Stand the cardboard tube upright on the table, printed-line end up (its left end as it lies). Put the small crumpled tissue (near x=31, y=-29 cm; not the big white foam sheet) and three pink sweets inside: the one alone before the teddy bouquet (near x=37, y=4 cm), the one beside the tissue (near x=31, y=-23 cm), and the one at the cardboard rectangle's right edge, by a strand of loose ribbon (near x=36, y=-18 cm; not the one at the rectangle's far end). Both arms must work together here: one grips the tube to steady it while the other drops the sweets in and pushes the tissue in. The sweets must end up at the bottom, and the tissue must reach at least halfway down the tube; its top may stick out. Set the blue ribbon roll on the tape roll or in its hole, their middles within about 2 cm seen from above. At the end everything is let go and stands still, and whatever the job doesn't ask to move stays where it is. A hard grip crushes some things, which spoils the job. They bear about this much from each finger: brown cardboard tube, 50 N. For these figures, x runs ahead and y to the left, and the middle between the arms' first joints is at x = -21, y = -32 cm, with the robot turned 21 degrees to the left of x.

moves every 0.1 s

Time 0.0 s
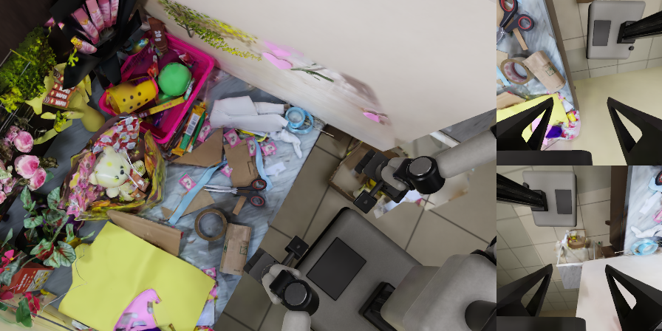C579 R585820298500600499424501565089e653721310 L515822239501600499576499435089e519735164

R500492488502497501500 L490502511505492500495
R499483477504494502500 L480504523511485500495
R498473464506490504500 L471507531514479501491
R495468463509488506500e480459482 L472512532515477499494
R494466459510487505500 L472513535516476499491e492533512
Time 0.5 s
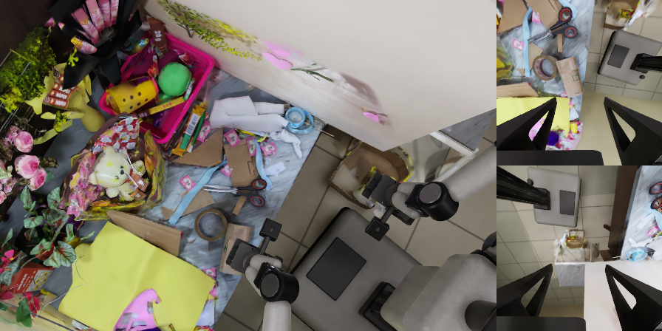C579 R587811282498600505417496555089e648713306 L502823253495598521592512463077e516746167

R489463462511486507500 L472515534516476499494e494536513
R480475460509485506500 L471514536516476499492
R475486461509487504500e434479487 L468514537517476499495
R470512473503491500500 L472520536516476498493
R468532490498496497500 L472523538516476498500
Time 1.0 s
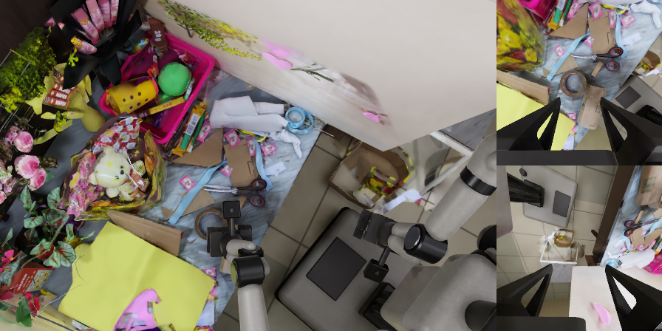C579 R575807266490599514408486537089e621699298 L484829271480588543598517511064e516768176

R466541502496501496500 L471524542518477499495
R468542500494501496500 L469526543518477499500
R467542501494501497500 L467533542517476499500
R467541503494502497500 L465536544517476500500e528546554
R468541502494502496500 L468537543515479500500e528535559
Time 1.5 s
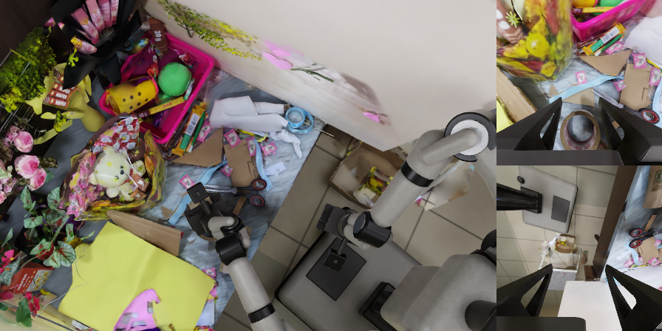C579 R559828270497600506409495541089e601715302 L464844292458573555584508554061e525790196

R468541502494502497500 L473539542514482499500
R473532499495501498500 L484532533509489499500
R480524498496501498500 L492523523505496499500
R488511497 L494504515503499501500
R494503497 L494496506
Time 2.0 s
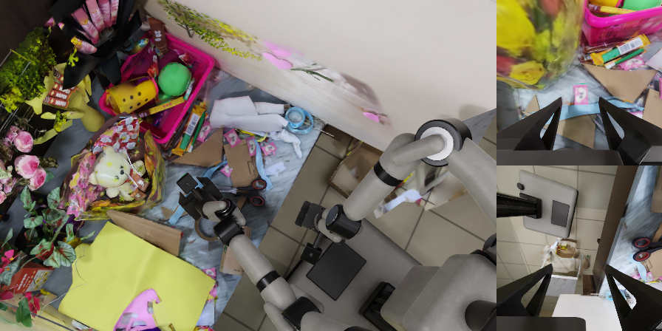C579 R550840272501600501410501543089e593727302 L458857303452567556575499566061e531793215

R498499497 L498497502
R497499497 L498498501
R497498497 L498499499
R497499497 L498499499
R498499498 L498499499
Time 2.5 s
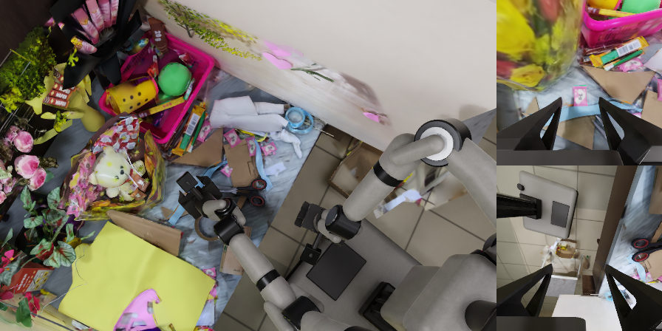C579 R549840271501600500410501543089e592727302 L458857303451567556575499566061e531792216

hold
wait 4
L497510503
L495519506
L499522508
L503517511
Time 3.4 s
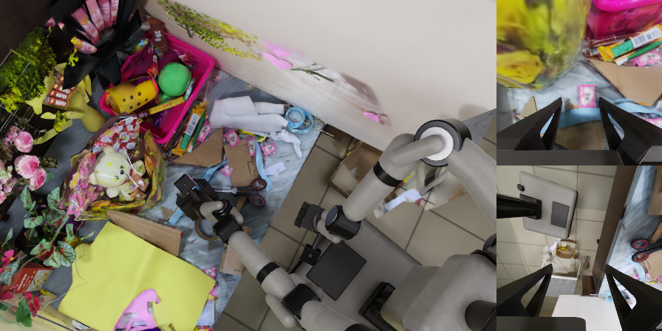C579 R549840271501600500410501543089e592727302 L455865302450568554574501567061e531788224

L503509510
L505504509
L506504508
L504506504
L506507503
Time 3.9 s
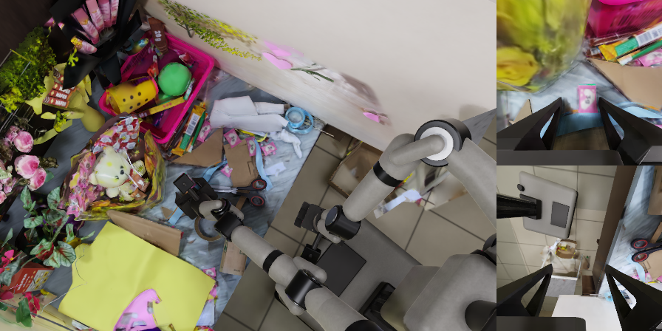C579 R549840271501600500410501543089e592727302 L454867303450567554574501567061e534785231

L507503505
L505501505501501499495
L502501502501500500495
L500501499501500500490
L501501500500500500490
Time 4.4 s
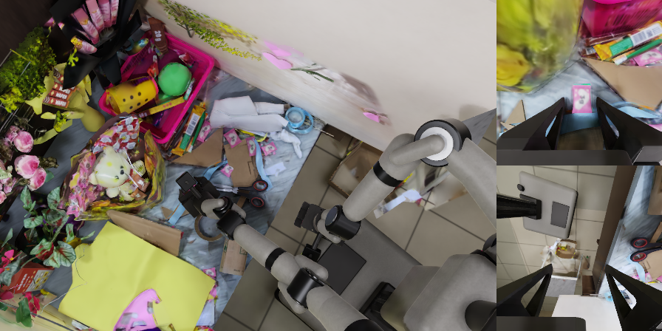C579 R549840271501600500410501543089e592727302 L456867305451567556575500566049e535786232

L501501500500500499490
L500500500500500500490
L500500500500500500490
L500500500500500500490
L501500501500500500490
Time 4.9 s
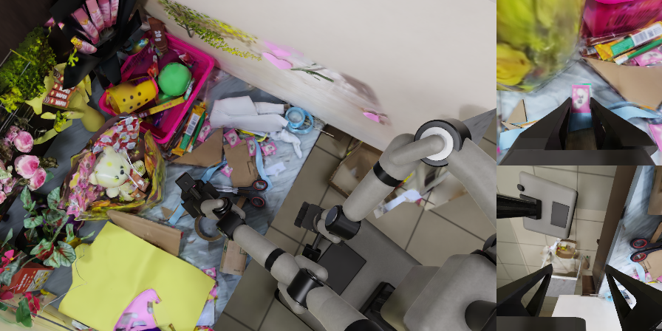C579 R549840271501600500410501543089e592727302 L456868305450567556575500566031e535786232

L501500501500500500490
L501500500500500500490
L500500500500500500495
L499501498500500500495
L499497497500500500495
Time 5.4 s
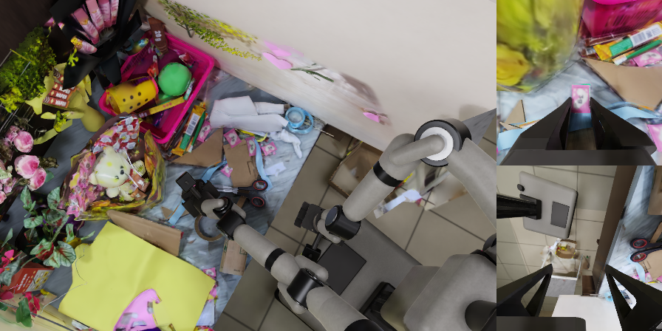C579 R549840271501600500410501543089e592727302 L456867306451566556575499566031e534786231

L501493499500500500505
L497492494e486494485
L493492490e487494485
R486502496499498501500 L496490491
R472504492498496501500 L496485494
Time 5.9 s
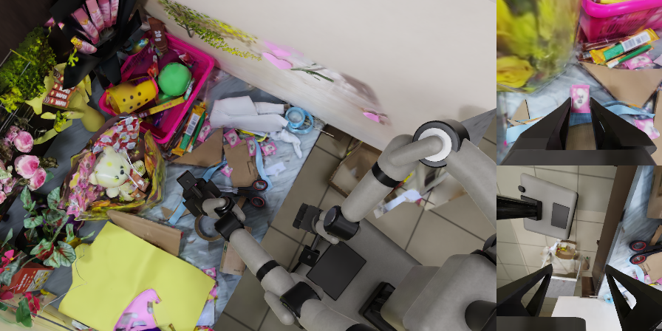C579 R546841270500600499409501542089e591728301 L457862306451566557575499566031e530787222

R452505488496494502500 L499480490499500500500
R444507485495493501500 L500478483498501499500
R440508483495492502500 L496468470497502498500
R441509480495491502500 L492461460495503497500
R442509480495492501500 L489460452494503497500
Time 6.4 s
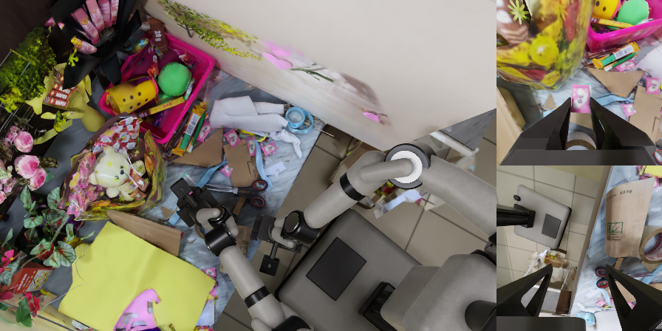C579 R517844263498599490404501529089e578736291 L456845295456570556578499562031e524787203

R441509480495492501500 L489462449494503497500e489492455
R446510481496493501500 L487465447494503496500e492490458
R452512481496494501500 L487471444494504495500
R466515484497496500500e485529469 L489479444493504495500
R478516487 L488481444493503495500
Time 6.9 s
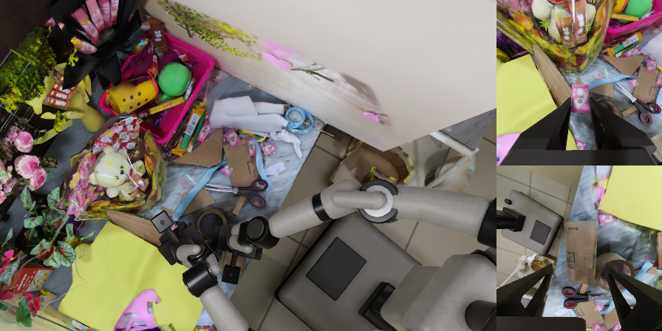C579 R492849256497599484402500520089e568749277 L450829269464579551582500557031e518780183

R492512492 L489484457495502496500
R498504497 L492488470496501497500
L498494488
R500499502 L501495499
R500499503 L502498502
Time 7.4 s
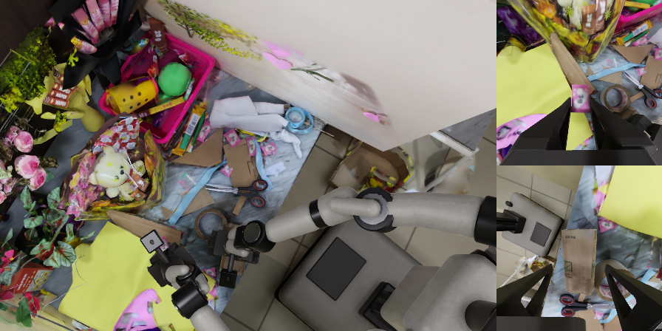C579 R491852254497598483402501519089e567752273 L446825258467582546582501557031e517773176

R500500503 L502499502
R500500503 L502499501
R500500503 L502499501
hold
hold
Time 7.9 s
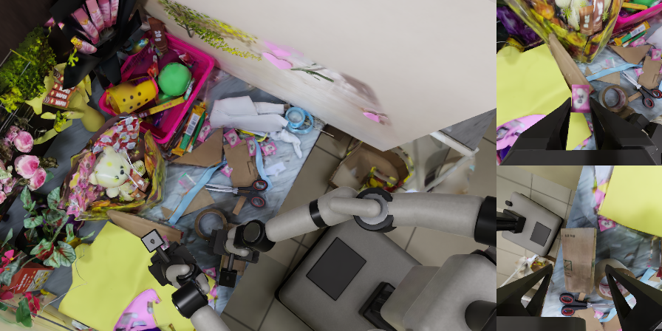C579 R491851254497599483402501519089e567753272 L447825258468582547583500556031e517773176

hold
R500511500500499500500
R501522500500498500500
R503529495
R502529490
R501521488
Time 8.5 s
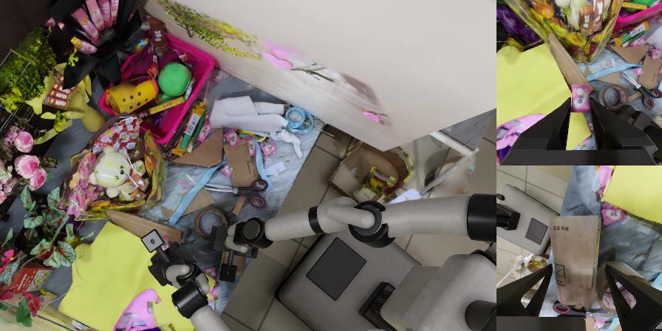C579 R491862257497599485402500519089e566759266 L447825258468582547583500556031e517773176

R502515487e498511495
R500507490498498500495e500507504
R501503495499499500495
R504504500500500500492
R502503501500500500492
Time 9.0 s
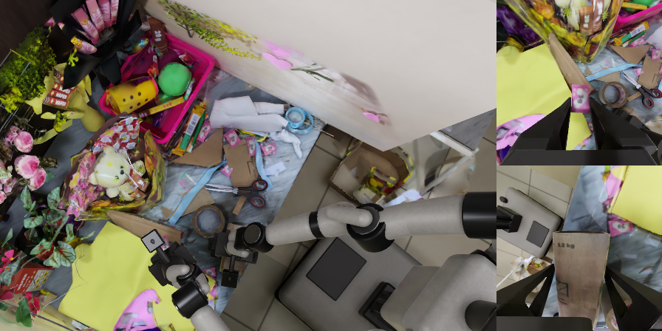C579 R492864253498598483401501516080e565761265 L447825258468582547583500556031e517773176

R499500502500500500492
R500500501500501500492
R500500495499500501492
R499499497500499501492
R499500503501500500492
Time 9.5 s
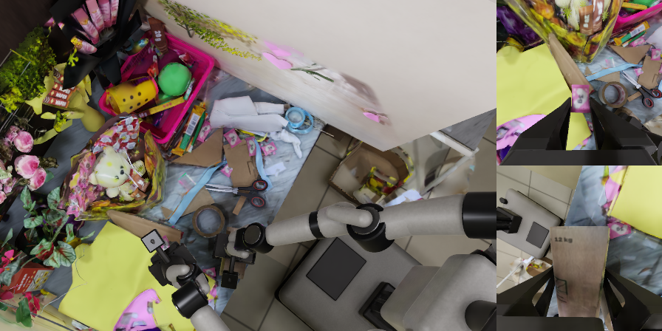C579 R491864253497598483401500517070e566761265 L447825258468582547583500556031e517773176

R500501504501501500495
R501501500500501500495
R503492492499499500506
R505486492
R507479497496504502500
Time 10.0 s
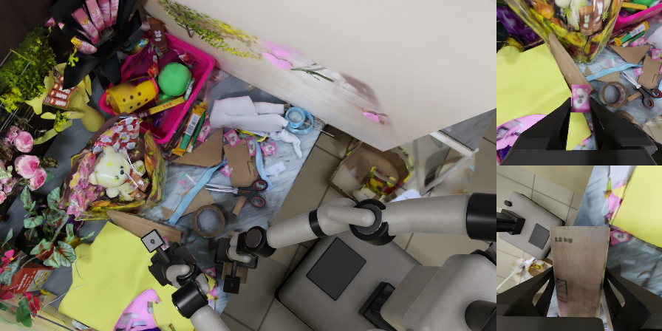C579 R493860248497598479401501516070e567759269 L447825258468582547583500556031e517773176

R508476504493509504500
R507483513489513506500
R502489518486516507500
R501492516483518508500
R502492511482517508500e526512537
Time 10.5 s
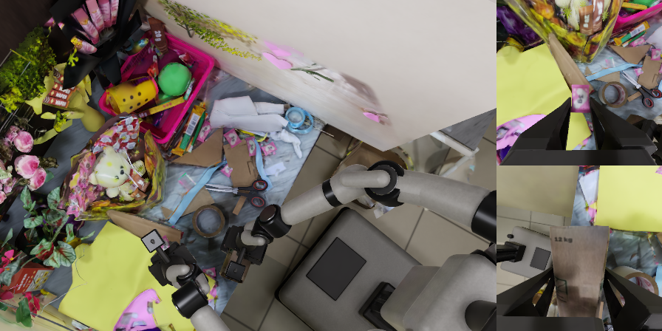C579 R494852251478589459408496540070e576757288 L447825258468582547583500556031e517773176

R501491507482515509500
R504494507481515509500
R504495508481515510500
R503496508481515511500
R503496507482513512500
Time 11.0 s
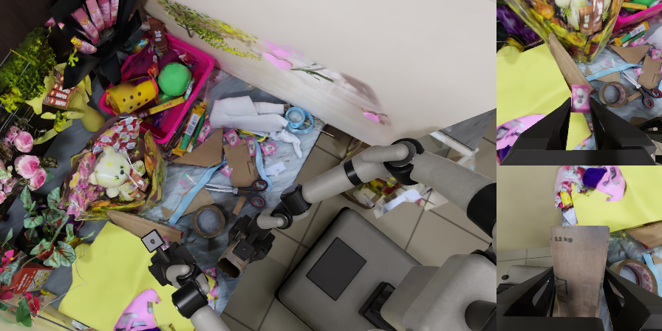C579 R494847252450565442422496563070e589766300 L447825258468582547583500556031e517773176

R503497506482513513500
R502498506484512514500
R503500505485511513500
R503500505485511514500
R503500507486513516500
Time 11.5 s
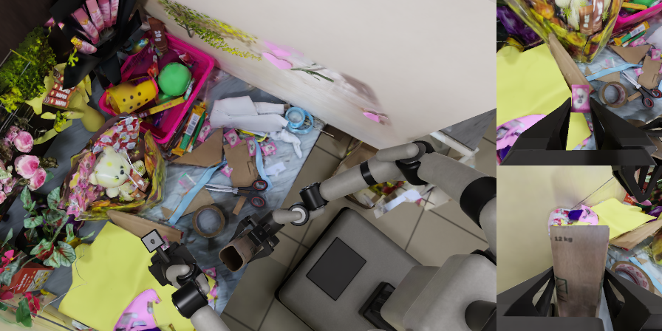C579 R494843254425530441437497578070e599779301 L447825258468582547583500556031e517773176

R504505509487515516500
R505508507488516515500
R504508505490518514500 L516499501501505501500
R501504499491519515500 L532498501502510501500
R500502498492520515500 L551501500502516500500
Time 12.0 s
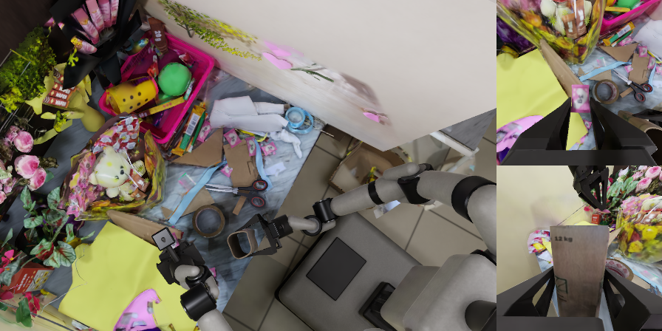C579 R495844259406498465465497594070e603795291 L456822260471580553588500547031e518772170

R500504499493520513500 L563506496502519500500
R501509497495516510500e496525462 L569504496502521500500
R500512497496512508500e492521462 L568504495502521500500
R501513495496506504500 L561510496501518500500
R501512492 L556515496501515500500
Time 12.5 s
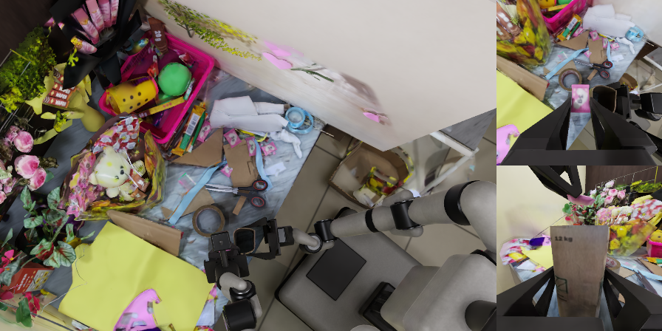C579 R496850260402483487487500599070e600804276 L488822259490577564599500515031e523764154

R499503494 L540522497500509500500
R498499498 L525524498499504500500e503501498
R500500497 L510517499e501501501
R500500498 L502505500
R500500498 L492496501501499503500
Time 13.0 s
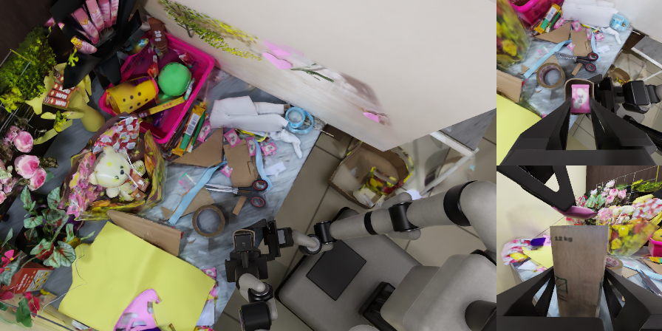C579 R495850260402483487487500599070e599804274 L498829259496577563600498508031e524763152

R500500498 L496499501
R500500498 L498501500
hold
hold
hold
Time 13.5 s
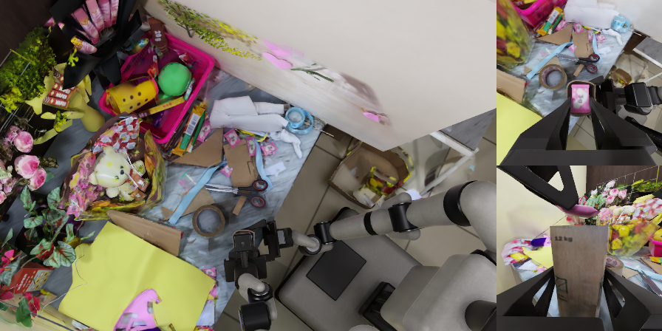C579 R495850259402482487487500599070e599804274 L498829259495577564600499509031e524763152

hold
hold
hold
L500500500500500500514
L500500500500500500514
L500500500500500500510
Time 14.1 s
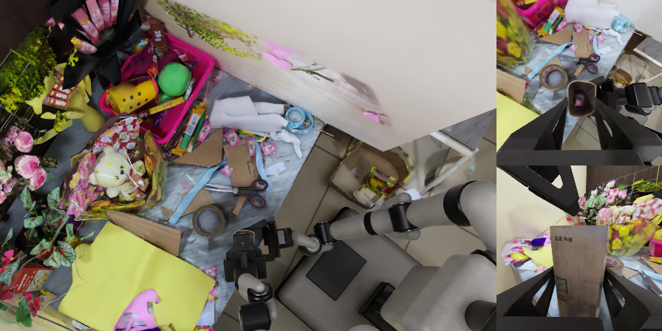C579 R495850259402482487487500599070e599804274 L497829259495577564600500509042e524764153

hold
L502490508
L505481516499498500500
L511485537499496499508
L520494554499496497508e494546548
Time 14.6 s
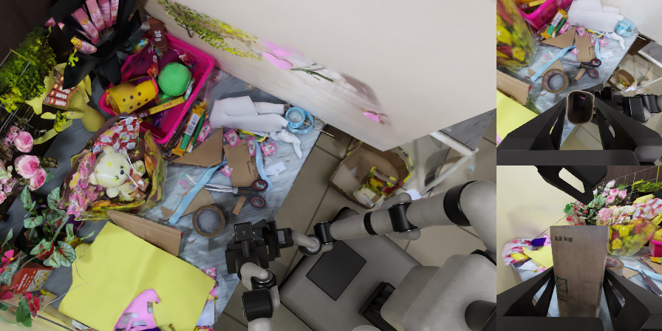C579 R495850259402482487487500599070e599804274 L499826267491579561599500514048e523771160

L521501566500495498509e497550564
L516500568499495500506
L517505569500495500506
L522513566499496498500e521540573
L522520563499496498500e527534570
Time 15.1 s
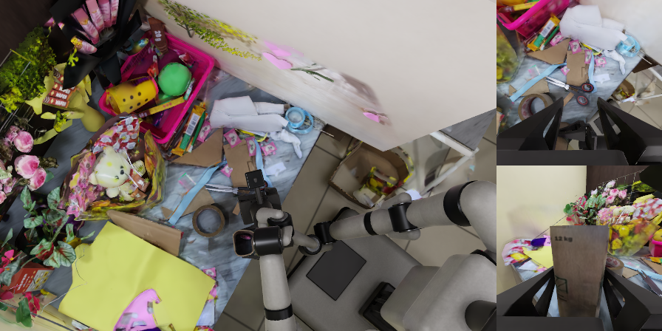C579 R495850259402482487487500599070e599804274 L506833297485582555597501524056e528792194

L524524562499495497500
L525526560499496498500
L521527559498496499500
L518524558499496499500e529499560
L518525554500497499500e531494558
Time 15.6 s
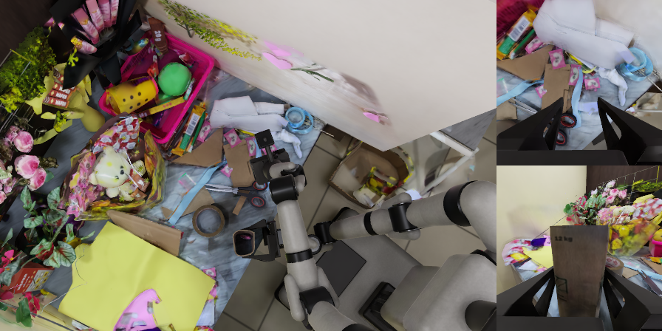C579 R495850259402482487487500599070e599804274 L513850324480585549594503534056e540796222

L518524538501499497500
L514522522
L504511509
L501501504e506502504
L500496503e505504501
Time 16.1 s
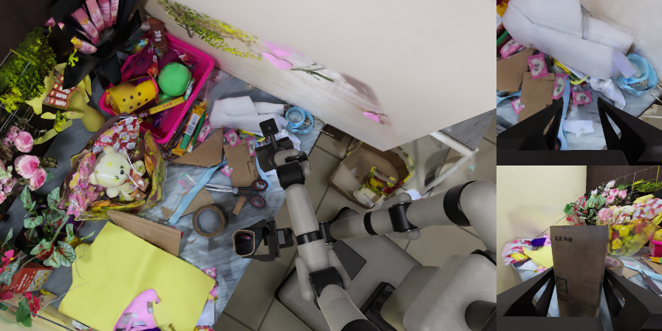C579 R495850259402482487487500599070e599804274 L516857331480585549594502535056e546794233

L504497503
L505500501
L504500501
L502499501
L502499501
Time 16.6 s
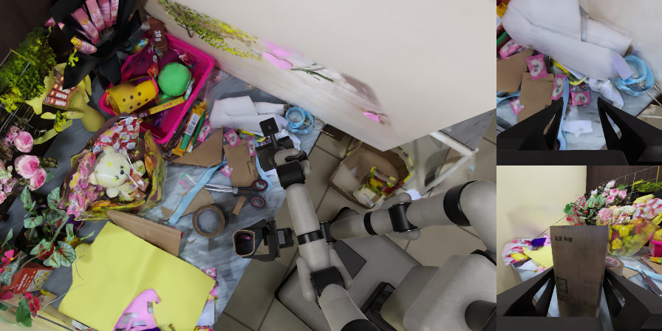C579 R495850259402482487487500599070e599804274 L517857332481585549594501535056e546794233

hold
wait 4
L500510499
L500519499
L500525498
L499524498e509503505
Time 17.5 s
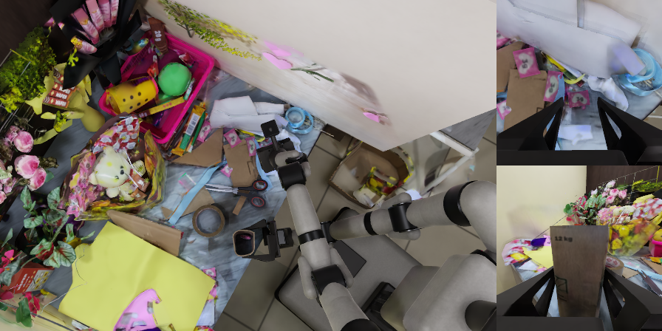C579 R495850259402482487487500599070e599804274 L518864332482585549594501534056e547794234

L498516500e509503505
L501512501
L501506501
L498502499
L497500500500499500495
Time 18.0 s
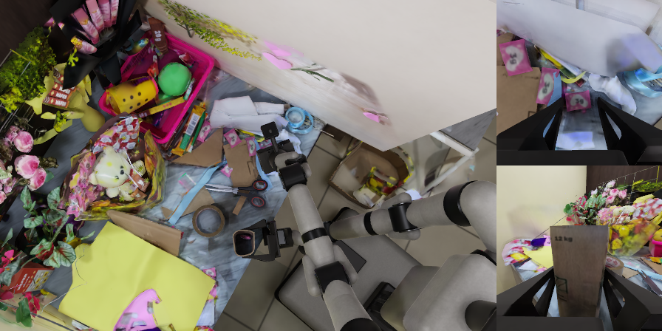C579 R495850259402482487487500599070e599804274 L518868332482585550594500534056e549794235

L498501499500499500495
L498500499500499501490
L498501499500500501490
L498501499500500501490
L498500500500500501490
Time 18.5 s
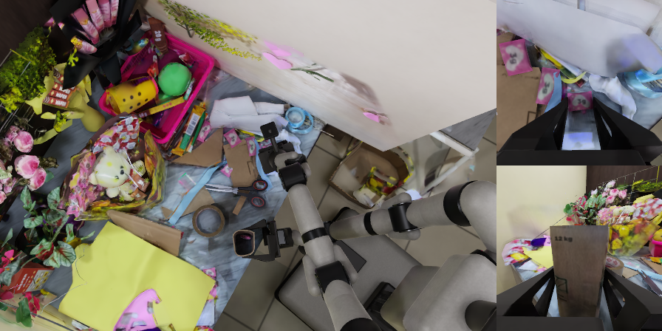C579 R495850259402482487487500599070e599804274 L518868332482585550594499535040e550794236

L499499500500500500490
L499499500500500500490
L500500500500500500495
L500501500500500500495
L500485498500500500495
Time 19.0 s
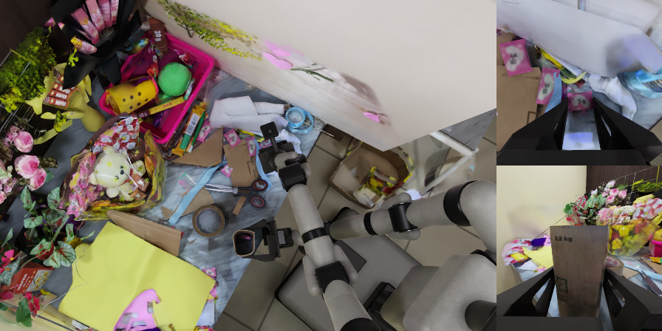C579 R495850259402482487487500599070e599804274 L518867332482585550594500535040e549795234

L499469496500500500505
L494458481501502500500
L490457464500503500500
L485462447498504500500e491520453
L485466442497504500500e489515453
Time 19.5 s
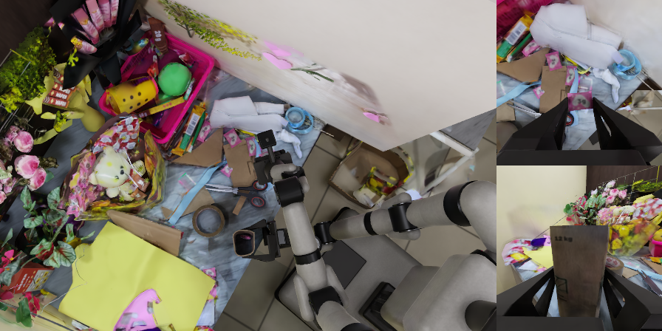C579 R495850259402482487487500599070e599804274 L514844318484584552596500529040e544801218

L484465442499504500500
L483464442499505499500
L482469439499506499500
L482473437499506500500
L481482433498507501500
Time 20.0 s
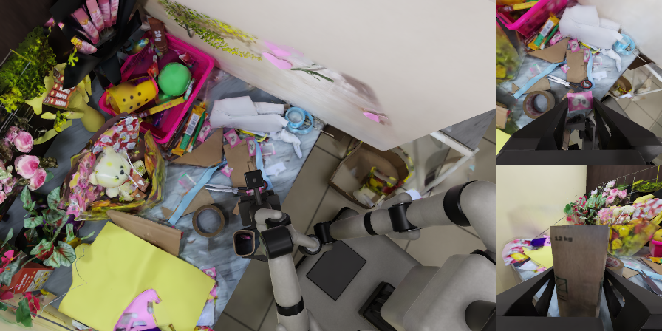C579 R495850259402482487487500599070e599804274 L504826289489584554598500520040e534798192

L481490431498508500500
L484502433498508499500
L485507436498507500500e492457428
L495519455498505499500e497466449
L496527470497502500500
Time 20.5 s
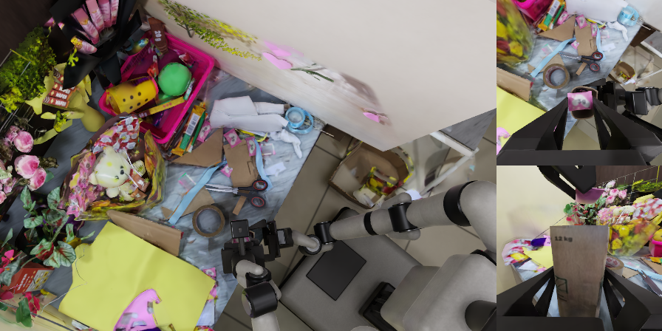C579 R495850259402482487487500599070e599804274 L496827262494584554600501509040e528784162

L501519488
L501508494
L498500498
L498499499
hold
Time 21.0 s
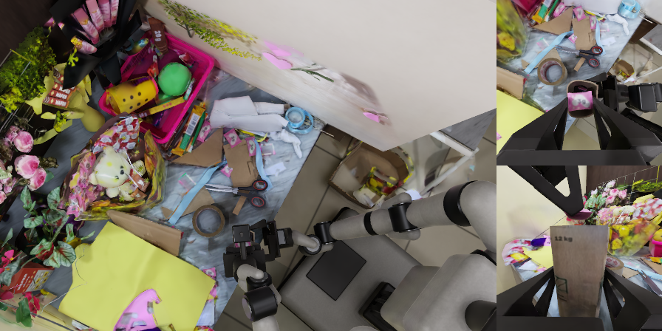C579 R495850259402482487487500599070e599804274 L497831260495585553600500509040e529783159

hold
L500499497
L501500495
L502501497
L505502500
L504500501500501498514
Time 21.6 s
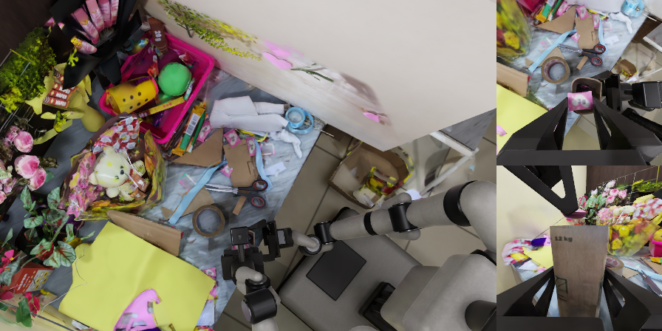C579 R495850259402482487487500599070e599804274 L496830258494585553600502510041e529782158

L504500501500501498514
L503501500500500499510
L502500500e496494499
L503491509501500499493e492494506
L502481518501499500495
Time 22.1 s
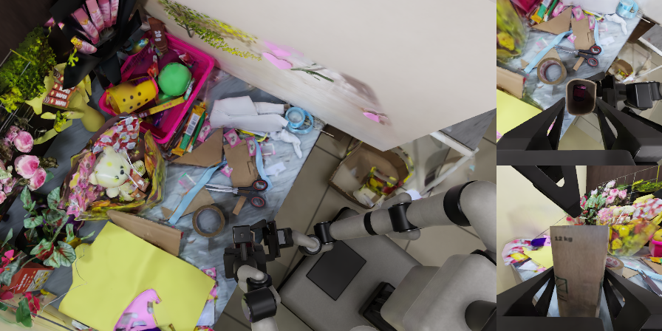C579 R495850259402482487487500599070e599804274 L498829260496585553600500509048e528782161

L502486541503497501490
L507497561506497501490
L508506569507497501490e496521555
L505508567506497502490e499517555
L503512565506497503490
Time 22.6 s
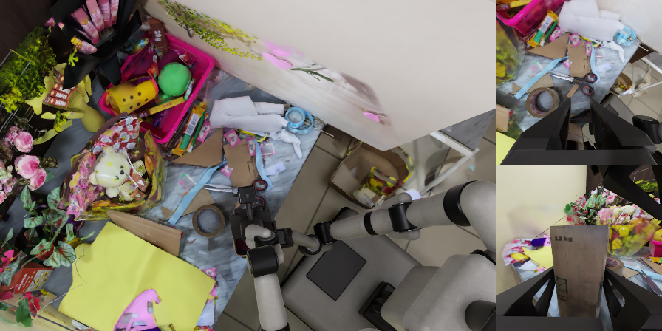C579 R495850259402482487487500599070e599804274 L501832288492581558599500514028e527791183

L506517565506497502490
L509524562505497501490
L508526561505497501490
L507527558505498501491
L508529555505498501493
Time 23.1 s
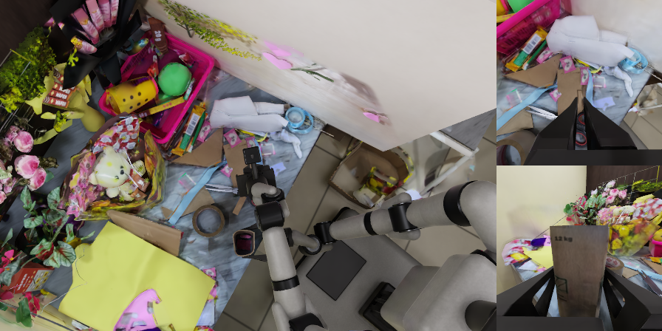C579 R495850259402482487487500599070e599804274 L504847317487576564598500519007e533796207

L507526538503499500495
L507521523
L502509511
L500503503
L499499501
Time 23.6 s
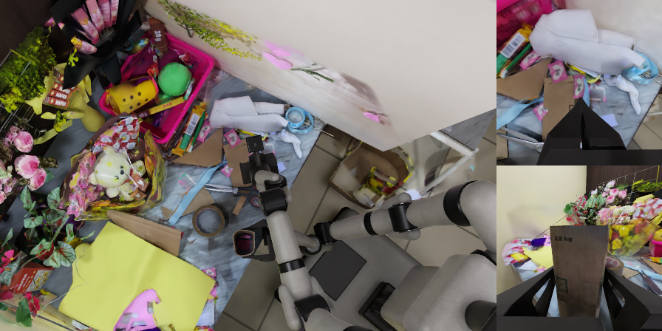C579 R495850259402482487487500599070e599804274 L506854325488575565598499519000e537796218

L498499500
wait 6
L498509510
L496517521
L499521523
L499517523
L500515514
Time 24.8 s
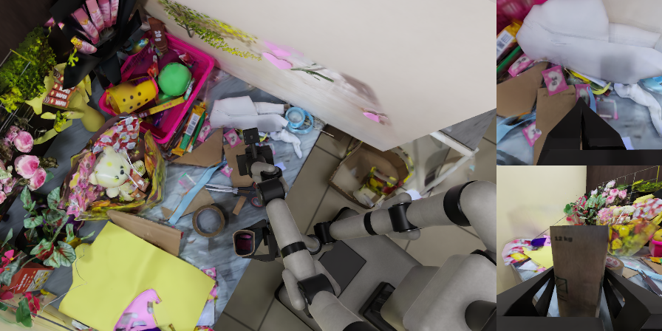C579 R495850259402482487487500599070e599804274 L503864333487575565598500520000e539791229

L503514505
L504512498
L503512494
L507508493
L513507491
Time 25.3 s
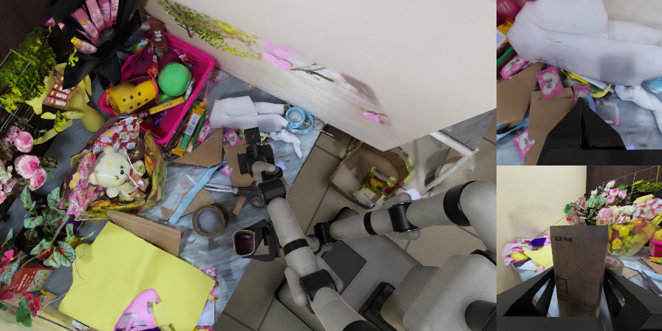C579 R495850259402482487487500599070e599804274 L505865334487573567598501519000e540791230

L516508489
L515509489
L515509489
L516508489
L516508489
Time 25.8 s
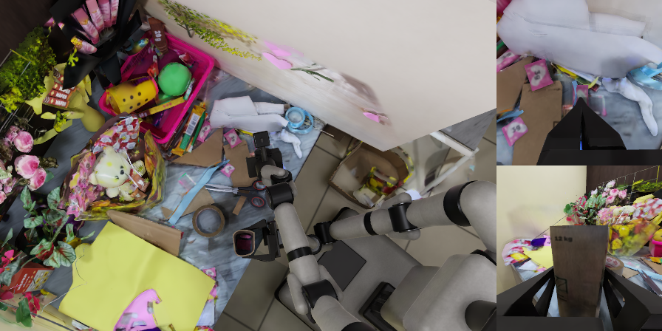C579 R495850259402482487487500599070e599804274 L511865331487573567598501519000e542796225

L515508490
L510508492
L506508494
L503494497
L503482498
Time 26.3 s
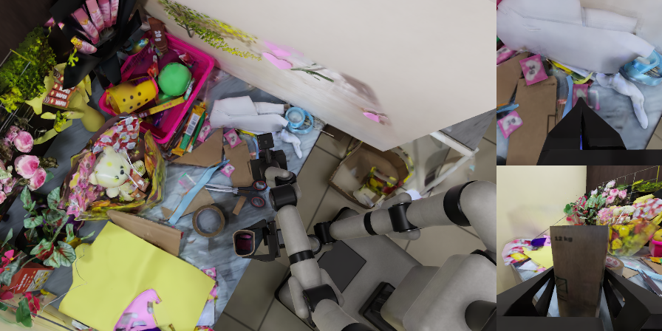C579 R495850259402482487487500599070e599804274 L513864330487574566598500519000e542797222

L500475502500499500540
L499474505500500500540
L499485502500500499540
L500496500500500499520
L502503498499500499508
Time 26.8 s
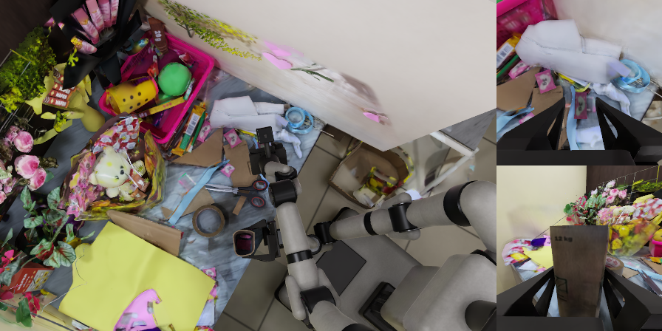C579 R495850259402482487487500599070e599804274 L512855332486573567598501519050e540796222

L502504497
L502504497
L503504497
L503503498
L502501500
hold
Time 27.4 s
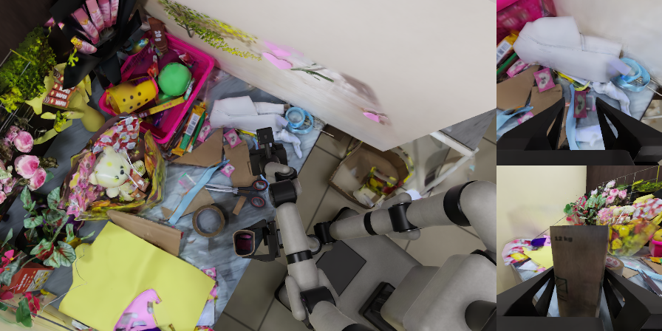C579 R495850259402482487487500599070e599804274 L513855331487574566598500519051e540796222

hold
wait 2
L500510500
L500520500
L500524500
L501521502
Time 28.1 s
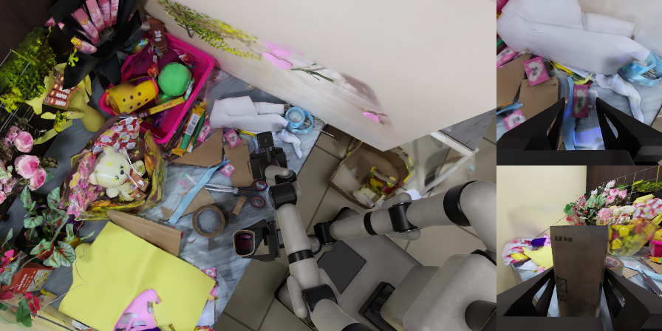C579 R495850259402482487487500599070e599804274 L513864330487575565598500519051e541797223

L499513504
L499509503
L499503503
L499499502
L499498502501500500495
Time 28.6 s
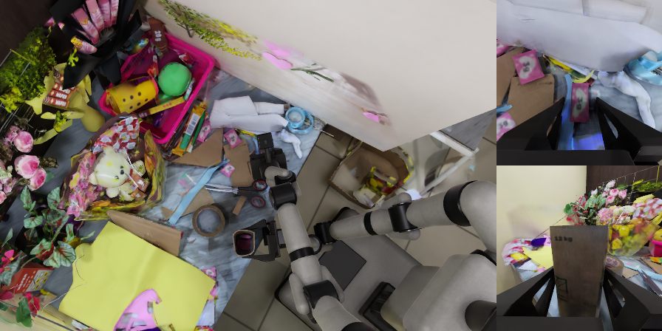C579 R495850259402482487487500599070e599804274 L513868330487575565598500519050e542796225

L498498502501500500495
L498499501501500500490
L498498502501500501490
L499499501501500501490
L500499501500500500490
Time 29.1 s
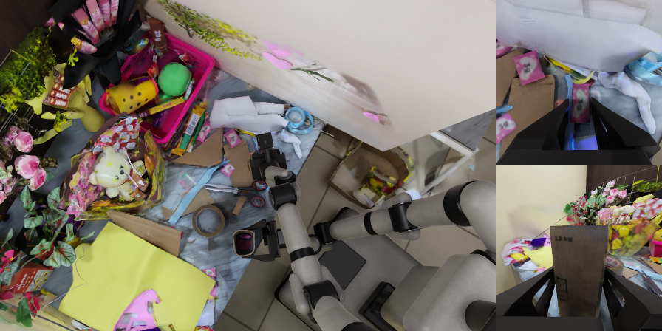C579 R495850259402482487487500599070e599804274 L513868330487574565598500519032e542797225

L499500500500500500490
L499499501500500500490
L500499500500500500490
L500499500500500500495
L500500500500500500495
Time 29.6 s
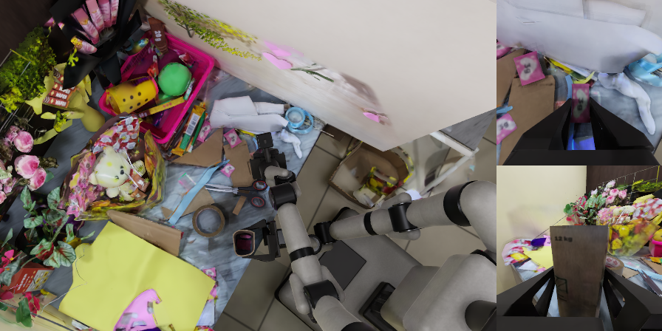C579 R495850259402482487487500599070e599804274 L513868331487574566598500520028e542797224

L499485498500500500495
L499471496500500500505
L495458482
L492456465499501501500
L487459451498502501500
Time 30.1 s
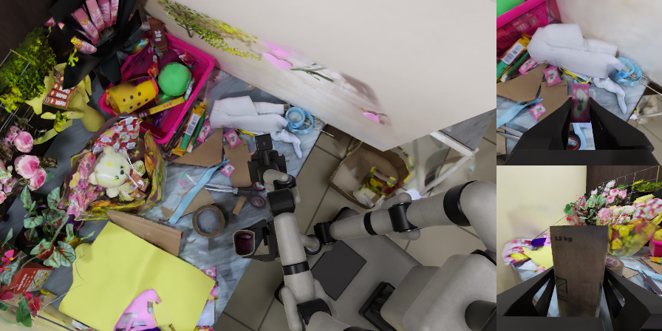C579 R495850259402482487487500599070e599804274 L511847324488573567598500518028e537797212

L488464445497502500500
L487466442497501500500
L485464442498501500500
L487470440498502500500
L488475437497503500500
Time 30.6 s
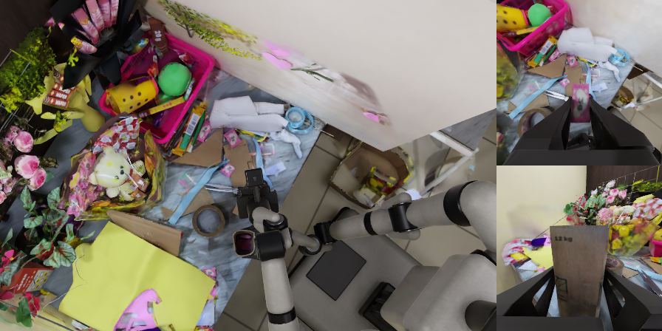C579 R495850259402482487487500599070e599804274 L504827296489574567599501515028e529793186

L489486433497503499500
L488492432497503499500e500476437
L490505434496503499500
L493511440497504498500
L499522457497503497500
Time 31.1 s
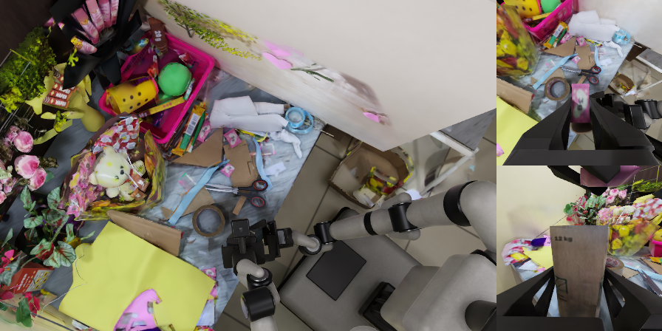C579 R495850259402482487487500599070e599804274 L495824266491576565599502510028e529782159

L502529473497501498500
L508520489e502492490
L502508495e498491495
hold
hold
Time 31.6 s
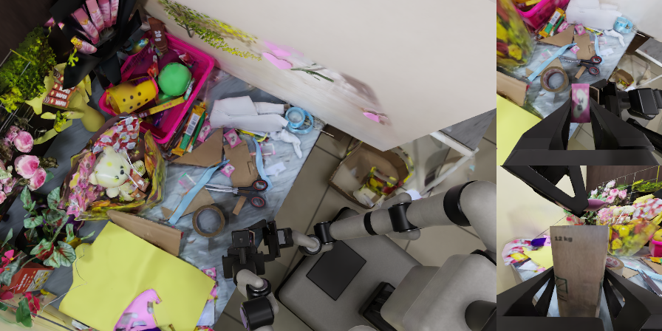C579 R495850259402482487487500599070e599804274 L496830261494577564600500509028e530778154

L502501500
hold
hold
hold
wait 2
L501500498
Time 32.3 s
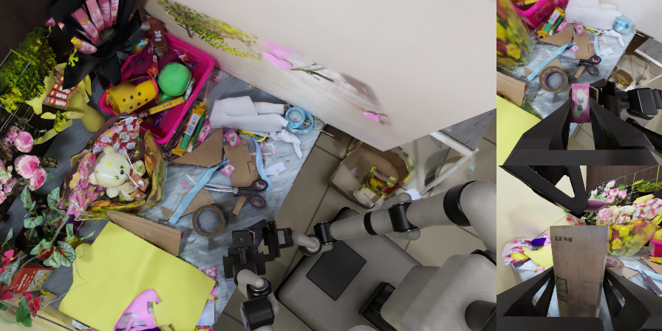C579 R495850259402482487487500599070e599804274 L497830261494577564600500509028e530778154

L502500497
L501499498
L502500500e499496498
L501499500500501500514
L502500500500501500514
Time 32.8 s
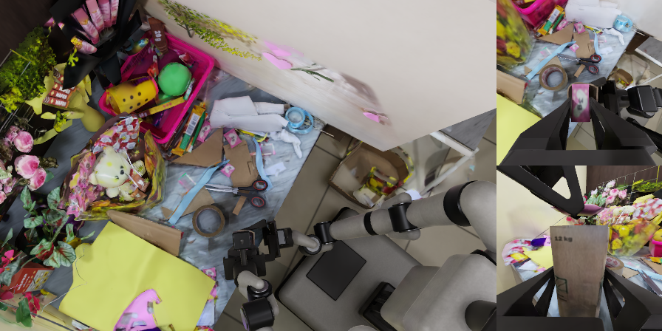C579 R495850259402482487487500599070e599804274 L497830260494577564600500509035e529777153

L500498501501500500510
hold
L505490508500500500500
L510481516499501500500
L522485538498501500500e487511533
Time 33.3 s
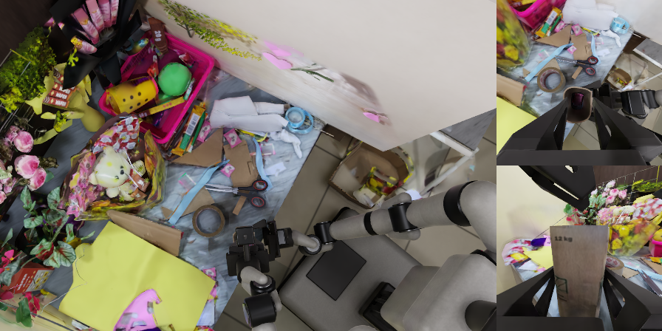C579 R495850259402482487487500599070e599804274 L501827264495578562600499509040e528778158

L528494554497500501500e488524552
L531500562498501501505
L525500562499500502505
L527507561498500501500
L532514559497501500500
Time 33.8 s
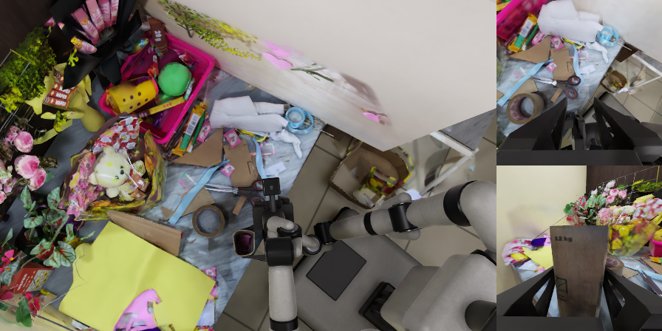C579 R495850259402482487487500599070e599804274 L517832292496583556600499508044e528792187

L531519557497500500500
L530520557498500501500e524517559
L531524555498501501500e527513557
L534526555498501499500
L534530551498501498500
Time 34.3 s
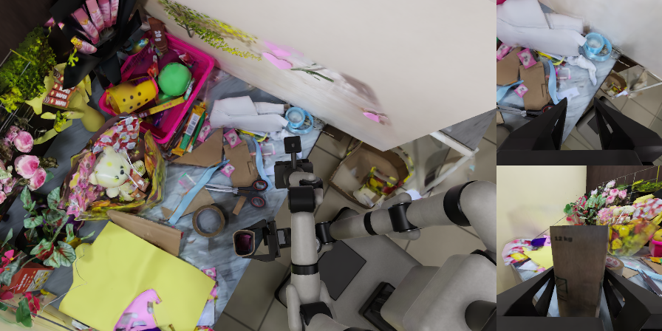C579 R495850259402482487487500599070e599804274 L532846318496586551600500508044e539798215

L530530549498501500500
L520524535
L513520522e518500521
L503511509e512503508
L502507500
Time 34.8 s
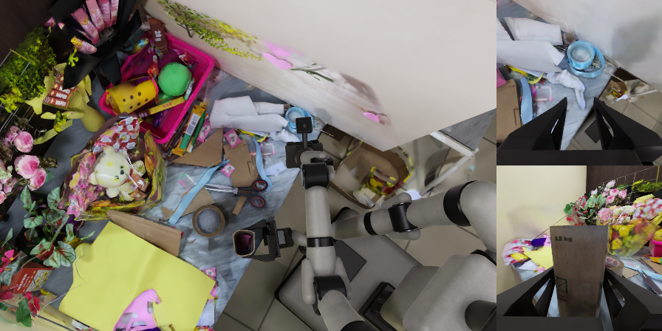C579 R495850259402482487487500599070e599804274 L539856331495586551600501507044e547796229

L502503498
L500502499
L500502499
L500502499
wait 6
L501509499
L502519499
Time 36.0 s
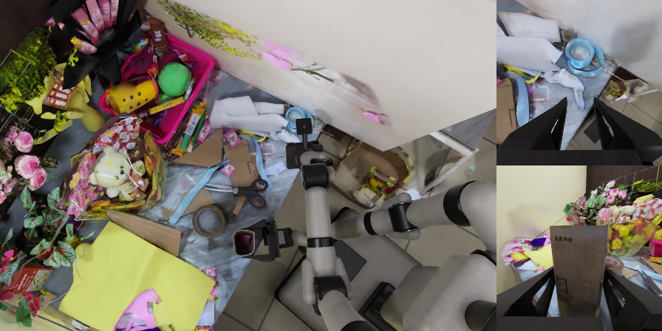C579 R495850259402482487487500599070e599804274 L539859331496586551600500507044e547797228

L501524498
L501522499
L501513503
L501509503
L500503502
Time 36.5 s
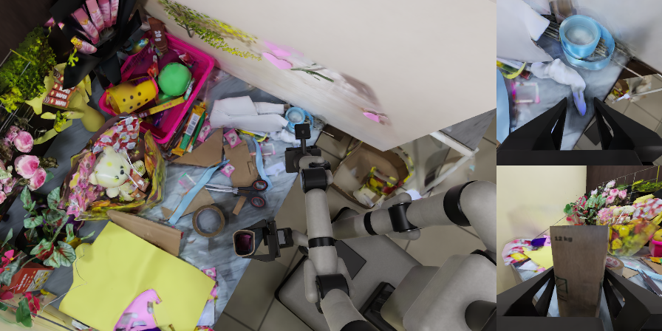C579 R495850259402482487487500599070e599804274 L540868330496587550600500507044e548797229

hold
L499498502500500500495
L499499502500500500495
L499498502500500500490e504503500
L499499501500500500490e504503500
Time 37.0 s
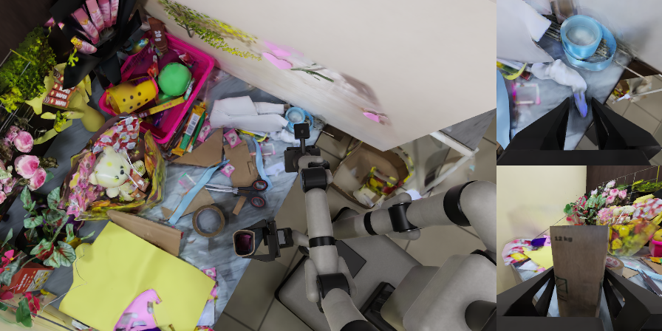C579 R495850259402482487487500599070e599804274 L539868330496587550600500507033e549797230

L502499500500500500490
L502500500500500500490
L501500500500500500490
L501500500500500500490
L500500500500500500490
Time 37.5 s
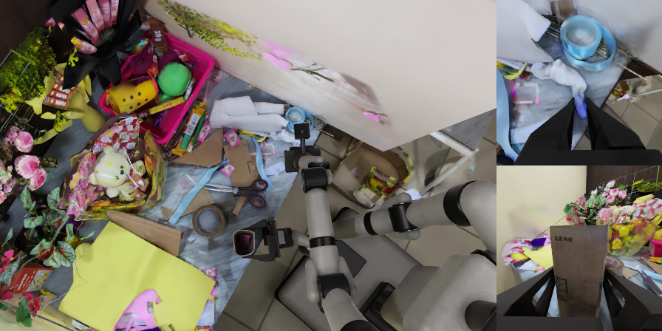C579 R495850259402482487487500599070e599804274 L539868330496587550600500508018e550798229

L500500500500500500491
L500500500500500500495
L499500500500500500495
L499486499500501500495
L499472499500502500505
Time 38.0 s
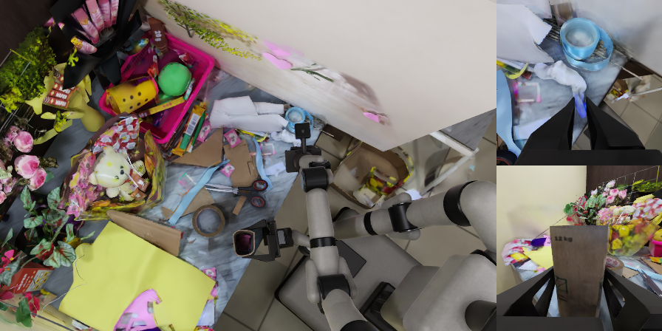C579 R495850259402482487487500599070e599804274 L540865330497587550600499507018e548797229

L496458500501507500500
L492454497500512501500
L486451490499512500500
L484450485499511499500
L478454474497506498500
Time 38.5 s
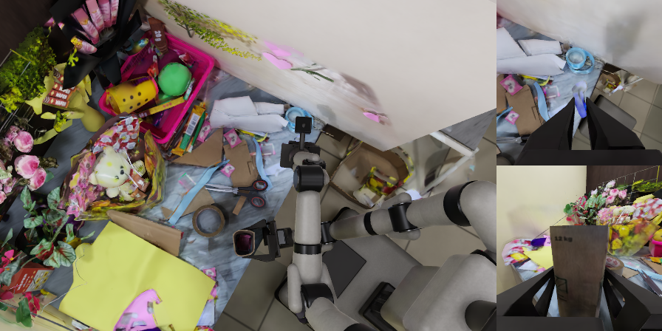C579 R495850259402482487487500599070e599804274 L537840326508587549599497489018e536791223

L474458464495501496500
L469462457494496494500
L467465453493495494500
L470467453493495493500
L471467454493495493500
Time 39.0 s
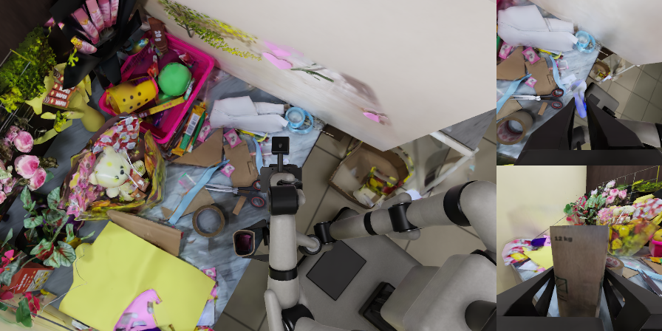C579 R495850259402482487487500599070e599804274 L524821305518590540598483495018e524783211

L469468453493494495500
L467468452493493495500
L466475450493492495500
L468478450492492494500
L472484448492493493500e487457461
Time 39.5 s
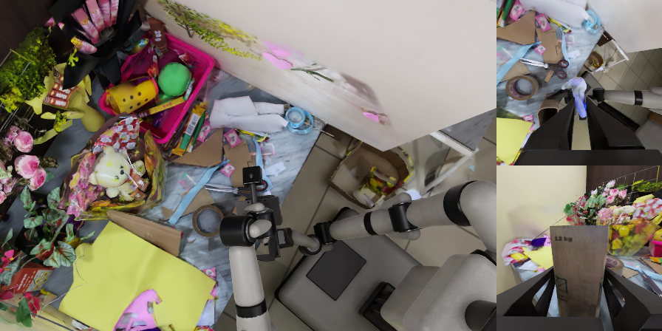C579 R495850259402482487487500599070e599804274 L512808281526592531595471508018e513766195

L474487448492493494500e492458461
L478494448493493494500
L482498451493493493500
L486505461495495495500e502480473
L488511470497497499500
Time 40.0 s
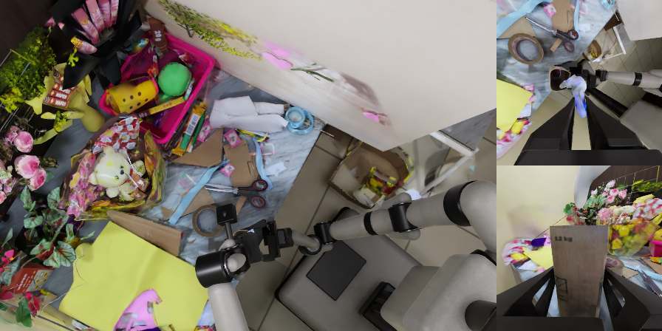C579 R495850259402482487487500599070e599804274 L502807258532592523591463521018e511753180

L494506486
L498502496
hold
L498498502
L498498502
L498498501
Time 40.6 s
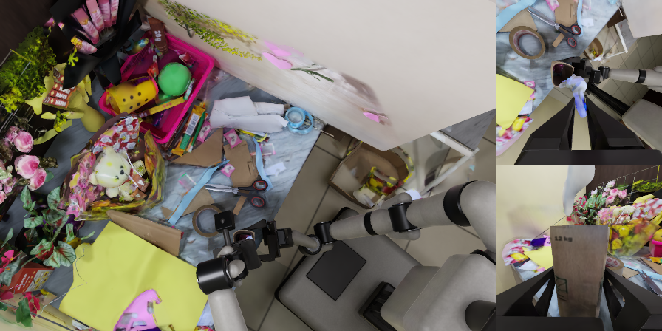C579 R495850259402482487487500599070e599804274 L502808256532592522590463521018e512752177

L498499501
hold
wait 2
L500509502
L501519503
L504528501e501500502
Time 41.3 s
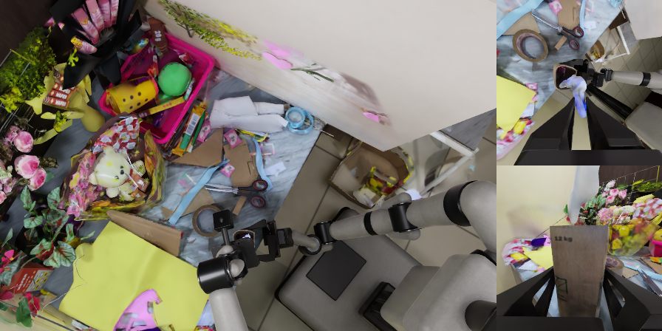C579 R495850259402482487487500599070e599804274 L501812257531592524591464521018e512754177

L504531500e501496501
L501530497
L494525499
L499527500e500501505
L502530499e500500507
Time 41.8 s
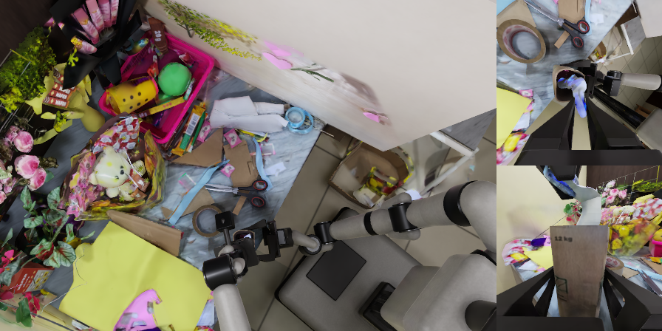C579 R495850259402482487487500599070e599804274 L502828257532592523590463521018e512754178

L499522500
L493514504
L498509502500500500514
L501505500499500499514
L503503499499500499510e499494502
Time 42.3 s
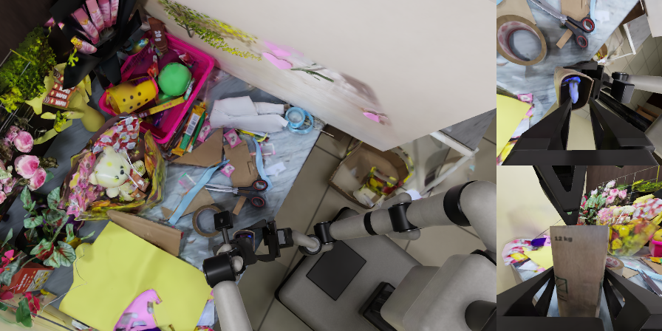C579 R495850259402482487487500599070e599804274 L500832258532592524591463521030e512756180

L502502498e499494502
hold
hold
L501501499
L502502498
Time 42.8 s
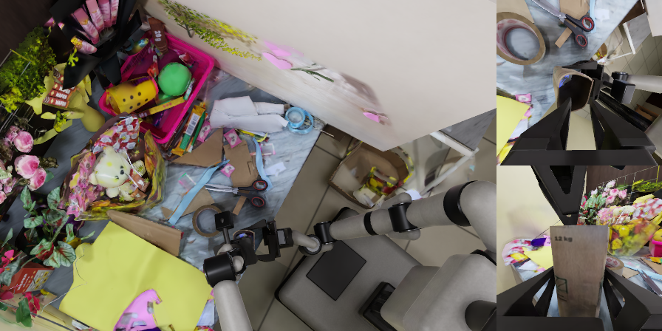C579 R495850259402482487487500599070e599804274 L500833258532592524590463521030e512755180

hold
hold
hold
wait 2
L498486502501501500500
L496472505503502501500
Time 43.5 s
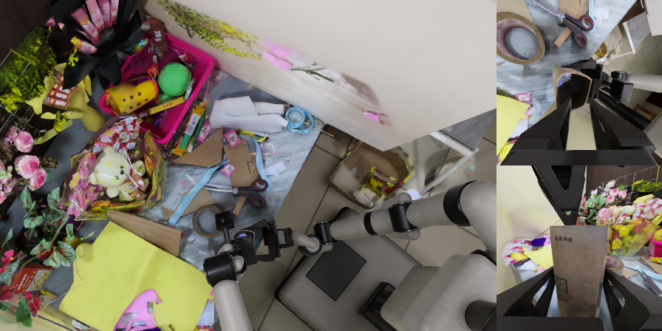C579 R495850259402482487487500599070e599804274 L500830258532592523591463520030e512754181

L507474529508506504500
L520485552512509506500
L533493566515511505500
L536497566514512504500e500517530
L531503563513511506500e502517533
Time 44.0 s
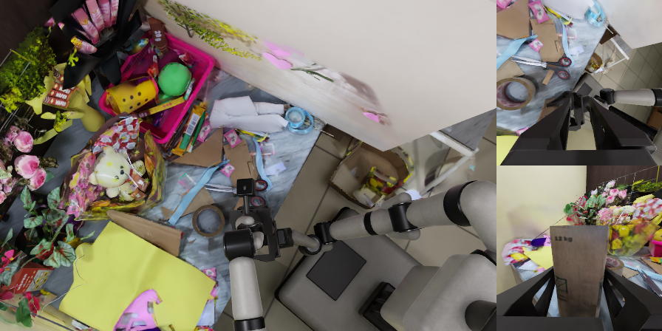C579 R495850259402482487487500599070e599804274 L512824283529588537595469499030e512758190

L529505563513511506500
L528506565514510506496
L530512563513510505500
L533518562513511504500
L532521560512511504500
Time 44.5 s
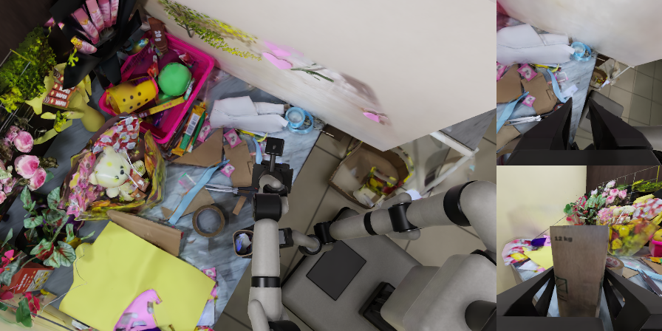C579 R495850259402482487487500599070e599804274 L524830315527581552596483477027e517767209

L531523559512510504500
L531524560512510504500
L532526558511510504500
L533526557511509504500
L530528548509508503500
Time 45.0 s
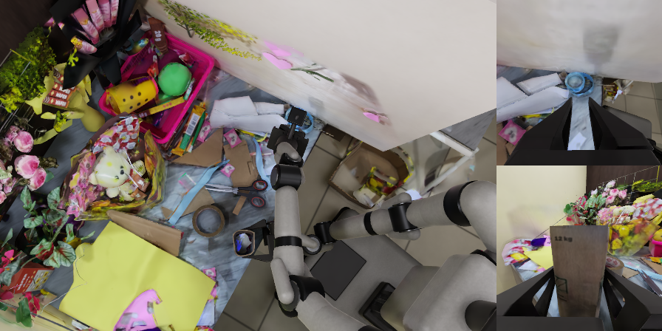C579 R495850259402482487487500599070e599804274 L536844343529572563592498461027e530775231

L527530540506506501500
L518526526504503500500
L515523515
L512512508
L510503503
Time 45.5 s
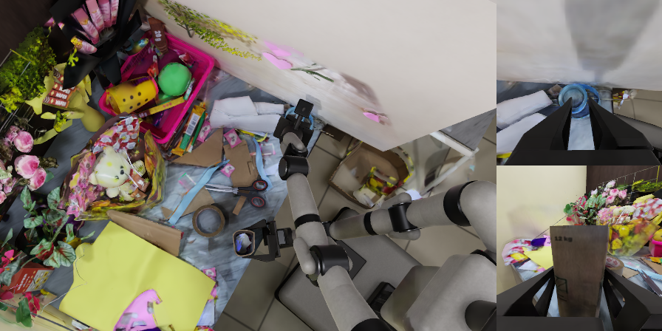C579 R495850259402482487487500599070e599804274 L541856352529570565591501458027e543775246

L506499501
L504499501
L503499501
L501500500
hold
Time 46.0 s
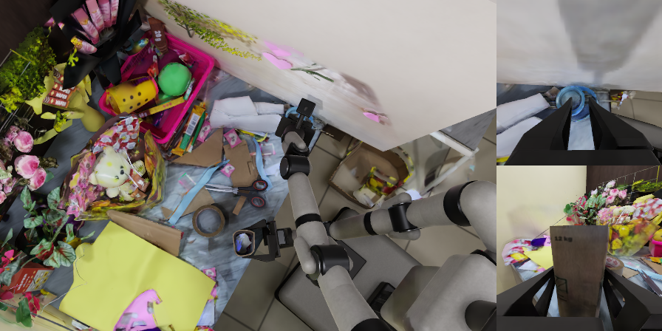C579 R495850259402482487487500599070e599804274 L542855352530570565590501457027e544775246

hold
hold
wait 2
R500500500500500500517 L501503502
R500500500500500500517 L502507503
R500500500500500500512 L505509503
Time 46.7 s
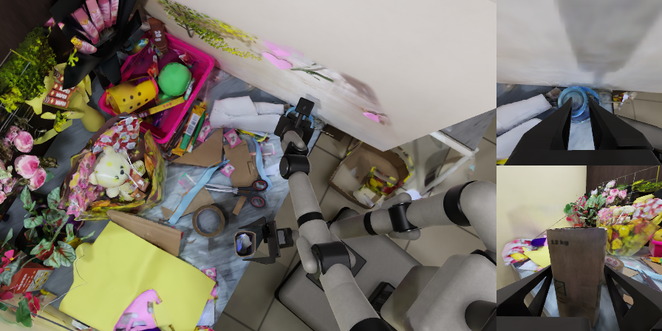C579 R495850259402482487487500599085e600804274 L541857353530570565591501458027e545776247

L508510503
R509499501 L506509503
R519499503 L506508503
R530499508e540507521 L506506502
R537500513502501497500e548506524 L506506502
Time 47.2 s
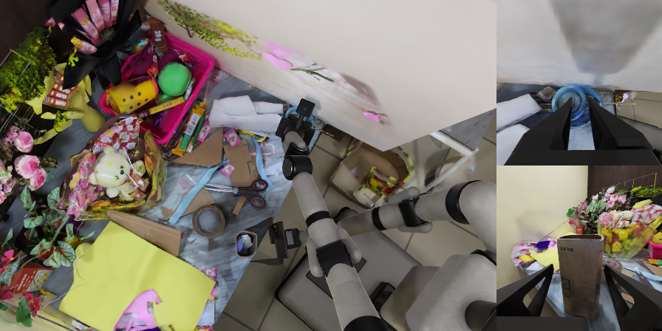C579 R502846259403480486486500599086e607805279 L542861353530570565591500458027e550782247

R533499509 L503505502
R528503504 L503504502
R513502506 L505504502
R504500503e516508494 L503504502
R500501503e513508492 L503502501
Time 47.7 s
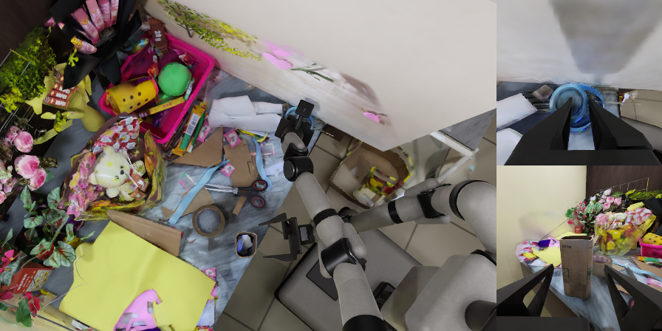C579 R509844262403481488487500599086e619806283 L542864354530570565591500458027e554785248

R504503499 L504500501
R506507496 L503499501500501500494
R504505499 L501500501500500500494
R501503502 L500500500500500500488
R500502501 L501499501500501500489
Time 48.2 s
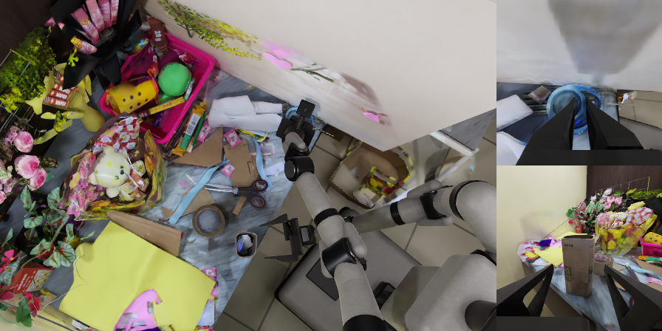C579 R510845261403482487486500599086e620807282 L543864354531570565590500457013e555785248

L500499501500501500491
L499500500500500500494
L502500500500500500495
L501500500500500500495
L497502498499499501495
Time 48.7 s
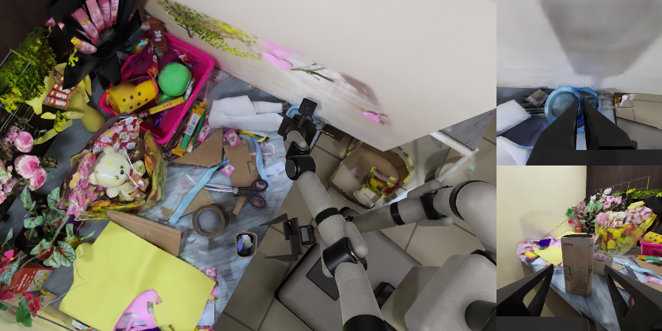C579 R510846261402482487487500599086e621807282 L544863355532569565590499457008e554785248

L498498498500500501504
L500491500
L498482498
Re509507491 L495475496e487514476
Re511508489 L487466489e486524466
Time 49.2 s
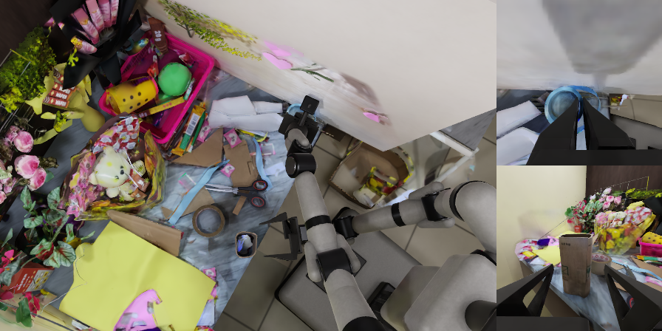C579 R510846262402482488487500599086e622808281 L543853355530569566590502457007e548786241

R502500497 L487460484500501499500
R502501497 L475475467498505499500
R500499502 L457483458498506500500
R500499502e508506490 L447486454498506501500
Re509507489 L450485456498507500500
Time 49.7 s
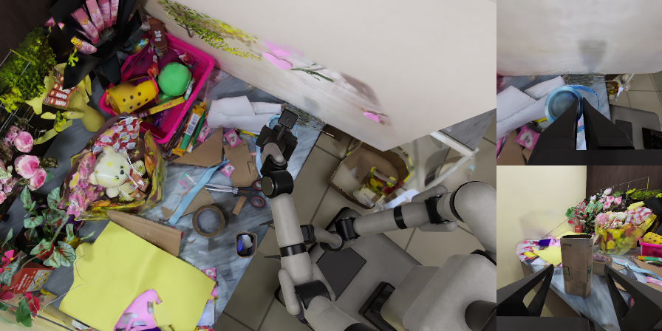C579 R510845262402482487487500599086e624810279 L526840338537569562586500449007e535790224

L452485456499508500500
L453486456500507500500
L454492453499506500500
L455497452499507499500
Re506505491 L457500451499507499500
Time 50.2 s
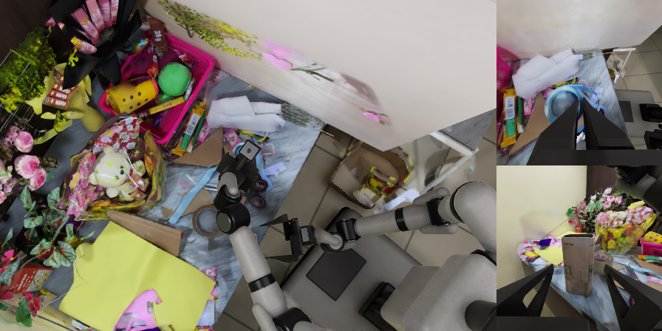C579 R510846261402482487486500599086e625810278 L502834316544569557579501438007e523785209

Re506505490 L456503451499506499500
L458509449499505499500
L459511449500505499500
L462511450500505499500
L462511451499505499500
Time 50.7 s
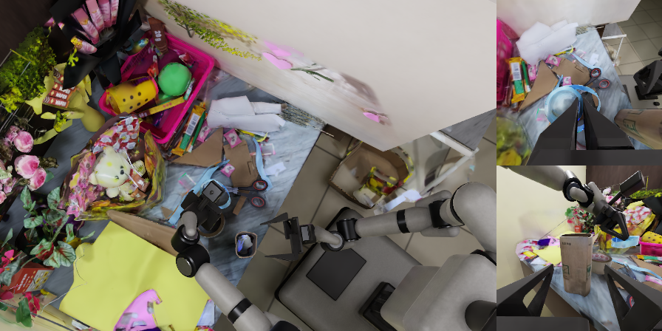C579 R511846261402483487487500599086e627811276 L479840290549569552573500431007e519780203

L477516455499504500500
L493520460500503499500
Re503503494 L510522473501504499500e499500488
Re503503493 L513524477e499501482
L508512488
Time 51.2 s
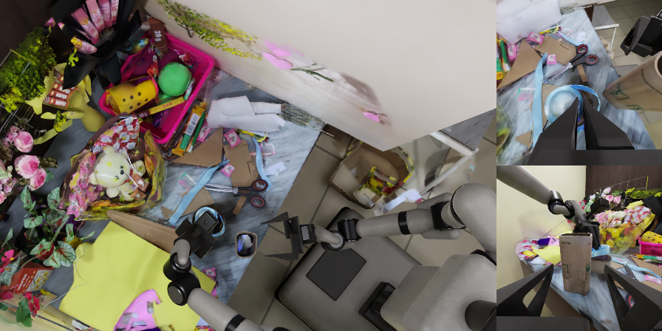C579 R511846262402483487487500599086e628812275 L477850274552570549569499428007e518779200

L501501497
L500496503
L501496504
L501496504
L501497503
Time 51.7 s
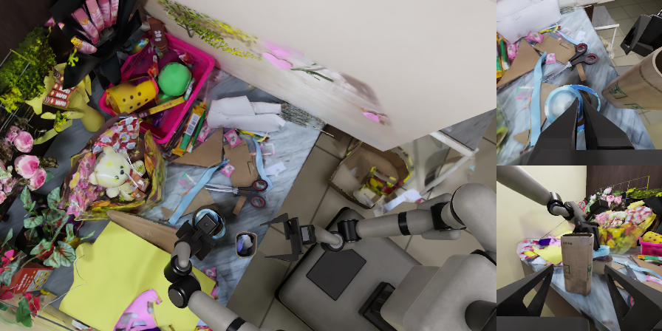C579 R511846261402483487487500599086e628812274 L477849274552570550570500428007e518779199

hold
hold
hold
hold
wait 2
L500507500
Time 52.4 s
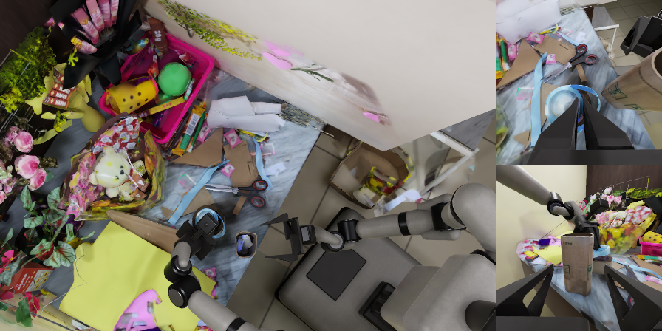C579 R511846261402483487487500599086e628812274 L477849274552569550570500428007e518779199

L500514500
L502516500
L505513503
L503509503
L503508501
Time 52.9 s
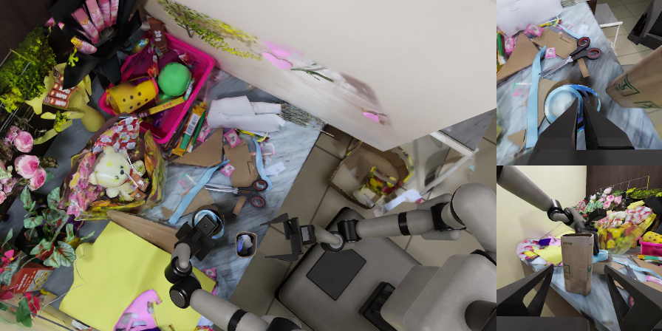C579 R511846261402483487487500599086e628812274 L476855274550570551571501429007e519780206

L504509501
L504510501
L507511501
L510513501499501497500
L507509500499501498514
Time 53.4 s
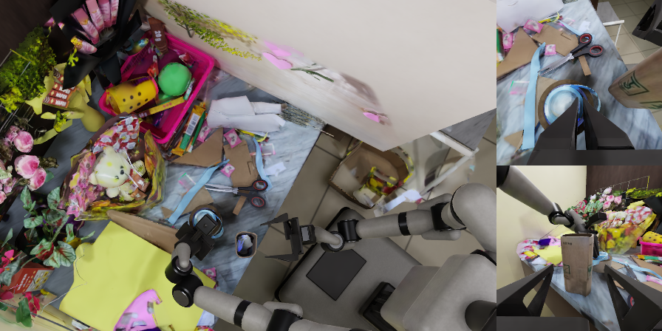C579 R511846261402483487487500599086e628812274 L476857274550570551571501430008e522783211

L505505500499502499509
L504504501500502499505
L504504500
L504504499
L504504498
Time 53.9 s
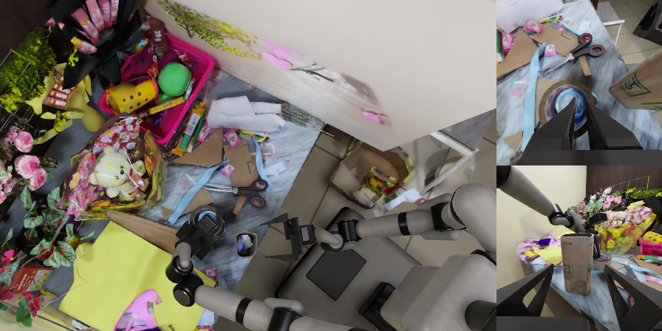C579 R511846261402483487487500599086e628812274 L476858274550570551571501429016e523784213

L503503498
L502502500
hold
hold
hold
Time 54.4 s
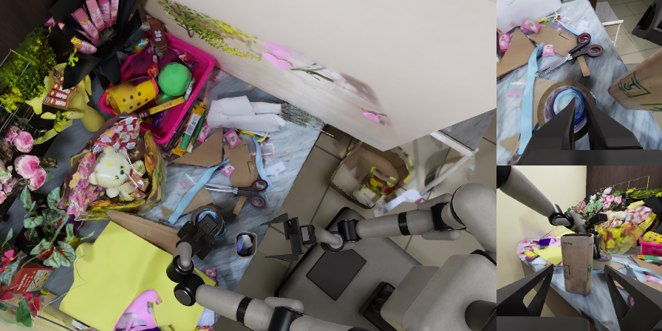C579 R511846261402483487487500599086e628812274 L477858274550570551570501429016e523784213

hold
hold
L500495500
L500490500
L498481500
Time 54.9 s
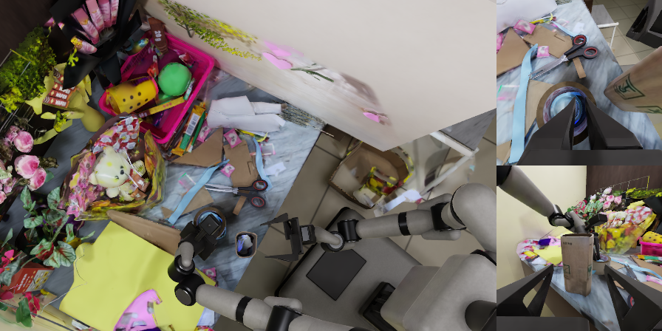C579 R511846261402483487487500599086e628812274 L480858274554569549569498428016e521780214

L492471501501498503500e476439512
L480454500501498504518
L476446500501499503518
L481456499501499502518
L486468498501499501509
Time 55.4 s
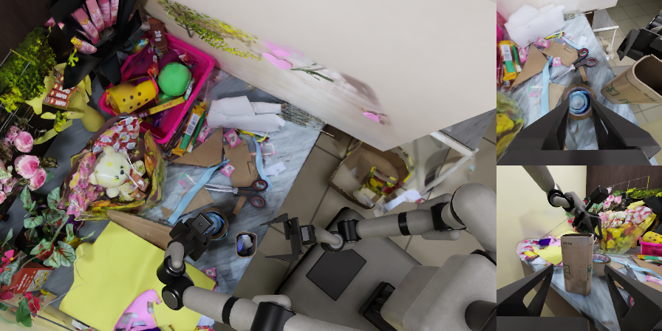C579 R511846261402483487487500599086e628812274 L474840273551570550570500428037e514757218

L493484499501499500505
L496494500
L497497501
L497497501
L498497501
L498497501
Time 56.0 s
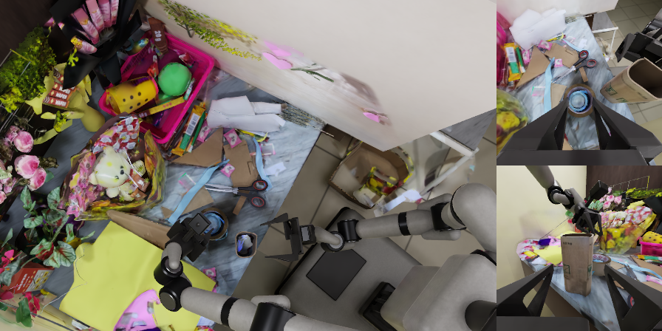C579 R511846261402483487487500599086e628812274 L473838273551570550570500428039e513754218

L498498500
L498499500
hold
hold
hold
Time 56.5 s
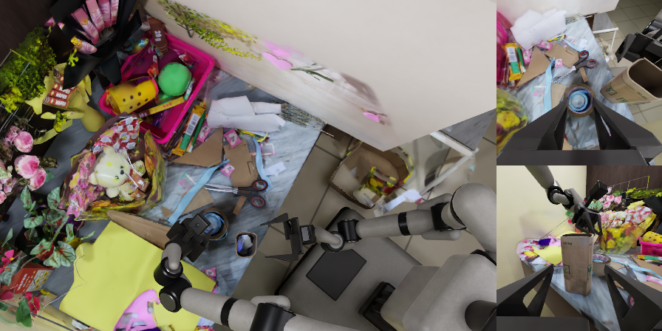C579 R511846261402483487487500599086e628812274 L473837273551570550570500429039e513754217

hold
hold
hold
hold
hold
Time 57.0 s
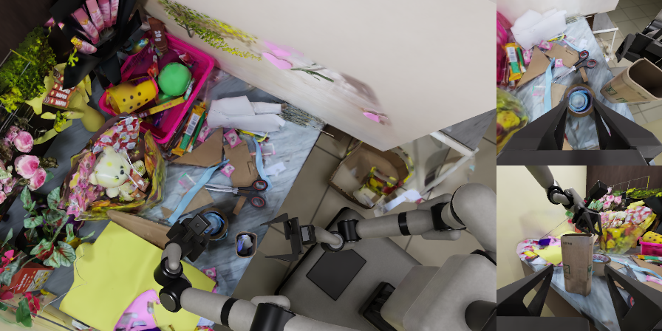C579 R511846261402483487487500599086e628812274 L473837273551570550570500429039e513754217

hold
hold
hold
hold
hold
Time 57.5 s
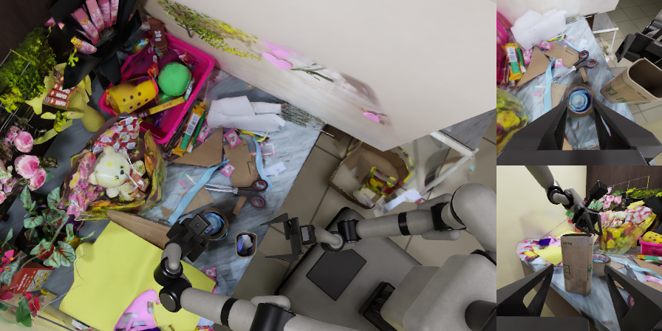C579 R511846261402483487487500599086e628812274 L473837273551570550570500429039e513754217

done
